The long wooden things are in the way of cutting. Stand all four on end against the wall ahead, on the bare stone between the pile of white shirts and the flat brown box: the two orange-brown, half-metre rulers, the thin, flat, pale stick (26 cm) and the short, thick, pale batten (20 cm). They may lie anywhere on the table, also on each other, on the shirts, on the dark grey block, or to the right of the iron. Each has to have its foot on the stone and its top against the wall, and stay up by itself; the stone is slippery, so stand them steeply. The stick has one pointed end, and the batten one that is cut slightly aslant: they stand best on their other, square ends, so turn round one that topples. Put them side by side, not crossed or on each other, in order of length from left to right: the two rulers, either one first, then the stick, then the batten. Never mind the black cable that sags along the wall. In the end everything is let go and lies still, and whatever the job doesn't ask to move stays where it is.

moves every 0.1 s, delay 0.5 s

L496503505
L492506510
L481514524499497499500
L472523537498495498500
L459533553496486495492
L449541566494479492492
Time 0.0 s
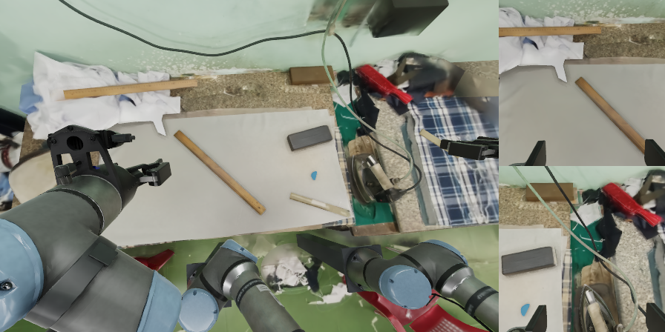C577 R634616295497588547599498510088 L451614275491587549599503512087

L442547575492467490485
L438549581491459488485
L436551584490452488485
L435552586490448489486
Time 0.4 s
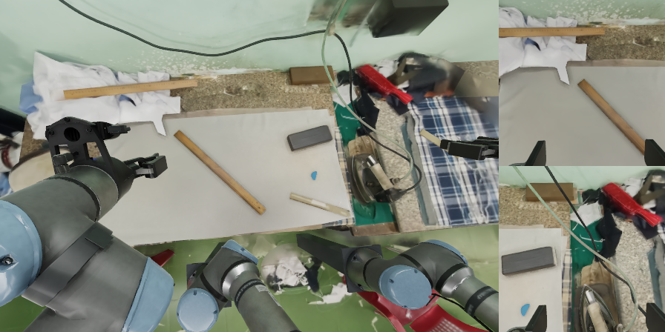C577 R634616295497588547599498510088 L446617281491587548599502515087

L434553587490446490487
L434554587491444492488
L434554587492444494493
L434554586493443497494
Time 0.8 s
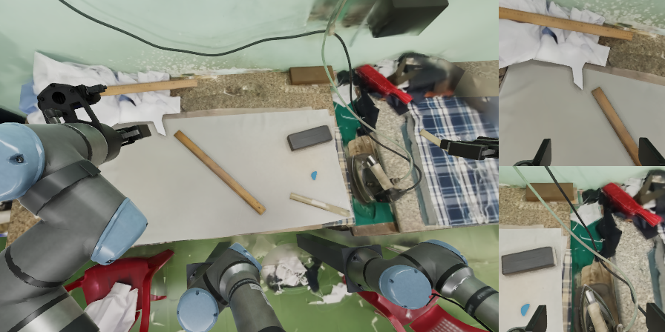C577 R634616295497588547599498510088 L431628299487591538591495542073

L434554586494443499500
L434554585494443501500
L434554585495444503500
L435554585496445505500
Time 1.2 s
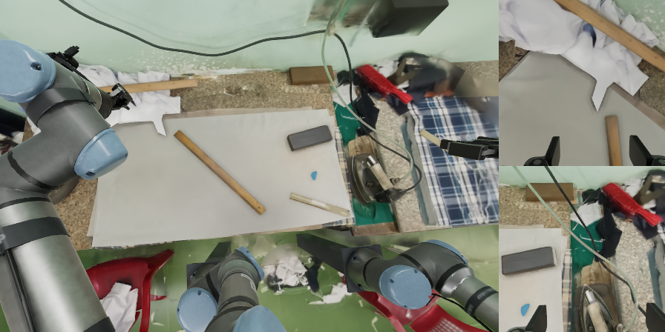C577 R634616295497588547599498510088 L415641319481595523562493578061

L438552581497453506500
L441550577498460506500
L448545567499472505500
L455539559499481504500
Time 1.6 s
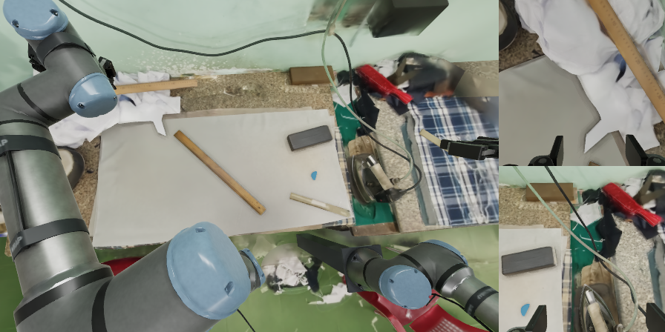C577 R634616295497588547599498510088 L398653340475597507518498598059

L466530544499488502500
L475523532500493501500
L485515520500496501500
L491509511
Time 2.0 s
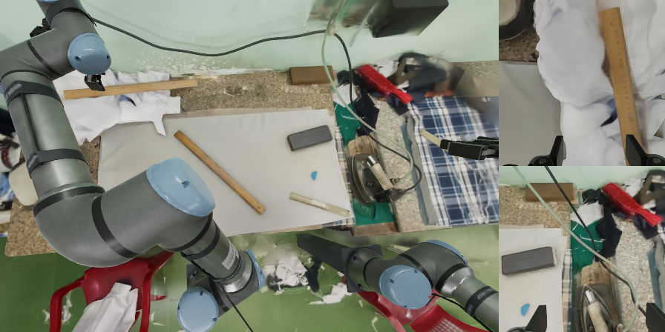C577 R634616295497588547599498510088 L382665359470595494480500598059

L495506506
L498503503
L499502501
hold
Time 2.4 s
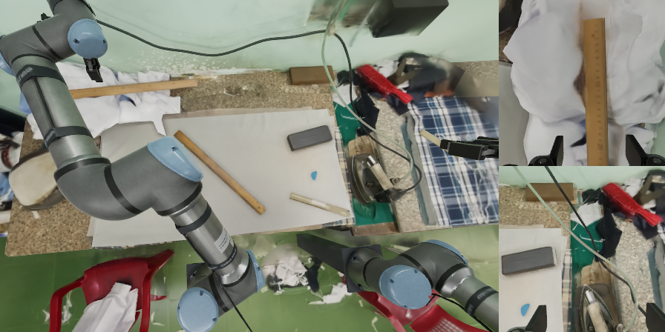C577 R634616295497588547599498510088 L374672369469595491471500596059

hold
hold
hold
hold
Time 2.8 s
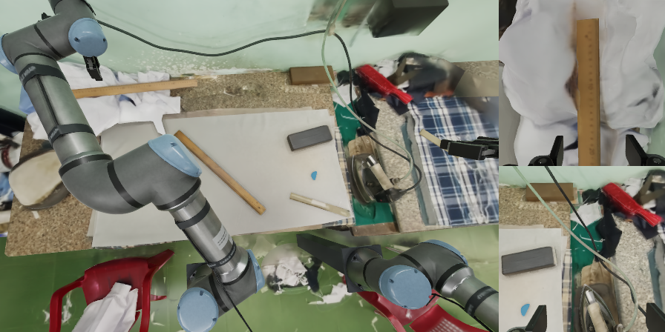C577 R634616295497588547599498510088 L373673371469595491470499595059

L504505501
L508509502
L515525504501500497500
L520538506502500495500
L519552505503500492500
L515561504503500491500
L509559503503500493500
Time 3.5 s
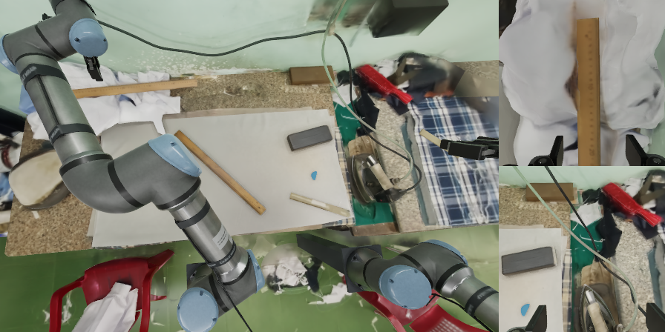C577 R634616295497588547599498510088 L374674371469595490470500595059

L504555501502499495500
L501546500501499497500
L499537500
L498525500
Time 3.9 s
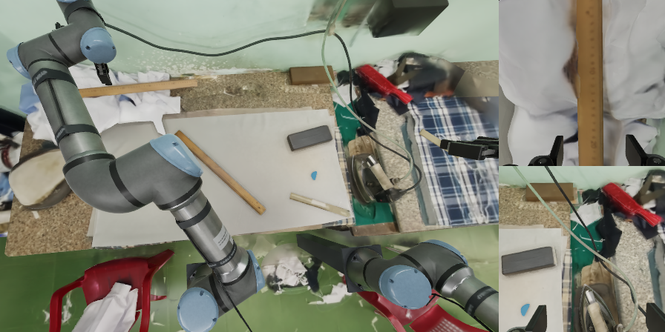C577 R634616295497588547599498510088 L378685372473596491470500595059

L498517500
L498511500500500499494
L499508500500500500494
L499505500500500500489
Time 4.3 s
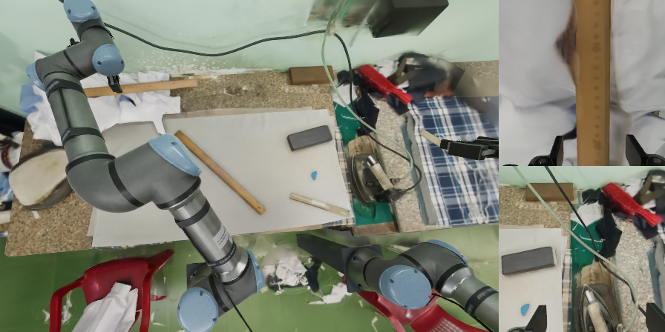C577 R634616295497588547599498510088 L379697372477597493469500595059

L499504500500500500489
L499502500500500500490
L499502500500500500491
L499501500500500500490
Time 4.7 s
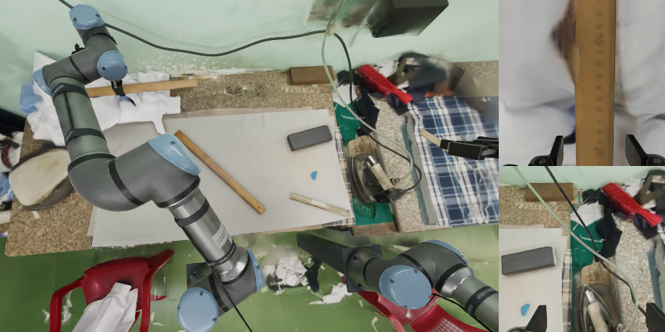C577 R634616295497588547599498510088 L379701372478597493469500595059

L500500500500500500491
L500500500500500500460
L500500500500500500460
L500500500500500500460
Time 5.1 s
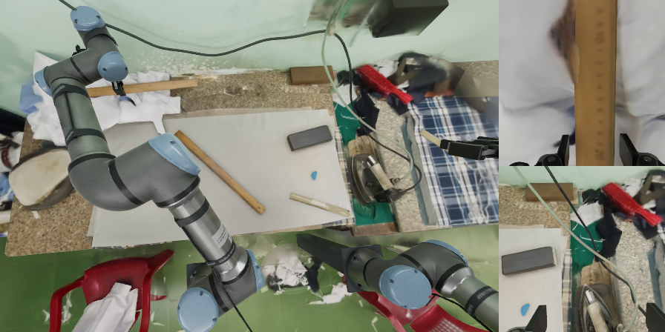C577 R634616295497588547599498510088 L379701372478597493469500595048

L500500500500500500461
L500499500500500500464
L500498500500500500464
L500493500500500500464
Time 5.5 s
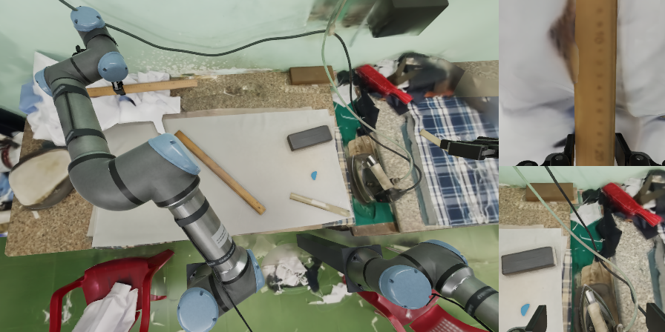C577 R634616295497588547599498510088 L379702372478597493469500595039

L501489500
L502474500
L503461501
L504452502
L505448502
L504455502
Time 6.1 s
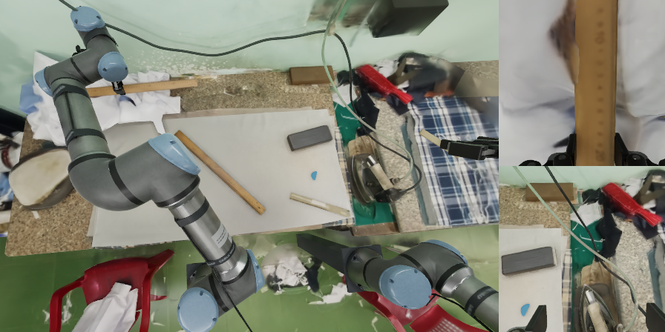C577 R634616295497588547599498510088 L379701372478597492469500595035

L504463501
L503474501
L502482501
L501488501
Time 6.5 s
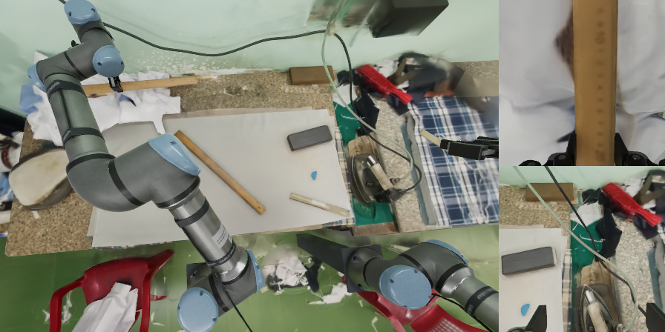C577 R634616295497588547599498510088 L379694372478597492469501595035

L501491501
L501493501
L501494501
L501495500
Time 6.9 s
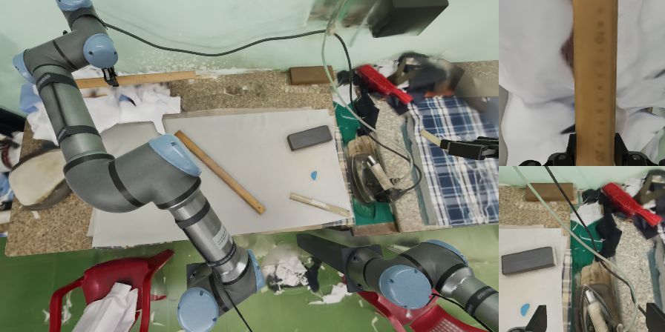C577 R634616295497588547599498510088 L380686372478597492469501595035

L501496500
L500498500
hold
hold
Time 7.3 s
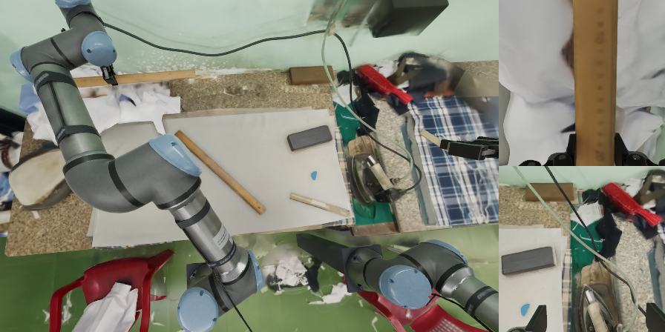C577 R634616295497588547599498510088 L380685373478597492469501595035

hold
hold
hold
hold
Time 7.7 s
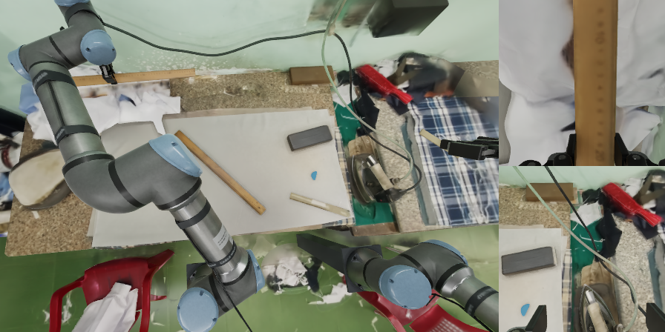C577 R634616295497588547599498510088 L380684373478597493469500595035

hold
L503495499
L507489498500501500490
L515474492503505499490
L524460487505509498490
L533447481511520498490
L540438476517529498490
L546435474523539500490
L549434474528546503490
L555436478531551507490
L559438481533553511490
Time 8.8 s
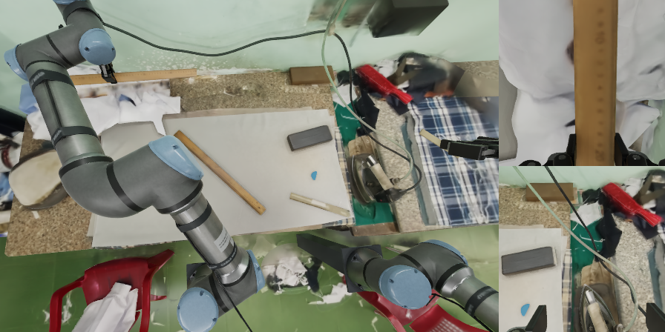C577 R634616295497588547599498510088 L384678371478598496474498597036

L564441488534552516490
L567444493535551520490
L571449501536548525490
L573452507537546529490
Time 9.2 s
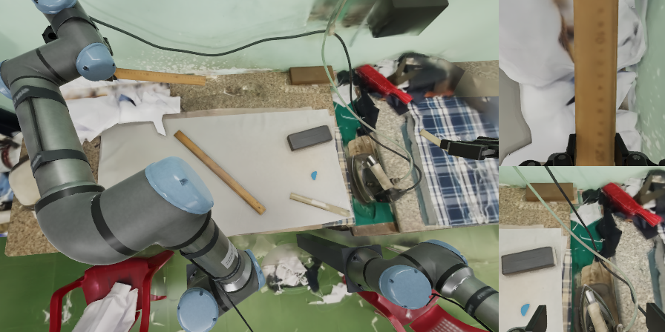C577 R634616295497588547599498510088 L395663365481596522506479597036

L575457514537542533490
L577461520538539536490
L577466527539535540490
L576471532539531542490
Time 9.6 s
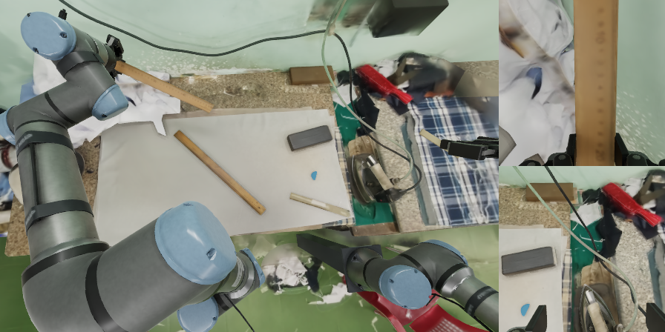C577 R634616295497588547599498510088 L410649363486582555550457576036

L576479539538526542490
L575485545536521541490
L571492551530515534490
L566498556524511527490
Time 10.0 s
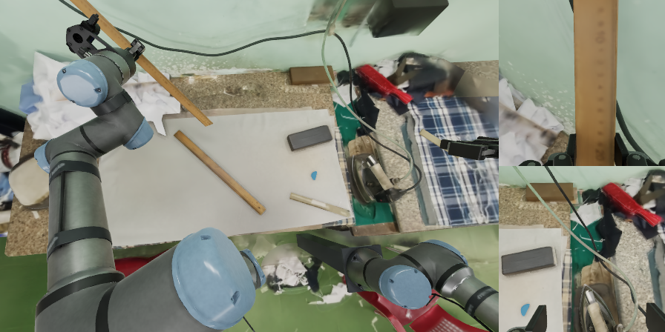C577 R634616295497588547599498510088 L427639368491557582583459538036

L553504555517506518490
L542509553510504511490
L528512545506502505490
L517514539503501502490
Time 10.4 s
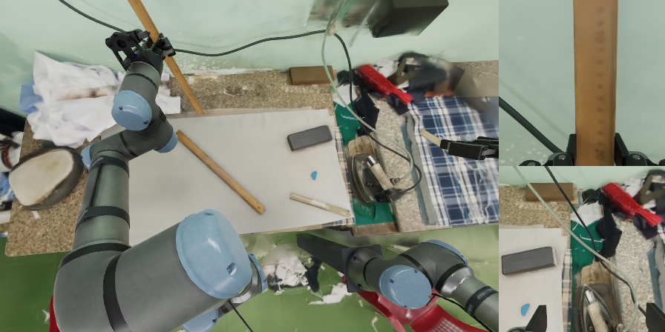C577 R634616295497588547599498510088 L445634379495527596598484509036

L509514530
L505514523
L502512516
L501510510
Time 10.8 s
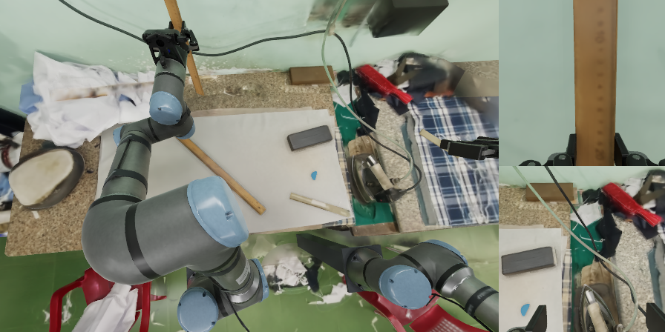C577 R634616295497588547599498510088 L456634392497513599600498503035

L501508507
L500506504
L500504503500500500524
L500502502500500500524
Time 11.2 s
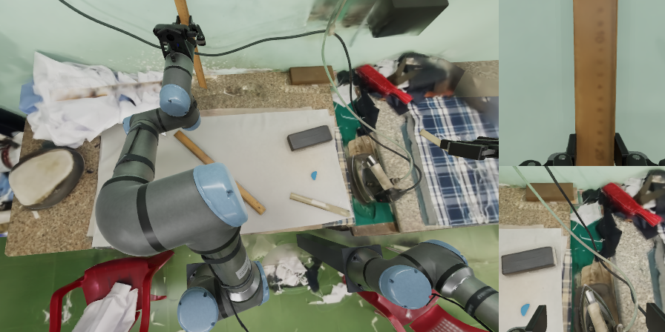C577 R634616295497588547599498510088 L458638399497512599600499503035

L500501502500500500524
L501501501500500500524
L501501501500500500519
hold
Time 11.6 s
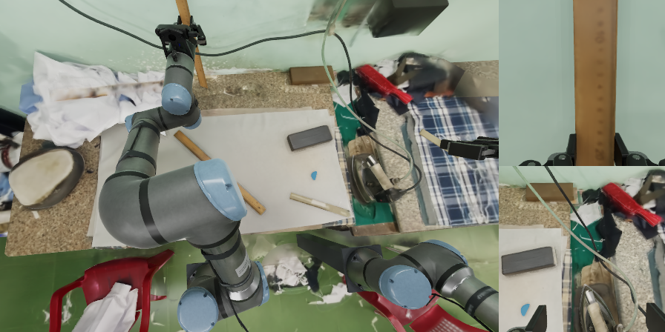C577 R634616295497588547599498510088 L458639400497512599600499503035

hold
hold
hold
hold
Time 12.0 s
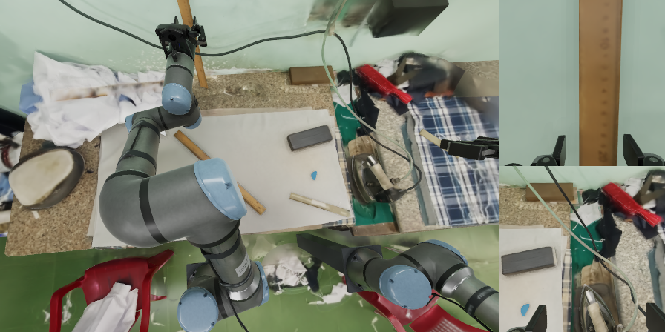C577 R634616295497588547599498510088 L458639400497512599600499503059

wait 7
L500499493
L500498487
L500500468
L501501451
L502513431493499497500
L503525415487498493500
L504539409476495488500
L504549407467492483500
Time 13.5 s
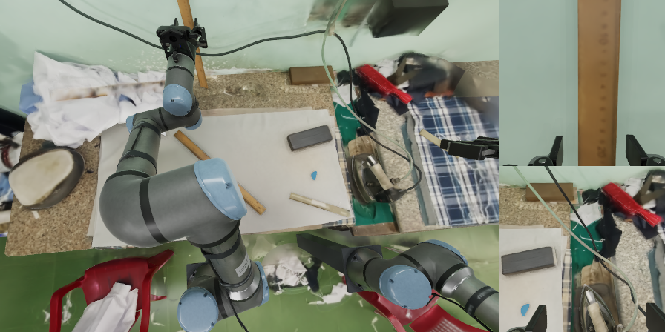C577 R634616295497588547599498510088 L459640399497512599600499503059

L505556409460487479500
L505561410456484478500
L506564410454480478500
L507565410453478480500
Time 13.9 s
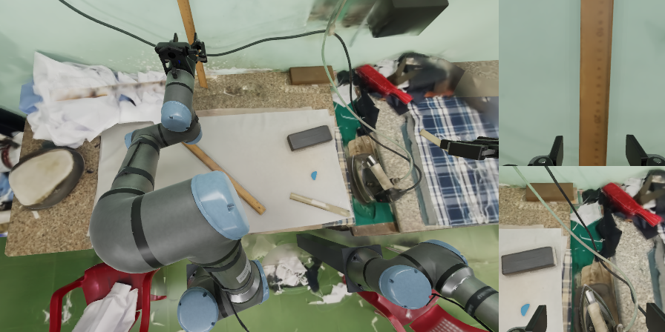C577 R634616295497588547599498510088 L459644382497519598600495504059

L508565410453475482500
L508563409453473484500
L507561409454471487500
L507558409454470489500
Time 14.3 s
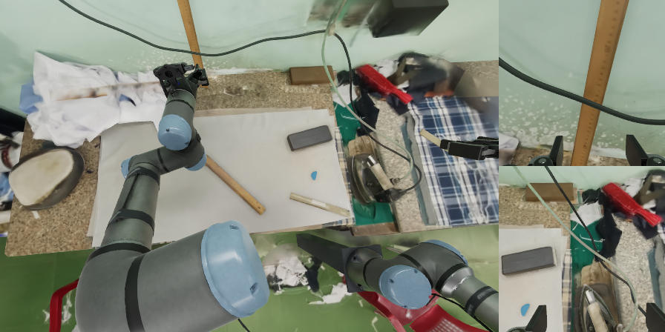C577 R634616295497588547599498510088 L460657361493551586596481519059

L506552413460473493500
L506547416465476496500
L505539425474482498500
L504534433481486499500
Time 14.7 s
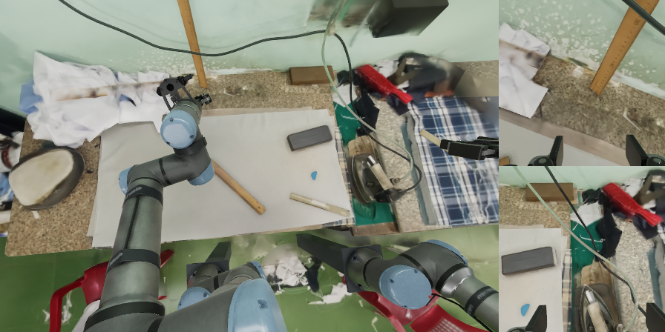C577 R634616295497588547599498510088 L462674340489581557586479547059

L503527447488491500500
L502520460493495500500
L501513474496497500500
L501507484
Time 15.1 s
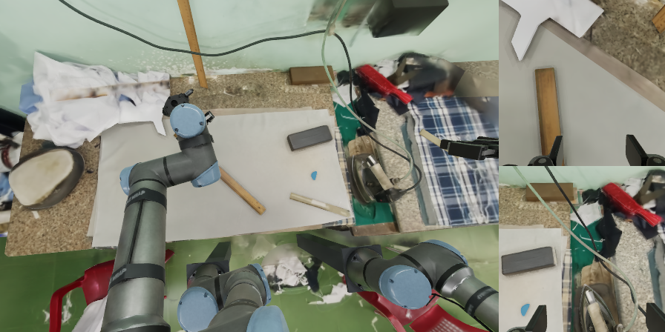C577 R634616295497588547599498510088 L464686320485596525572493569059

L500504491
L500501495
L500501497
hold
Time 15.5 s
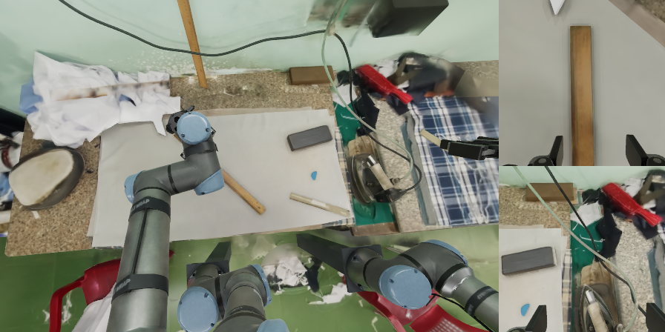C577 R634616295497588547599498510088 L465693307484598515567499575059

hold
hold
hold
hold
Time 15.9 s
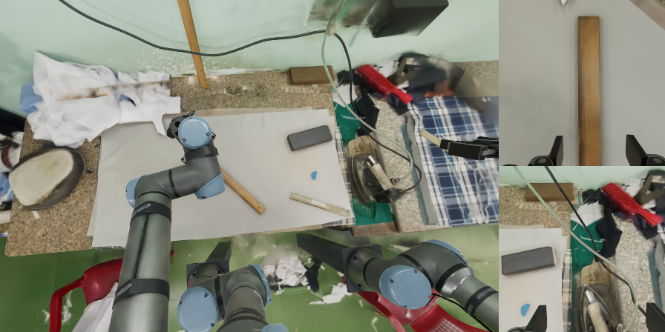C577 R634616295497588547599498510088 L465694305484598514566500575059

hold
L502504499
L505509497499500499500
L509522493496500495500
L513534490493500491500
L513546490489501488500
L511554491487501485500
L508554493489501488500
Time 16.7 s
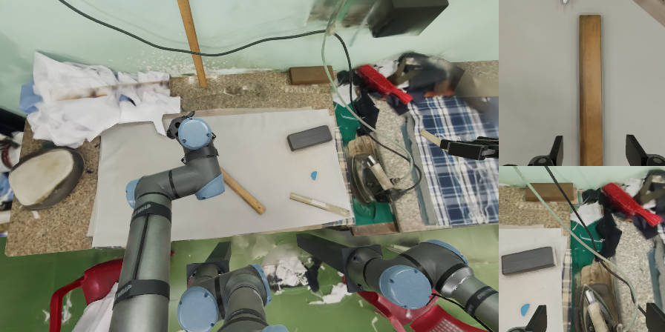C577 R634616295497588547599498510088 L465694305484598513566500575059

L505551497492500491500
L503543498495500494500
L502535500497500497500
L501525500
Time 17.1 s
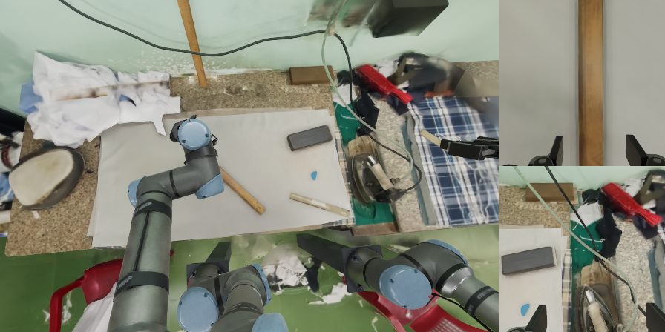C577 R634616295497588547599498510088 L468703303492599507566500575059

L501517500
L501511500500500499493
L501508500500500500493
L501506500500500500488
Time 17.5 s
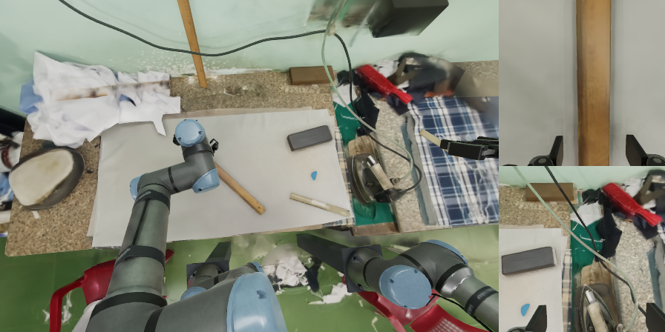C577 R634616295497588547599498510088 L469714302499600501566500575059

L500504500500500500488
L500503500500500500489
L500502500500500500490
L500502500500500500490
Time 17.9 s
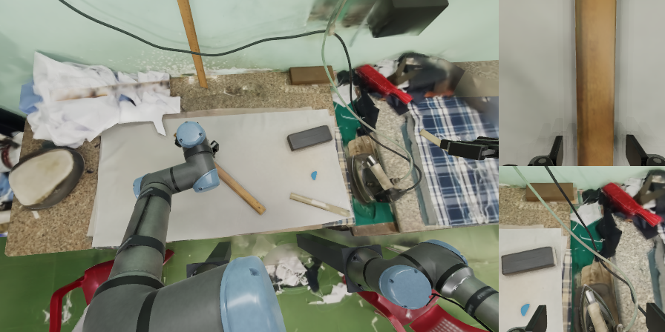C577 R634616295497588547599498510088 L469718302500600500566500575059

L500501501500500500491
L500501501500500500460
L500500501500500500460
L500500501500500500461
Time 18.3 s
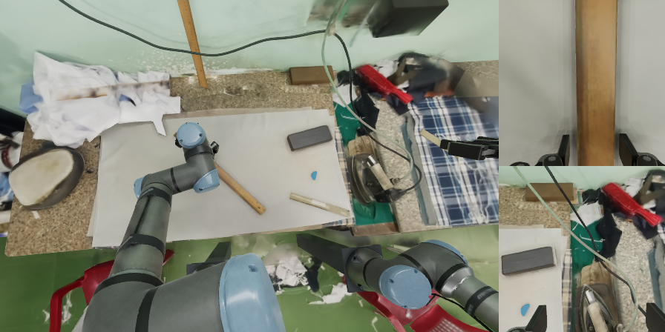C577 R634616295497588547599498510088 L469718302500600500566500575047

L500499501500500500461
L500498500500500500465
L500498500500500500466
L500493500500500500466
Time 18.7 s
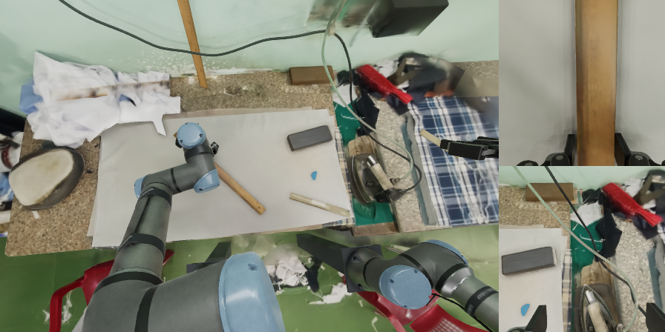C577 R634616295497588547599498510088 L469719302500600500566500575038

L500488500
L500474500
L500462500
L500455500
L500452499
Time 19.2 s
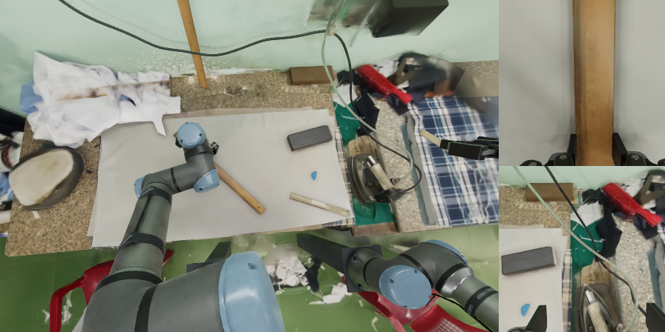C577 R634616295497588547599498510088 L469719302500600500566500575034

L500458499
L500466499
L500477499
L500486500
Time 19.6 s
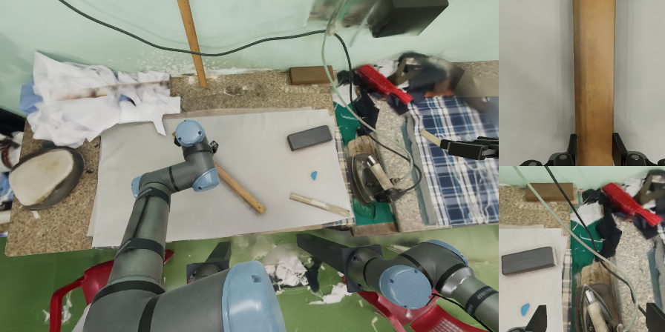C577 R634616295497588547599498510088 L469713302500600500566500575034

L500492500
L500495500
L500497500
L500498500
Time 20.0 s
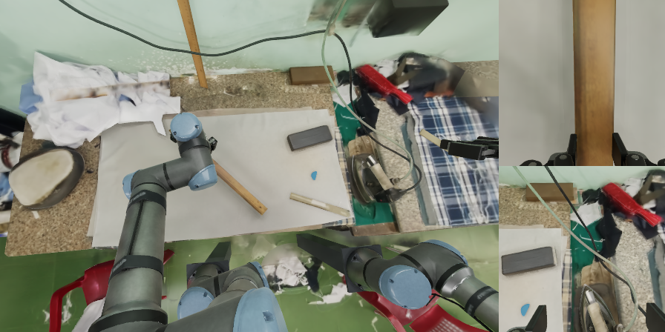C577 R634616295497588547599498510088 L469703302500600500566500575034

hold
hold
hold
hold
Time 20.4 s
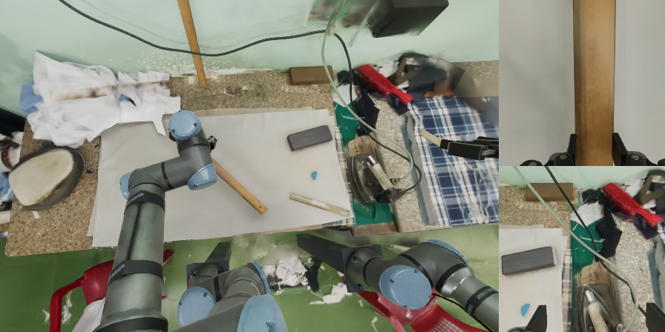C577 R634616295497588547599498510088 L469702302500600500566500575034

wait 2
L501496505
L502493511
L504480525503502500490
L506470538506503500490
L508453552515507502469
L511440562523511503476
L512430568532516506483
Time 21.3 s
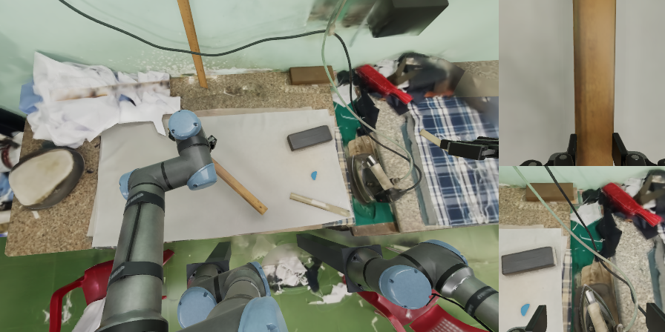C577 R634616295497588547599498510088 L469701302500600500566500575034

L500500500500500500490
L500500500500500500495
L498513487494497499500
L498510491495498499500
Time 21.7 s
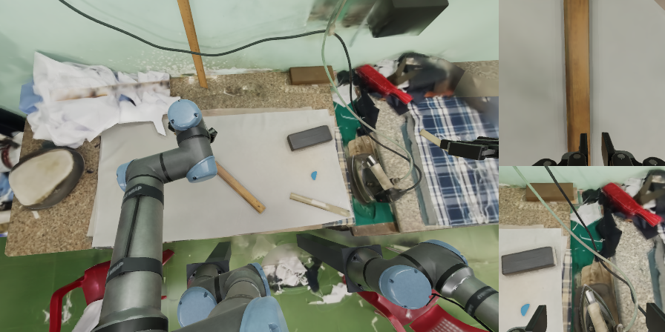C577 R634616295497588547599498510088 L470693312499600508569495572010

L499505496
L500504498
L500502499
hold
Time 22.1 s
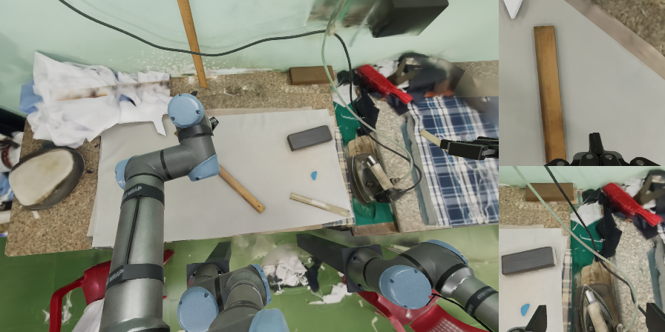C577 R634616295497588547599498510088 L471687317498599516572490569000

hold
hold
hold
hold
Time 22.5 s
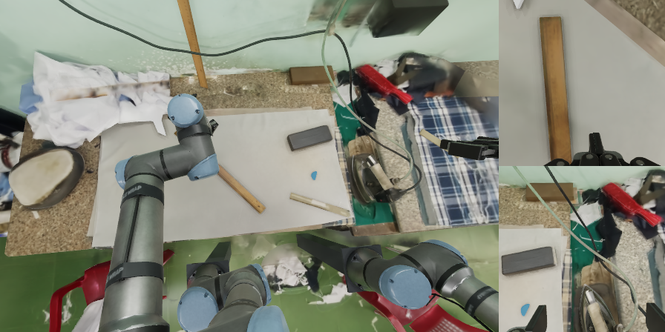C577 R634616295497588547599498510088 L471688316498599514571491570000

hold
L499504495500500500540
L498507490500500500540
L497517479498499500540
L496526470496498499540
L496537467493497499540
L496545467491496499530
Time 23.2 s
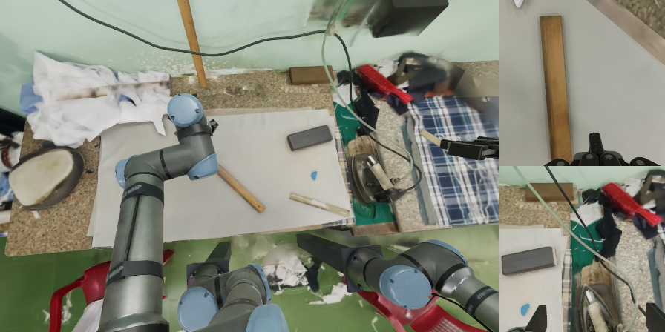C577 R634616295497588547599498510088 L471688316498599514571492570000

L497553474490495499518
L497559480490495499518
L498557487492496499506
L499553491495498499500
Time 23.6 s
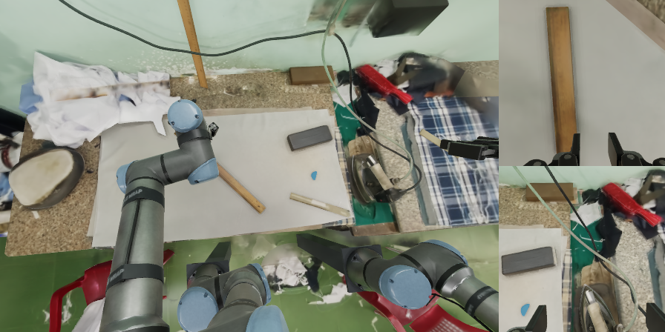C577 R634616295497588547599498510088 L470693311499599511570493571040

L500544495497499499500
L500535497
L500525498
L501516499
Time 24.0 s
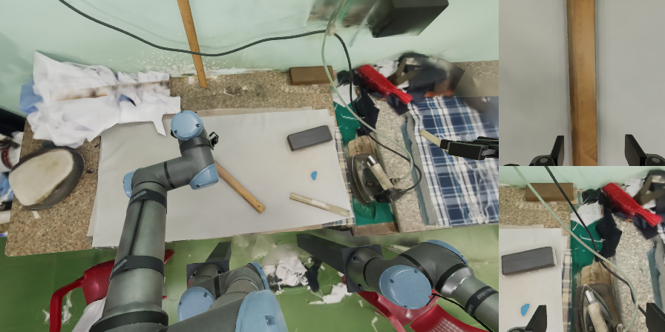C577 R634616295497588547599498510088 L470706305499600503567498574058

L501511499500500500494
L501507500500500500494
L501505500500500500489
L501503500500500500489
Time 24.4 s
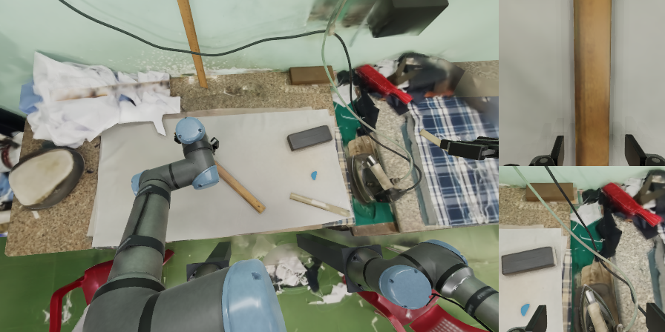C577 R634616295497588547599498510088 L469716304500600501567500575058

L501502499500500500490
L501501499500500500491
L501500499500500500491
L500500500500500500491
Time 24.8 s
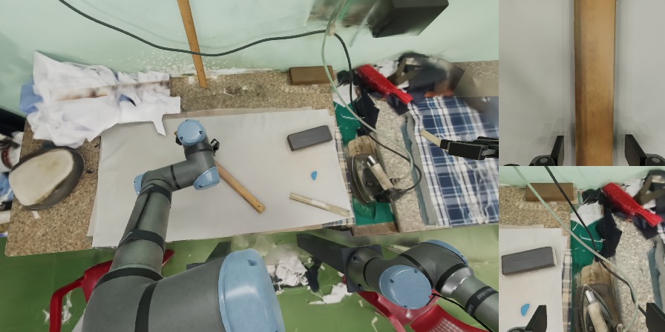C577 R634616295497588547599498510088 L469719304500600500567500575053

L500500500500500500460
L500500500500500500460
L500500500500500500461
L500499500500500500462
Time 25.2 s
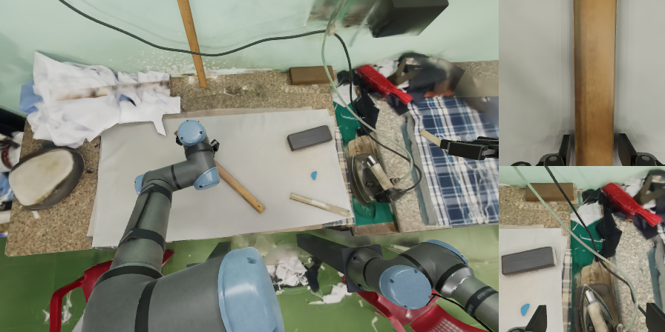C577 R634616295497588547599498510088 L470719304500600500566500575043

L500499500500500500465
L500498500500500500466
L500493500500500500466
L500488500
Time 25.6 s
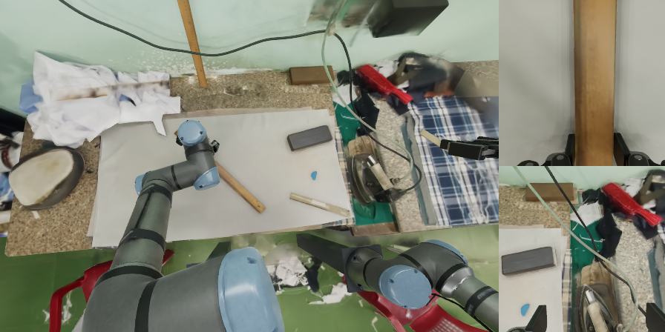C577 R634616295497588547599498510088 L470719304500600500566500575034

L500474501
L499462501
L500455501
L500452501
L500459500
L500466500
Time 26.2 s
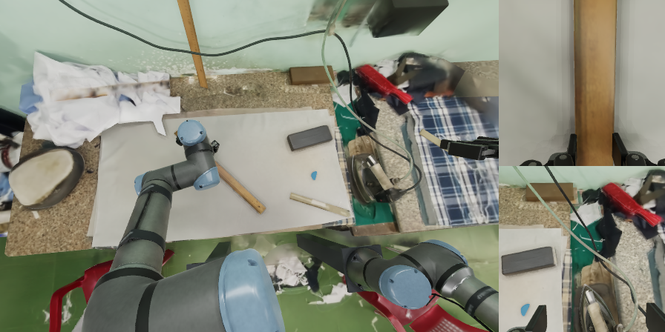C577 R634616295497588547599498510088 L470717304500600500566500575034

L500477500
L499485501
L499492501
L499495501
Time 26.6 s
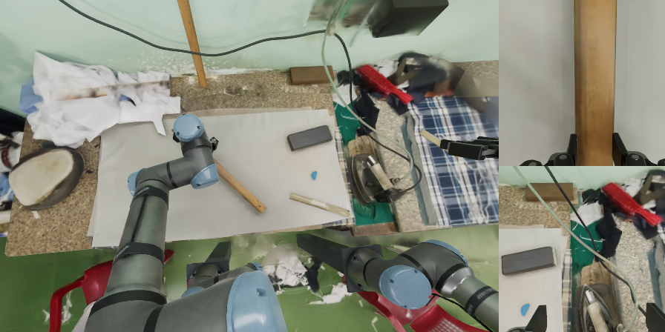C577 R634616295497588547599498510088 L470707304500600500566500575034

L499497501
L500498501
L500498501
hold
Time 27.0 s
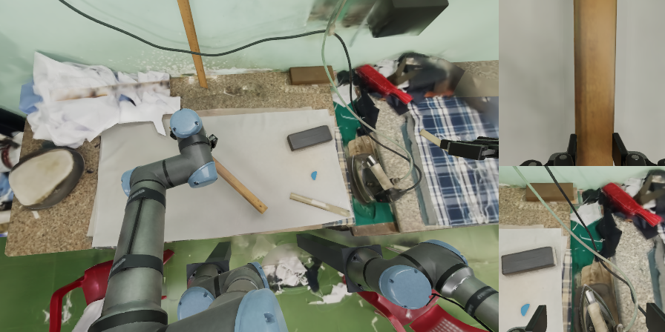C577 R634616295497588547599498510088 L470702303500600500566500575034

hold
hold
hold
hold
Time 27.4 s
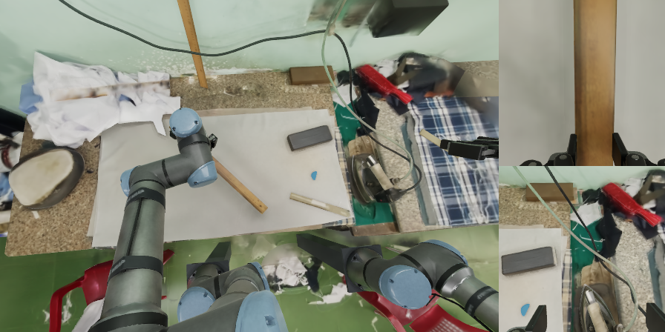C577 R634616295497588547599498510088 L470702304500600500567500575034

L501496504
L502491509
L504477522503502500490
L505465533506503501490
L507450547515507502490
L509437558523511503490
L510427565532516506490
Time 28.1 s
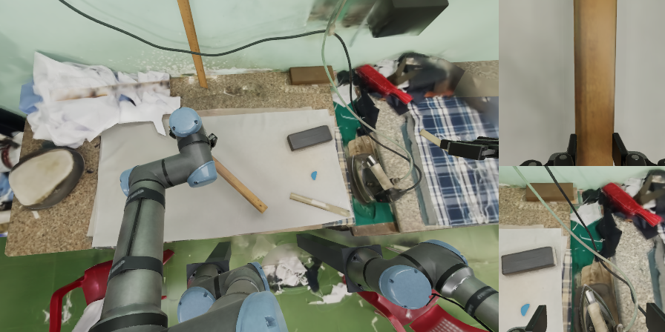C577 R634616295497588547599498510088 L470701304500600501566500575034

L510421570539520509490
L511418571543521512490
L511417571545522514490
L512418571546521517490
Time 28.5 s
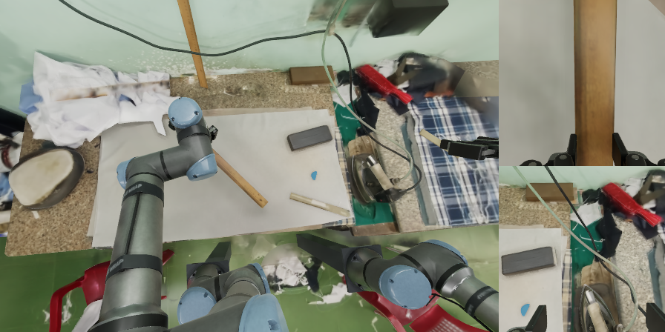C577 R634616295497588547599498510088 L471692313499600508569495572034

L513418572547521519490
L515420573547519521490
L516423574546518522490
L517428577546515524490
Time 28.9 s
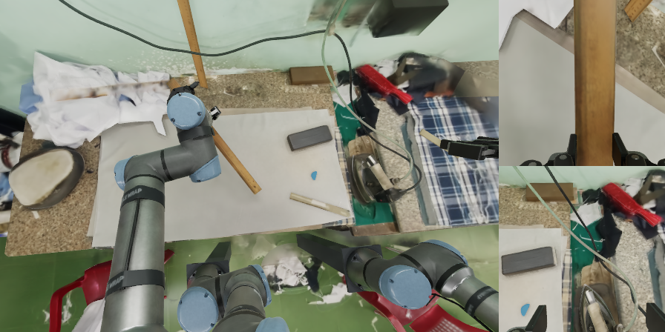C577 R634616295497588547599498510088 L472673330495591540581480556034

L518432581546513525490
L519443587543510525490
L519454591540508524490
L516473591532505520490
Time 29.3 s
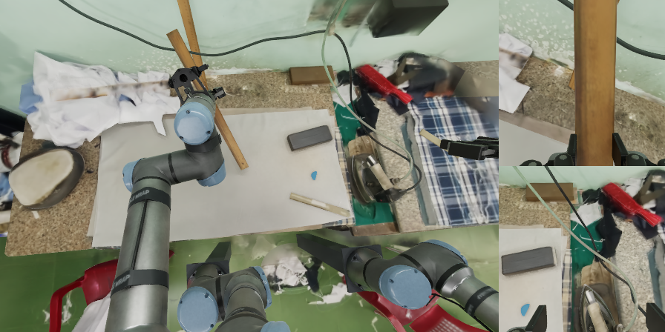C577 R634616295497588547599498510088 L475653349491568573592478532034

L513489589524504515490
L509503578516502510490
L505512568509501506490
L503516553505501503490
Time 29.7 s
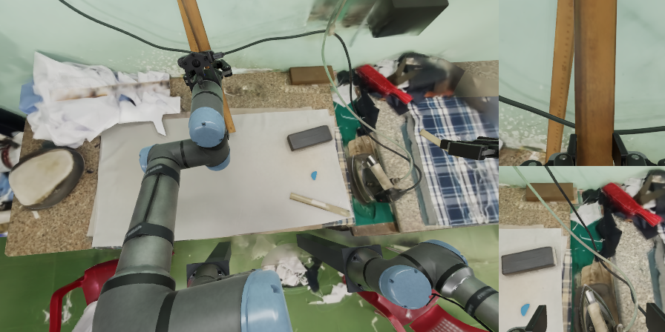C577 R634616295497588547599498510088 L479637369489534593598489516034

L501518542
L500518531
L499517523
L499514515
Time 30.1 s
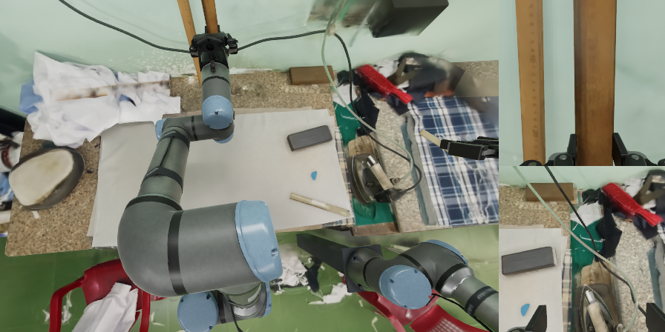C577 R634616295497588547599498510088 L481634390489514598599499512034

L500512510
L500509506
L500507504
L500505503500500500524
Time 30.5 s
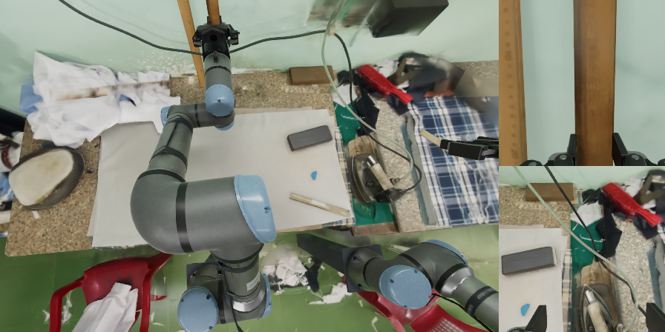C577 R634616295497588547599498510088 L481637400489512599599500511034

L500504502500500500524
L500504501500500500524
L501503501499500500524
L501503500499500500519
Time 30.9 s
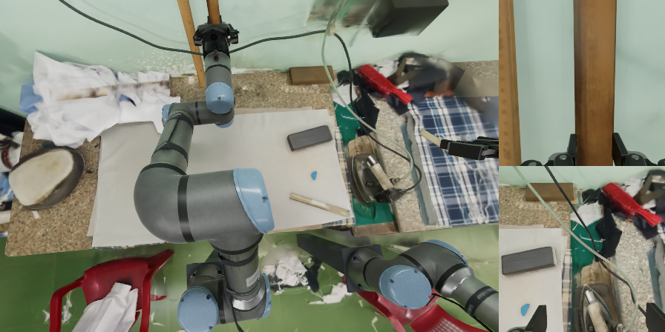C577 R634616295497588547599498510088 L481640402489512599599500511034

L500502500
hold
hold
hold
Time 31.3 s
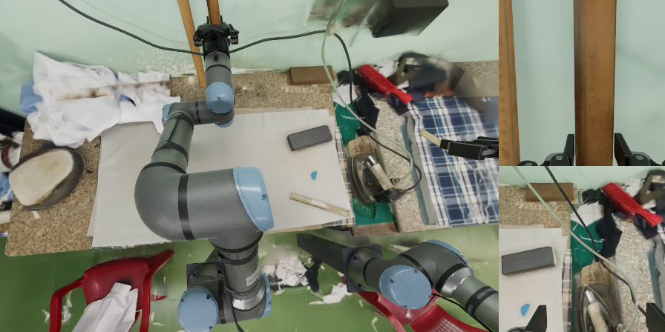C577 R634616295497588547599498510088 L481640402489512599599500511054

hold
hold
hold
hold
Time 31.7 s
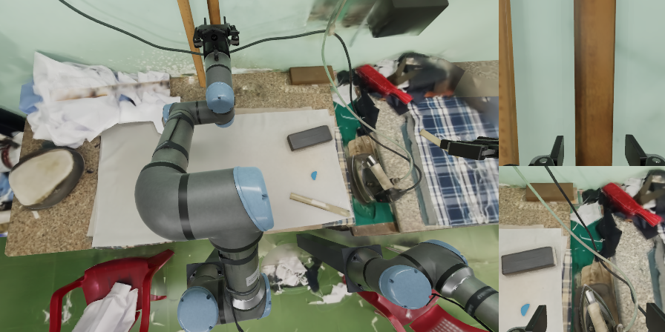C577 R634616295497588547599498510088 L481641402489512599599500511058

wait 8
L502499494
L503498487
L509498469
L514498452
L527502433498500503500
L538507418495500507500
L550514409489501514500
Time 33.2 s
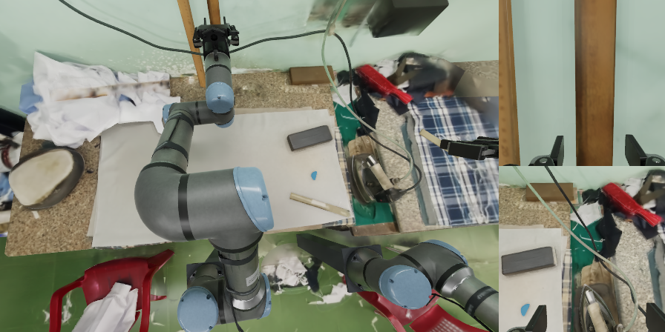C577 R634616295497588547599498510088 L481640402489512599599500511058

L558520405484502520500
L563526405477505527500
L566531407472508533500
L567533409468511537500
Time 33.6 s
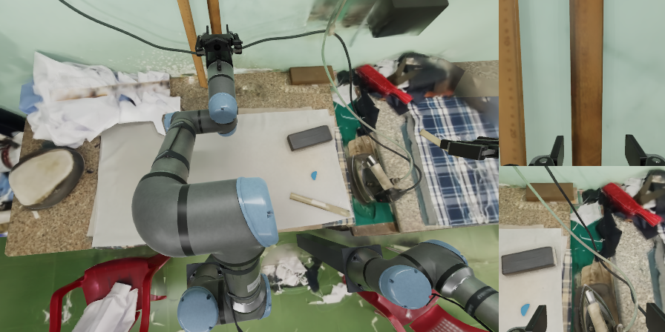C577 R634616295497588547599498510088 L486640390489513599599501511058

L568535411465514539500
L569536412464517540495
L569537413463520540495
L570537413463523539494
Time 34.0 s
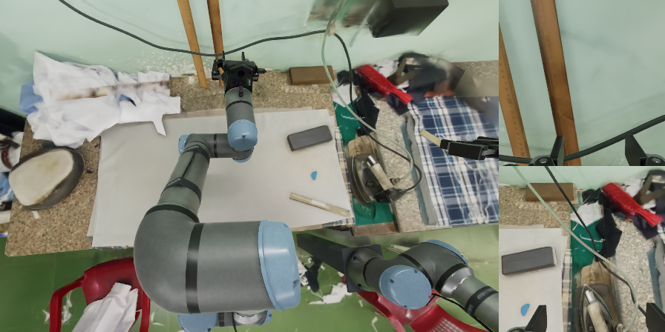C577 R634616295497588547599498510088 L500645368488525596598520507058

L570537414462525537490
L570536414462528535500
L569535414462530533500
L569534414462532531500
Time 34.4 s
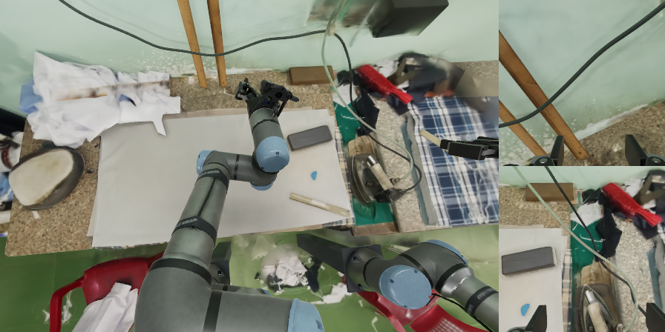C577 R634616295497588547599498510088 L518653347487549586586548486058

L569534413462534528500
L569533412462536526500
L568532412462537523500
L568531411461539520500
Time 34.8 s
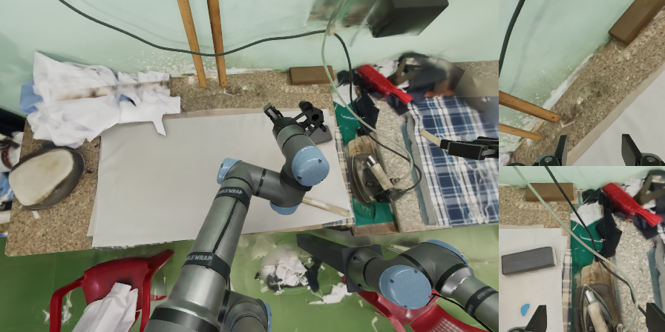C577 R634616295497588547599498510088 L536662327486571570563561451049

L568532411461540518500
L568532409463538514500
L569532408465537511500
L566530411471530508500
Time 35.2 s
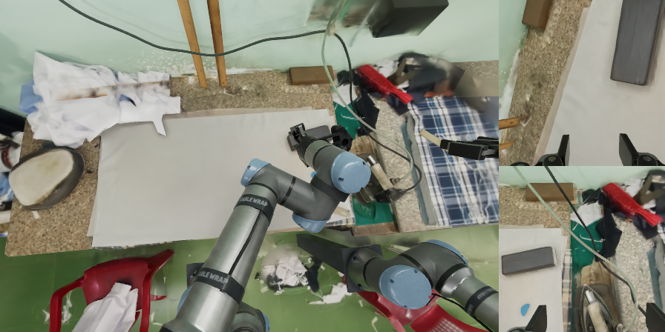C577 R634616295497588547599498510088 L553670307485586548531550419048

L564528414476525506500
L556524425483518504500
L549522434488512503500
L537517450493507502500
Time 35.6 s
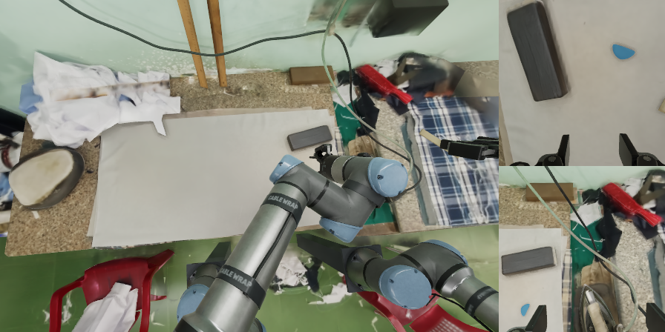C577 R634616295497588547599498510088 L570677286485596523496523403048

L528513462496504501500
L518509476498502501500
L510506486
L505504492
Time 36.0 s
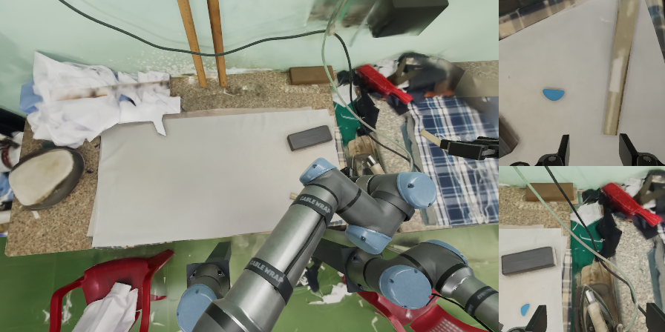C577 R634616295497588547599498510088 L585683266484598508476504403048

L503503496
L501503498
L501502499
L500502499
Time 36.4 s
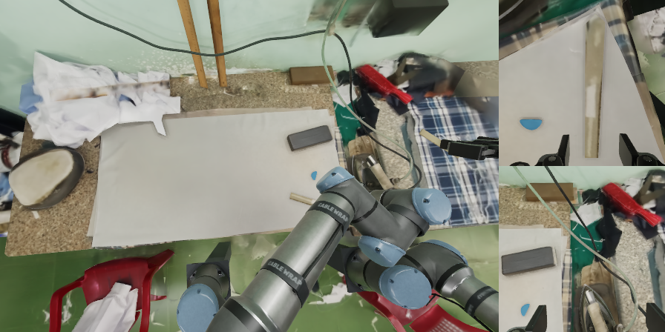C577 R634616295497588547599498510088 L592686258484598506473501404048

hold
hold
hold
hold
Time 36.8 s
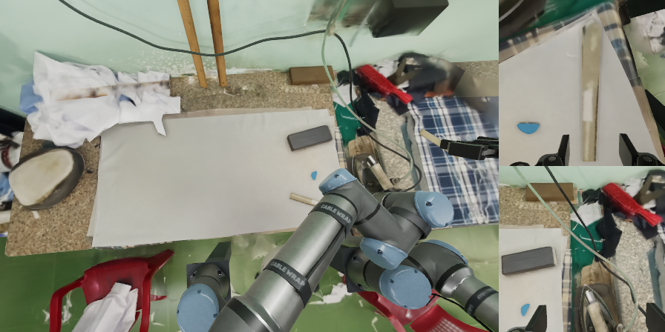C577 R634616295497588547599498510088 L593686257483598506473501404048

hold
L503506500
L506512499500500499500
L511530497498500495500
L515546496497500491500
L514562495496500487500
L512573496495500484500
L508571497496500486500
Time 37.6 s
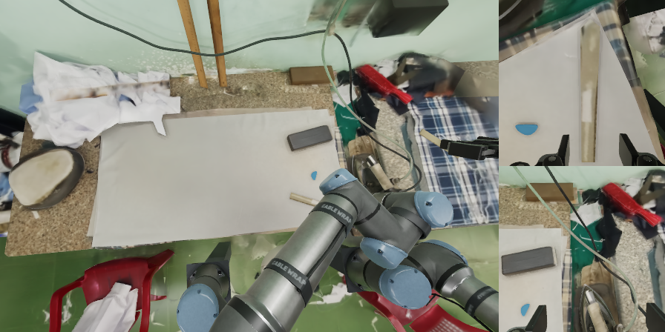C577 R634616295497588547599498510088 L593687257483598505473501404048

L505566498497500489500
L503553499498500493500
L501542500499500496500
L500528500
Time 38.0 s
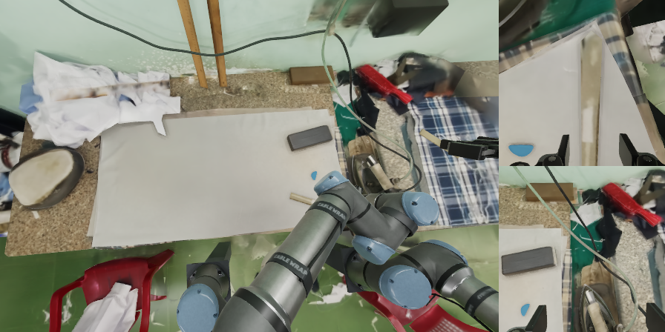C577 R634616295497588547599498510088 L596699256491600503473500404048

L500519500
L500512500
L500508500
L500505500500500500492
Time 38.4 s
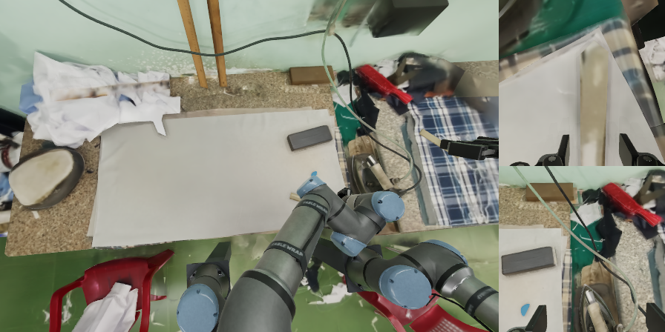C577 R634616295497588547599498510088 L598714256500600501473501404048

L500503500500500500492
L500502500500500500488
L500501500500500500488
L500501500500500500490
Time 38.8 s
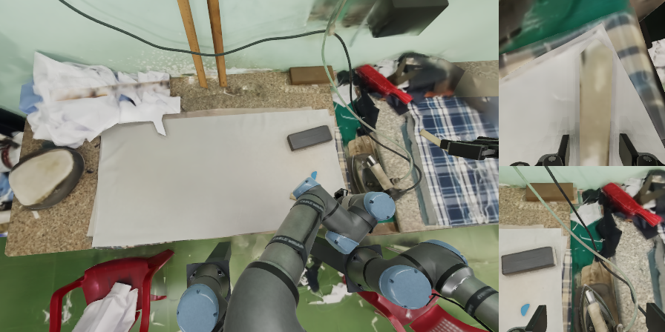C577 R634616295497588547599498510088 L598718256500600500473501404048

L500500500500500500491
L499500500500500500463
L499500500500500500463
L500500500500500500468
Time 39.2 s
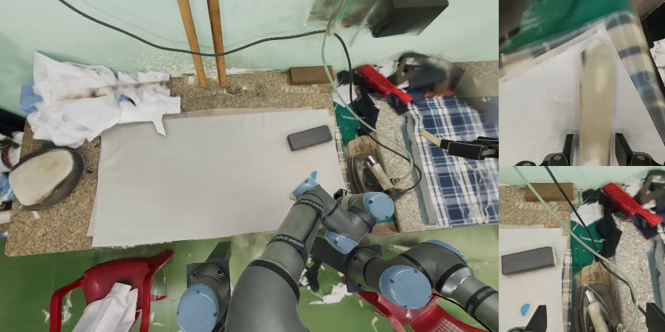C577 R634616295497588547599498510088 L598719256500600500473501404040

L500499500500500500468
L500499500500500500472
L500498500500500500472
L500493500500500500472
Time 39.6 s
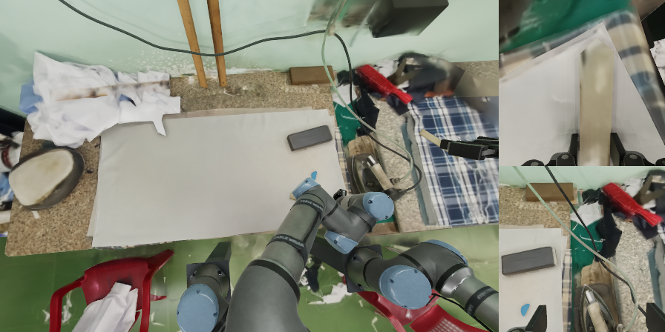C577 R634616295497588547599498510088 L598719256500600500473500404031

L500488500
L500474501
L501462501
L501455501
L501451501
L500458500
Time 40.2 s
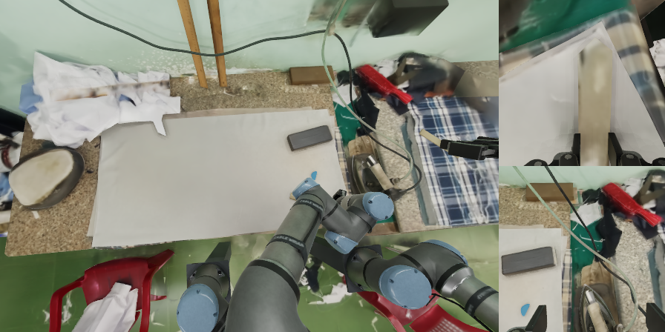C577 R634616295497588547599498510088 L597719256500600500473500404028

L500466500
L500477500
L501485501
L501491501
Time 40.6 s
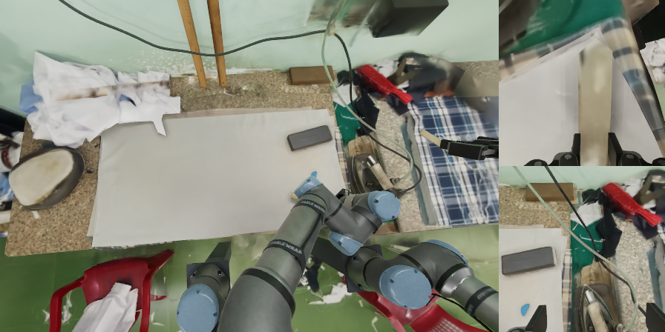C577 R634616295497588547599498510088 L597710256500600500473500404028

L501495501
L501497501
L501497500
L501498500
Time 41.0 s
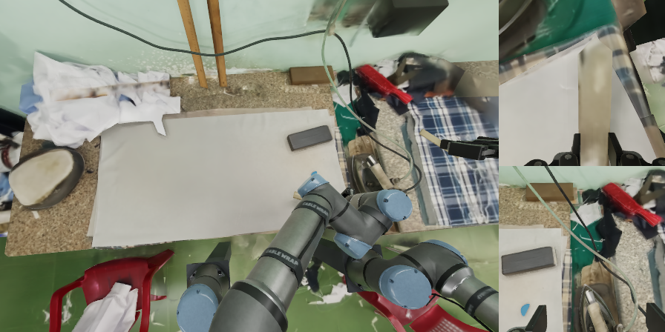C577 R634616295497588547599498510088 L597703256500600500473500404028

hold
hold
hold
hold
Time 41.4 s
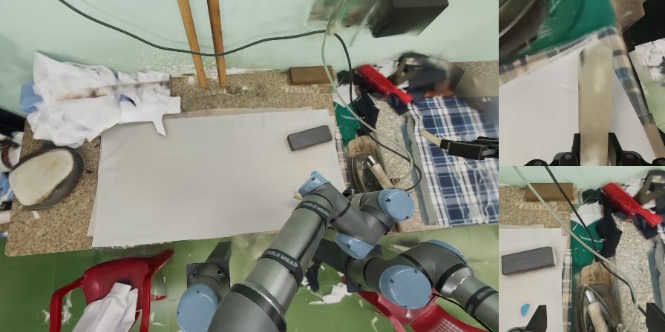C577 R634616295497588547599498510088 L597702256500600500473500404028

hold
L496499506
L493498512
L482495530501498500490
L473491546503496500490
L460486567508489500490
L450482582513483500490
L443478592520474498490
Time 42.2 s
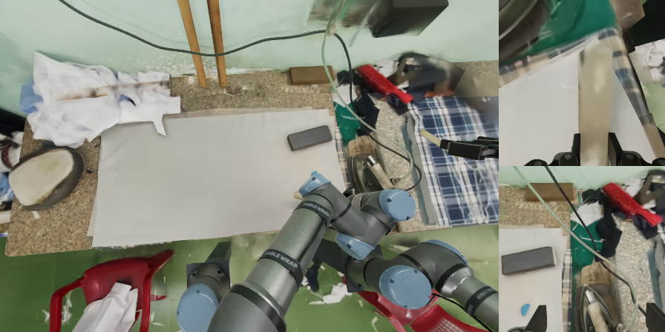C577 R634616295497588547599498510088 L597702256500600500473501404028

L438476597525466497490
L436474598529460494490
L434473598532457491490
L433471597534456487490
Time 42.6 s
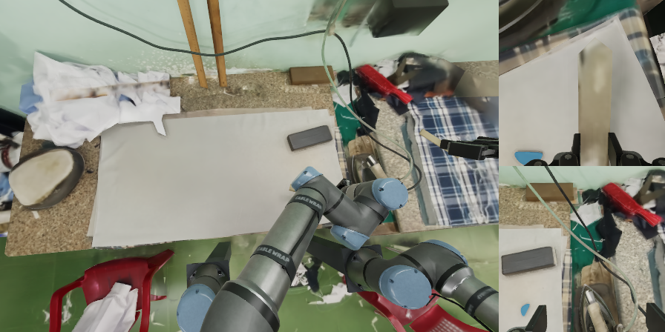C577 R634616295497588547599498510088 L590699268500600504478504403028

L432470596535456484490
L432469595536457480490
L431469594536458477490
L431471593536460474490
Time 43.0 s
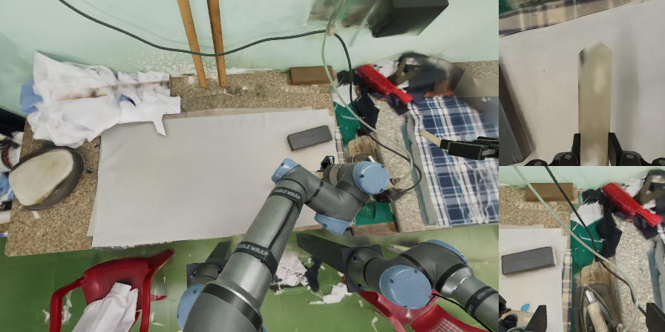C577 R634616295497588547599498510088 L576693292499597525506525403028

L430471592536462472490
L430472592537465469490
L430472592537467467490
L430473592537470464490
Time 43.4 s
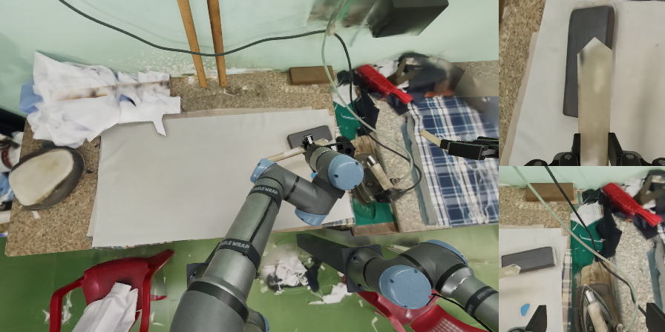C577 R634616295497588547599498510088 L560686315497585553544548424028

L430475592537473462490
L431476595537477460490
L432479596537480460490
L434484599533485463490
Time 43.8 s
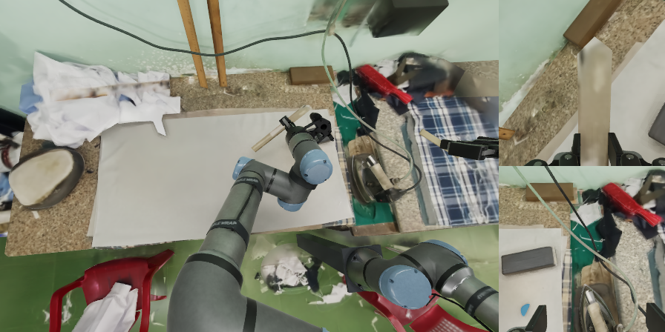C577 R634616295497588547599498510088 L543678338495566575575552460028

L435489601530488466490
L442497598523492474490
L449504594517495481490
L460511581510497488490
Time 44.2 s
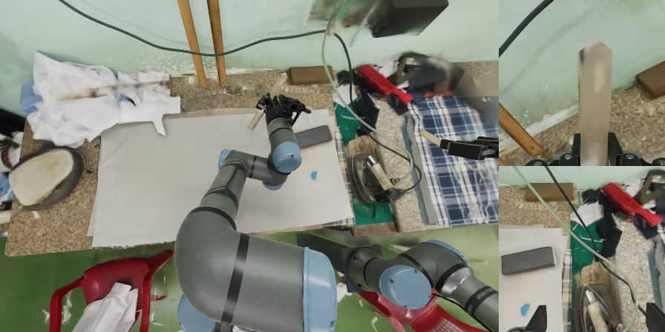C577 R634616295497588547599498510088 L527672361493540591594532493028

L470516570506499493490
L479518555503500496490
L486519544
L491519533
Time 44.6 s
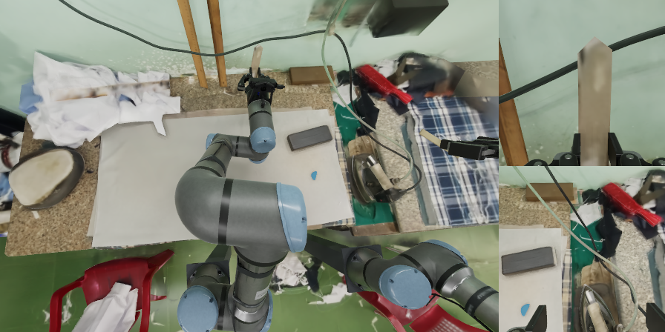C577 R634616295497588547599498510088 L512669385492519598600507507028

L494518524
L496516516
L497513511
L498511507
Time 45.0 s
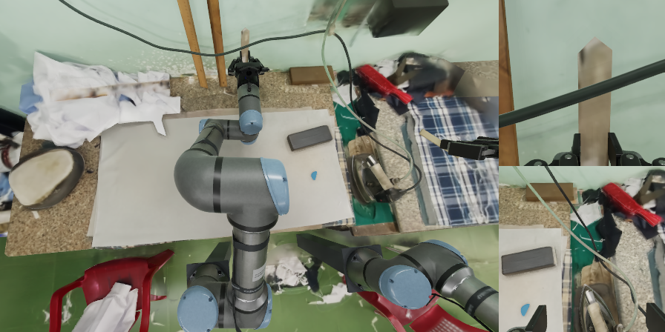C577 R634616295497588547599498510088 L505672401492514599600500508028

L499509504
L499507503499499500524
L499506501499499500524
L499505501499499500524
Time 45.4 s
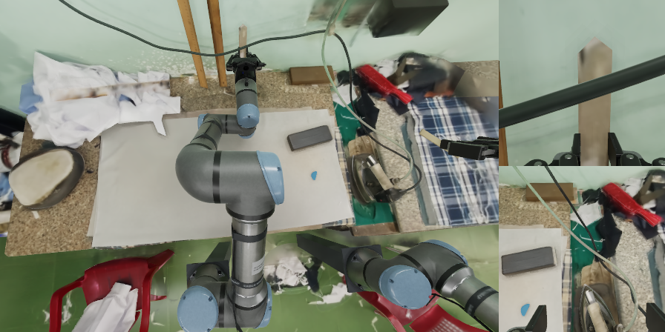C577 R634616295497588547599498510088 L503675406492514599600500508028

L499504500500500500524
L499504500500500500518
L499503500
L499502500
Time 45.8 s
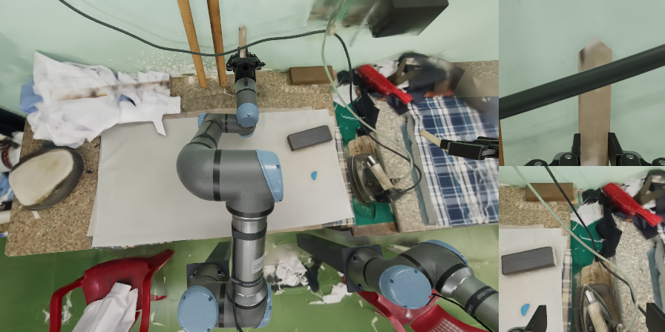C577 R634616295497588547599498510088 L503676407492514599600500508028

hold
hold
hold
hold
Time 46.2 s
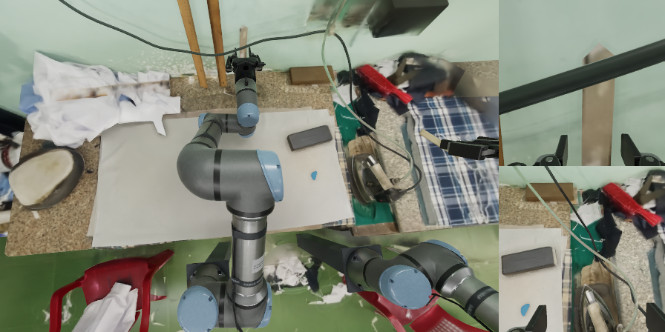C577 R634616295497588547599498510088 L503677407492515599600500508051

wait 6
R505504501 L501498493
R510507503 L501496486
R524518506499503502500 L502490467
R537528510499505504500 L502482449
R554540514497514509492 L499472427497500500500
R568550517495523514492 L496464410495500500500
R577556519493534521484 L489456400490499500500
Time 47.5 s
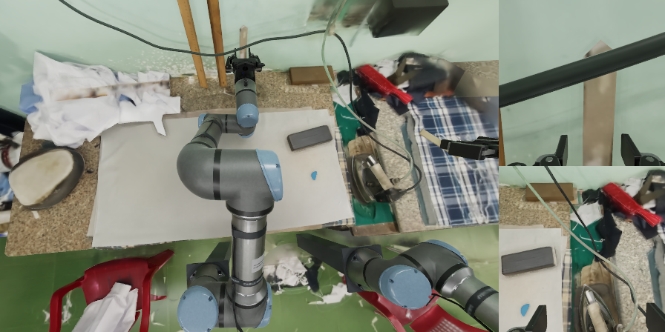C577 R634617295497588547599498510088 L503677406492515599600500508051

R582560520491543526484 L482451394485499499500
R584561520489550529479 L473449393480499499500
R584561520488554530484 L466448394477499499500
R584561519486556530480 L459448395474499498500
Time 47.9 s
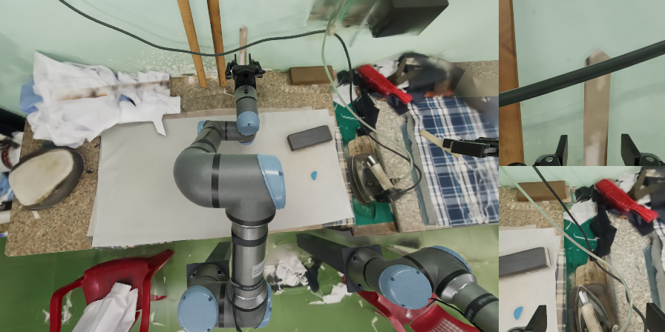C577 R644624298496589546600503503088 L503673394492516598600500508051

R584560520485558530485 L454449396473499498500
R584560520484558529485 L450450397472499498500
R584561520484559528490 L447451398472499498500
R584561520483559526492 L445452398472498498500
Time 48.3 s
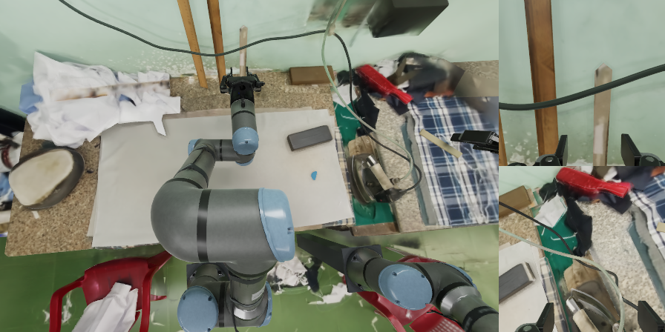C577 R663638303492591540591523466072 L499660369491529595600500509051

R584561520482560525500 L443453398472498498500
R584561520481560524500 L443453398472498498500
R584561520480560523500 L443453398471498498500
R584561520480559521500 L444452398472498498500
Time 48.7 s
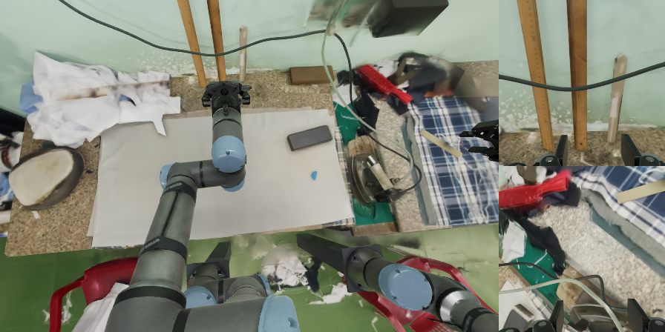C577 R683653309487594533557534425056 L488647345491550586600501510051

R584562520479557519500 L445452397473499498500
R581560519482549516500 L449453399478499498500
R578558519484541513500 L453454402482499499500
R569551516489529509500 L461459414487499499500
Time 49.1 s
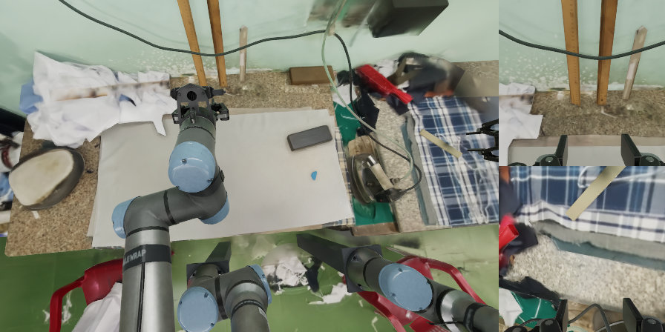C577 R703667314482595525507527404053 L473635321491569572599502511051

R561545515492520506500 L468464425492499499500
R547535511495512504500 L477472443495500499500
R535526508497507502500 L483479457
R523517505498504501500 L490487473
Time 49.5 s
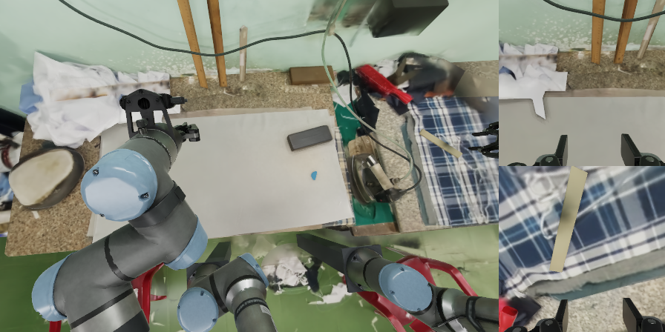C577 R722681320478596518460508409053 L460624296491583555599503512051

R513510503 L494492484
R507506502 L497496492
R504503501 L499498496
R502502500 L500499498
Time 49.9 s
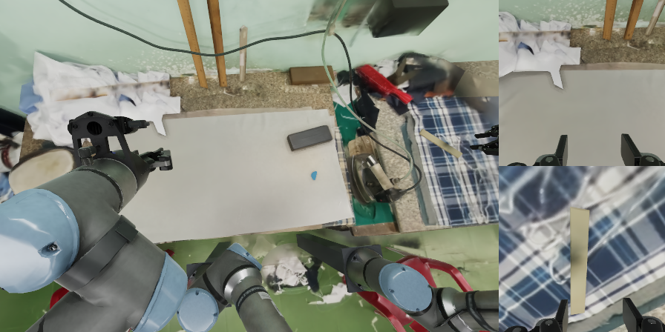C577 R736691323476596516446500416053 L452616279491587549599503512051

R502501500
hold
hold
hold
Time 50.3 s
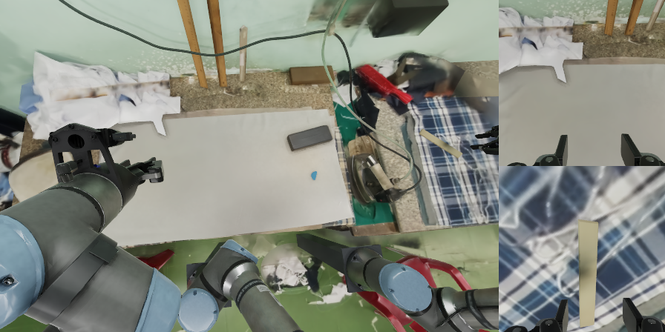C577 R739694324476596515445500417053 L451614275492587549599503512051

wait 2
R499506500
R499511501
R497527502
R496542503499500498500
R495550504
R495555504498500497500
R495549503
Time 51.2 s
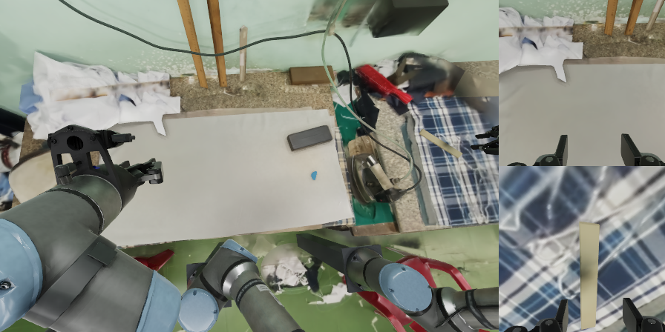C577 R740694324476596515444499417053 L451614275492587549599503512051

R495542503
R496533502
R497526501
R497521501
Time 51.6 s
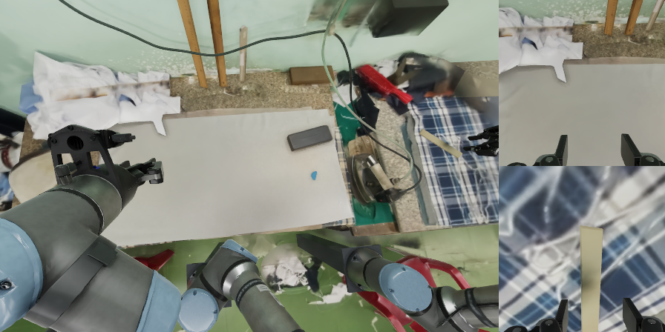C577 R739704325477596515444500417053 L451614275492587549599503512051

R497517501
R497513501
R498510501
R498508500500500500494
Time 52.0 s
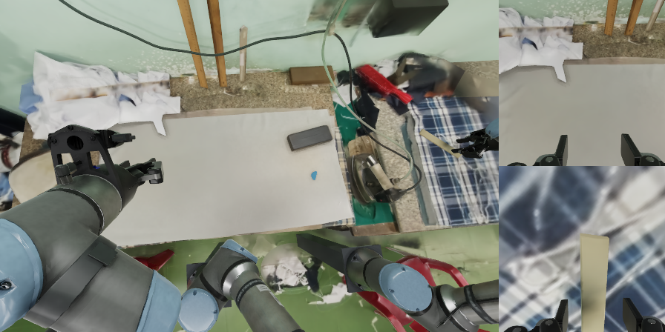C577 R738714326479597514444500417053 L451614275492587549599503512051

R498506500500500500494
R499504500500500500489
R499503500500500500489
R499502500500500500487
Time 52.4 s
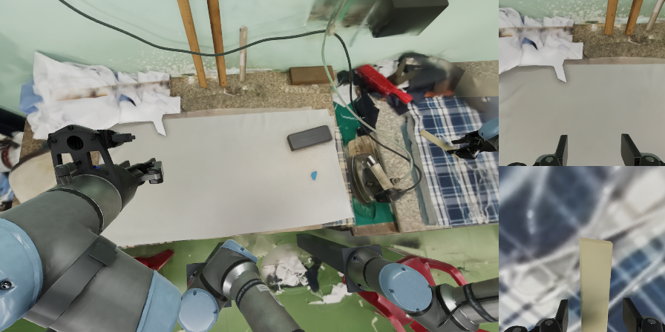C577 R738717326479597514444500417053 L451614275492587549599503512051

R499502500500500500491
R499501500500500500488
R499500500500500500491
R499500500500500500460
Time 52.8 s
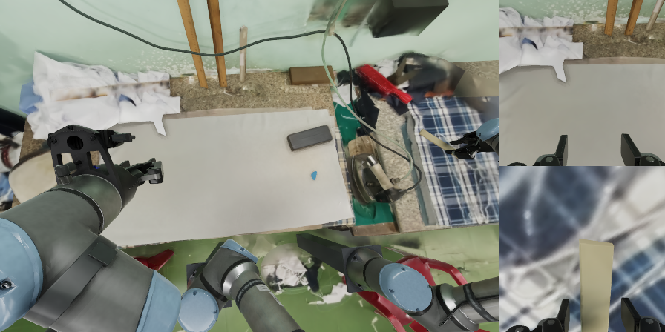C577 R738718326479597514444500417047 L451614275492587549599503512051

R500500500500500500463
R500499500500500500465
R500499500500500500468
R500498500500500500472
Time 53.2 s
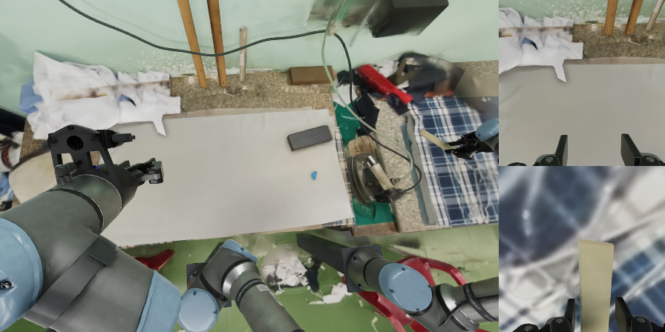C577 R738719326479597514444500417037 L451614275492587549599503512051

R500498500500500500472
R501493500500500500472
R501488500
R503474499
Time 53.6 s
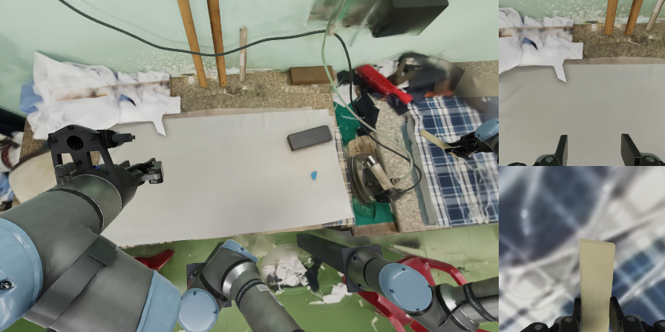C577 R737719326479597514444500417028 L451614275492587549599503512051

R504460499
R505453498
R506450498
R505457498
R504465498
R503476499
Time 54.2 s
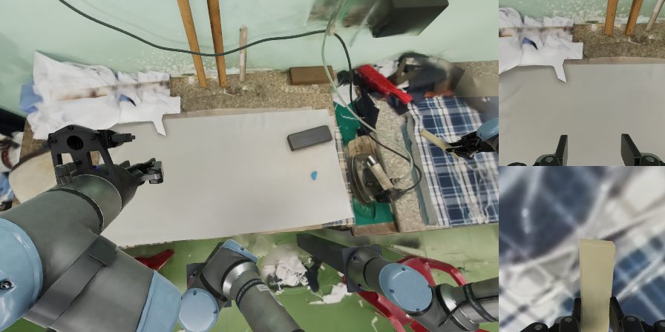C577 R737716325478597513444499417028 L451614275492587549599503512051

R502485499
R502491500
R502494500
R502496500
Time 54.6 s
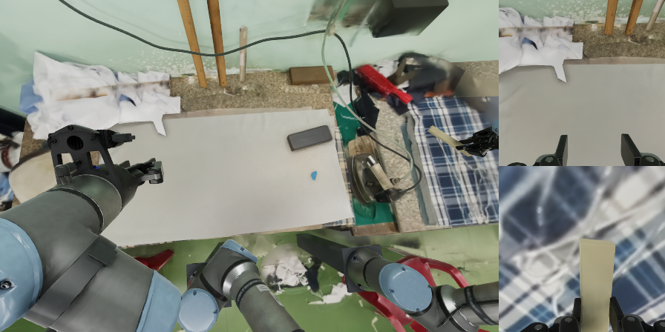C577 R738705325478597514444499417028 L451614275492587549599503512051

R502496500
R501497500
R501498500
hold
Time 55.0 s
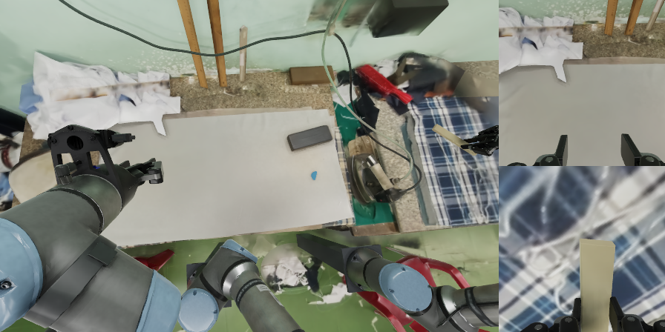C577 R739702325478597514444499417028 L451614275492587549599503512051

hold
hold
hold
R494499503
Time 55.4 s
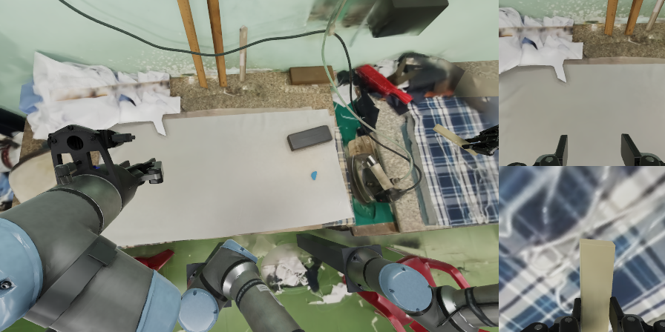C577 R739702325479597514444500417028 L451614275492587549599503512051

R488497505
R470492510
R453487513500499500490
R432480515502495499490
R415474515504491499490
R402469514507485497490
R394467512510481496490
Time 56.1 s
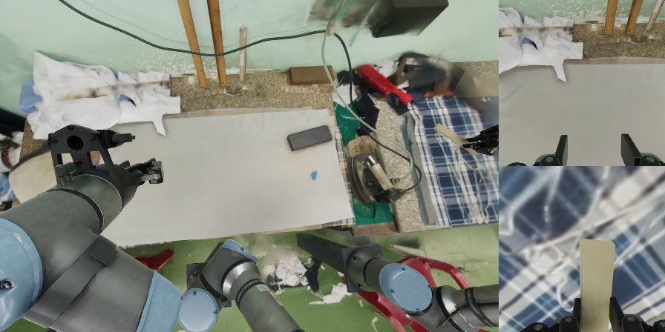C577 R737701325479597514444500417028 L451614275492587549599503512051

R389466511514474494490
R387466510518469492490
R386467510521465490490
R385468510524463488490
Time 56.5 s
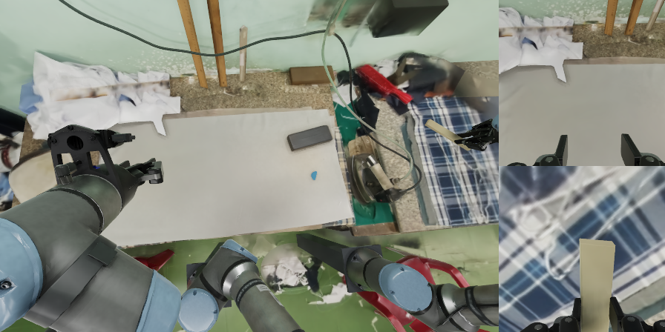C577 R721695329479597515448502414028 L451614275492587549599503512051

R385469511525461485490
R385470512526461483490
R385472513527461481490
R384474515527461480490
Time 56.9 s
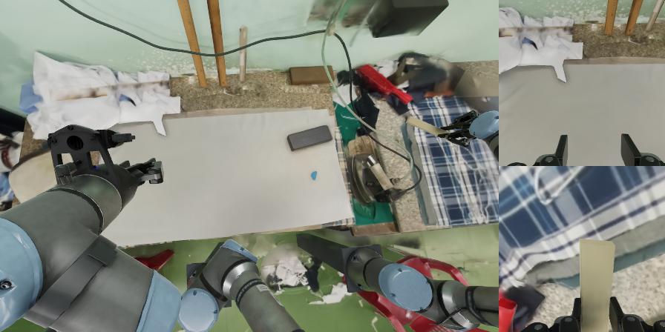C577 R694687332480595523469516406028 L451614275492587549599503512051

R384476518526462478490
R384478520526463477490
R384480523526464475490
R384482525526465474490
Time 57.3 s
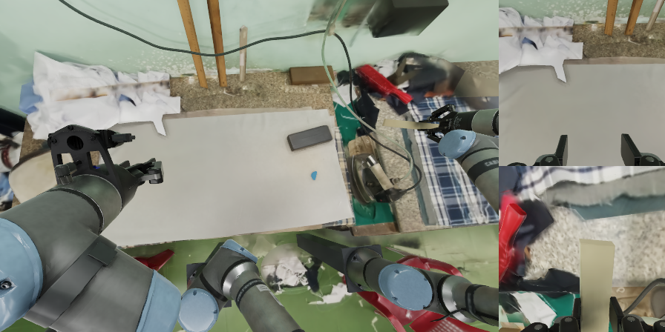C577 R667679334482591537503538408028 L451614275492587549599503512051

R385485528525466472490
R385486531525466471490
R386490534525468469490
R387493537524469468490
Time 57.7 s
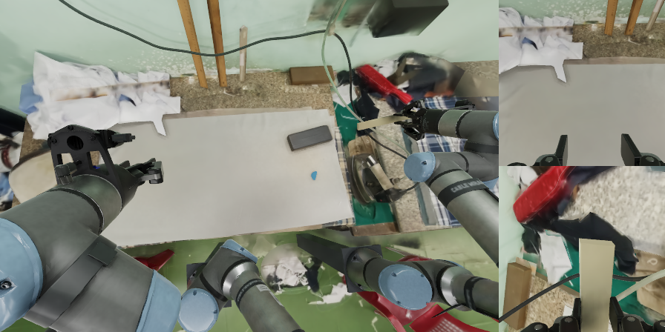C577 R639673339484584551539553425028 L451614275492587549599503512051

R388496541524470466490
R388497545524472465490
R390501549524474464490
R392504552523476464490
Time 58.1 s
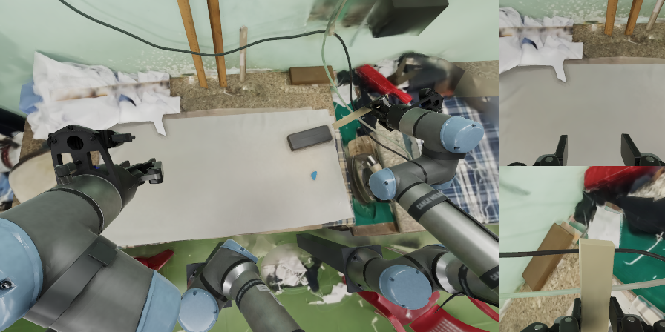C577 R611669346486575565570554453028 L451614275492587549599503512051

R395508556522479467490
R397511559520482470490
R401516564517486475490
R404520568514490479490
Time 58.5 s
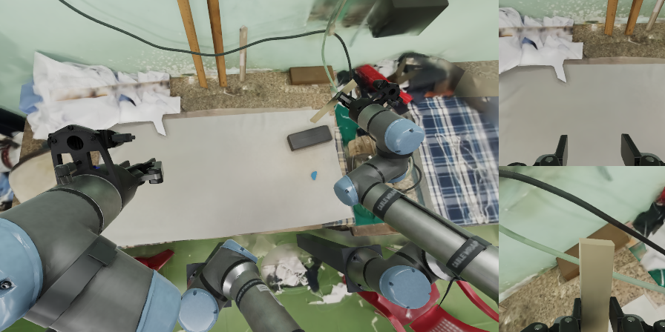C577 R585667356488564576591538483028 L451614275492587549599503512051

R411525572511494485490
R416529576508496490490
R430532574505498494490
R441533572503499497490
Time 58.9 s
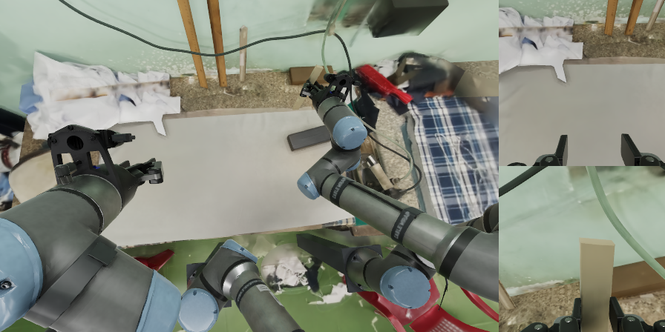C577 R559668370489551585599513505028 L451614275492587549599503512051

R457532562
R470529554
R480526543
R488523535
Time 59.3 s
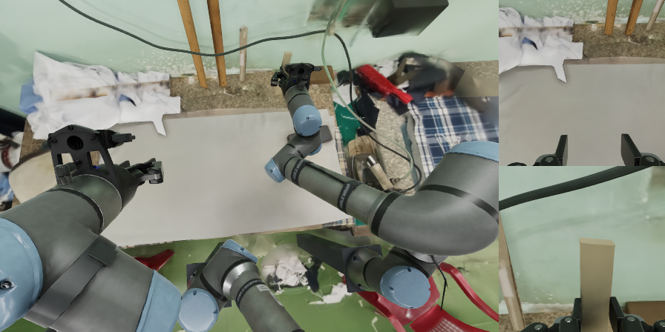C577 R538673387490544589599501510028 L451614275492587549599503512051

R493520526
R496519520
R497516514
R498513509
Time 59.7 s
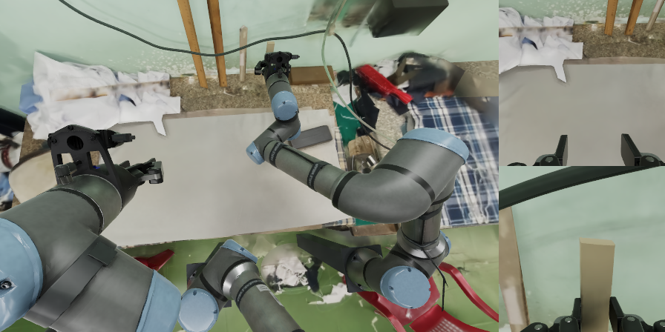C577 R527680402490543590599500511028 L451614275492587549599503512051

R499511506
R499509503
R500507502499500499525
R500506501499500500525
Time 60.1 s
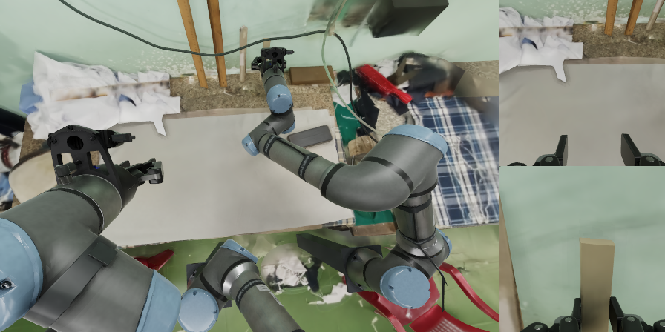C577 R525684408490543590599500511028 L451614275492587549599503512051

R500505500499500500525
R500504500499500500525
R500504500500500500525
R500504500500500500509
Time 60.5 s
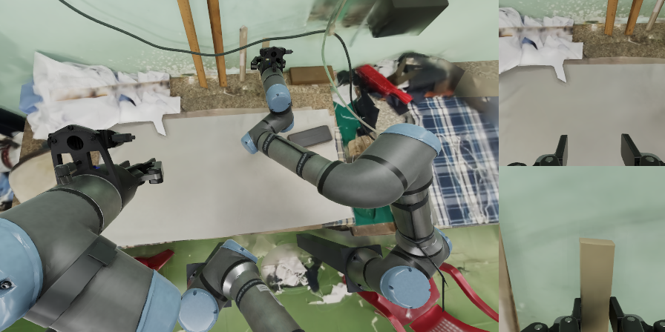C577 R525685409490543590599500511028 L451614275492587549599503512051

R500503500
hold
hold
hold
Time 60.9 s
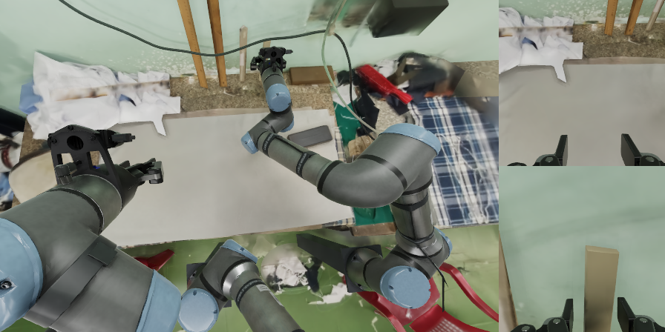C577 R525686410491543590599500511053 L451614275492587549599503512051

hold
hold
hold
hold
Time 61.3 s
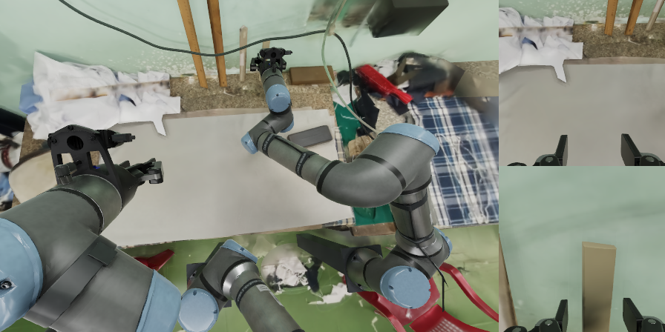C577 R525687410491543590599500511053 L451614275492587549599503512051

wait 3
R500497495
R501494491
R502485477
R502476465
R504464448
R505455434
R506450429
R506448427
R506453435
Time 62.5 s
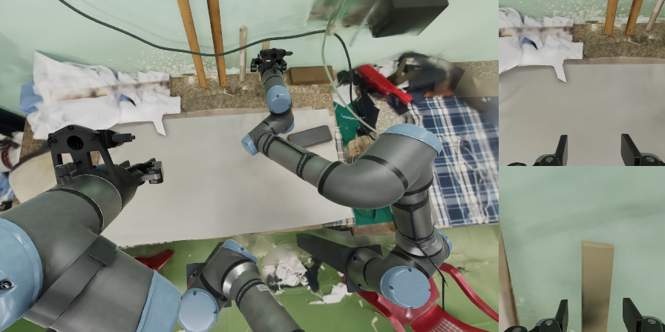C577 R526685407491543590599500510053 L451614275492587549599503512051

R506458443
R505468457
R503476468
R502485479
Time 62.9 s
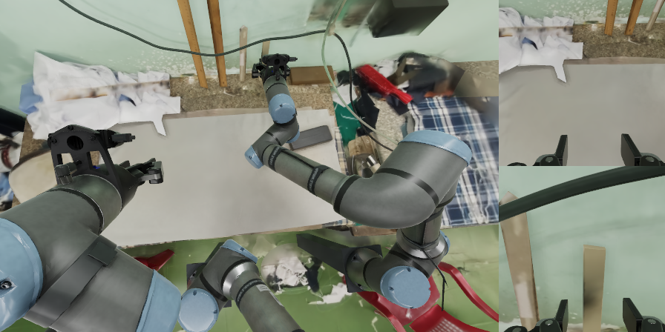C577 R527674391491543590599500510053 L451614275492587549599503512051

R501491488
R501495493
R500497496
R500498498
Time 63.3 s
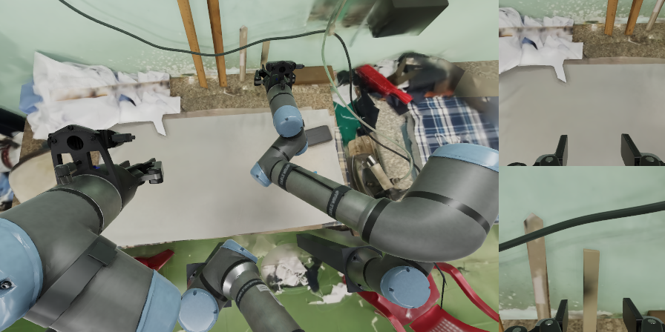C577 R528665379491543590599500510053 L451614275492587549599503512051

hold
hold
hold
hold
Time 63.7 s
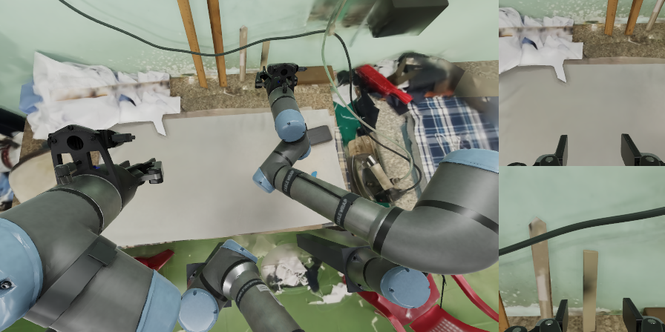C577 R529663376491543590599500510053 L451614275492587549599503512051

hold
hold
hold
hold
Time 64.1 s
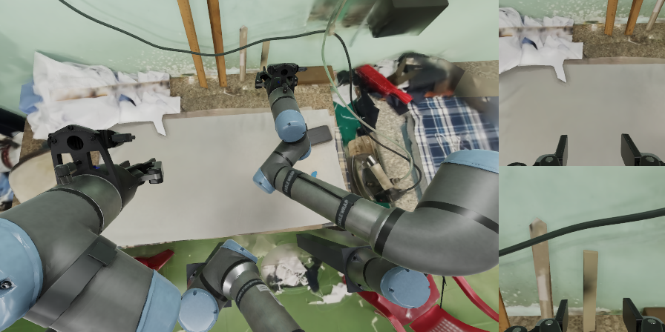C577 R529662376491543590599500511053 L451614275492587549599503512051

hold
hold
hold
hold
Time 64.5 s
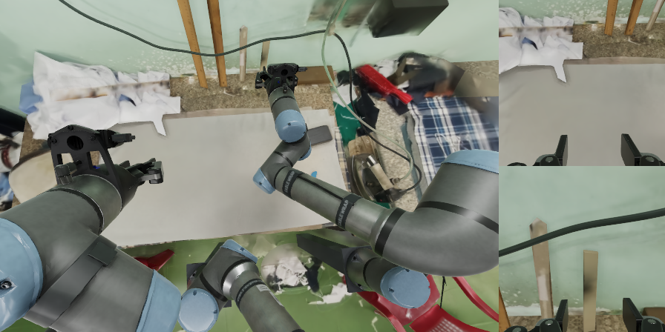C577 R529662376491543590599500511053 L451614275492587549599503512051

hold
hold
hold
hold
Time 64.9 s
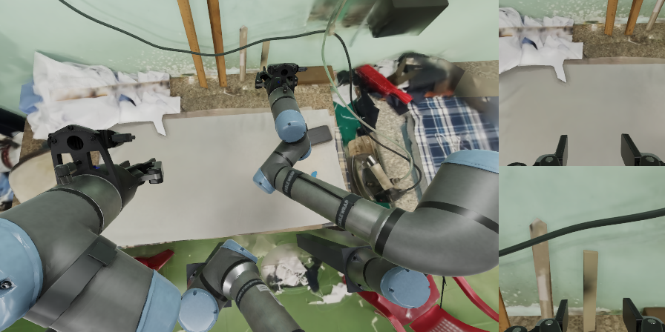C577 R529662376491543590599500511053 L451614275492587549599503512051

done
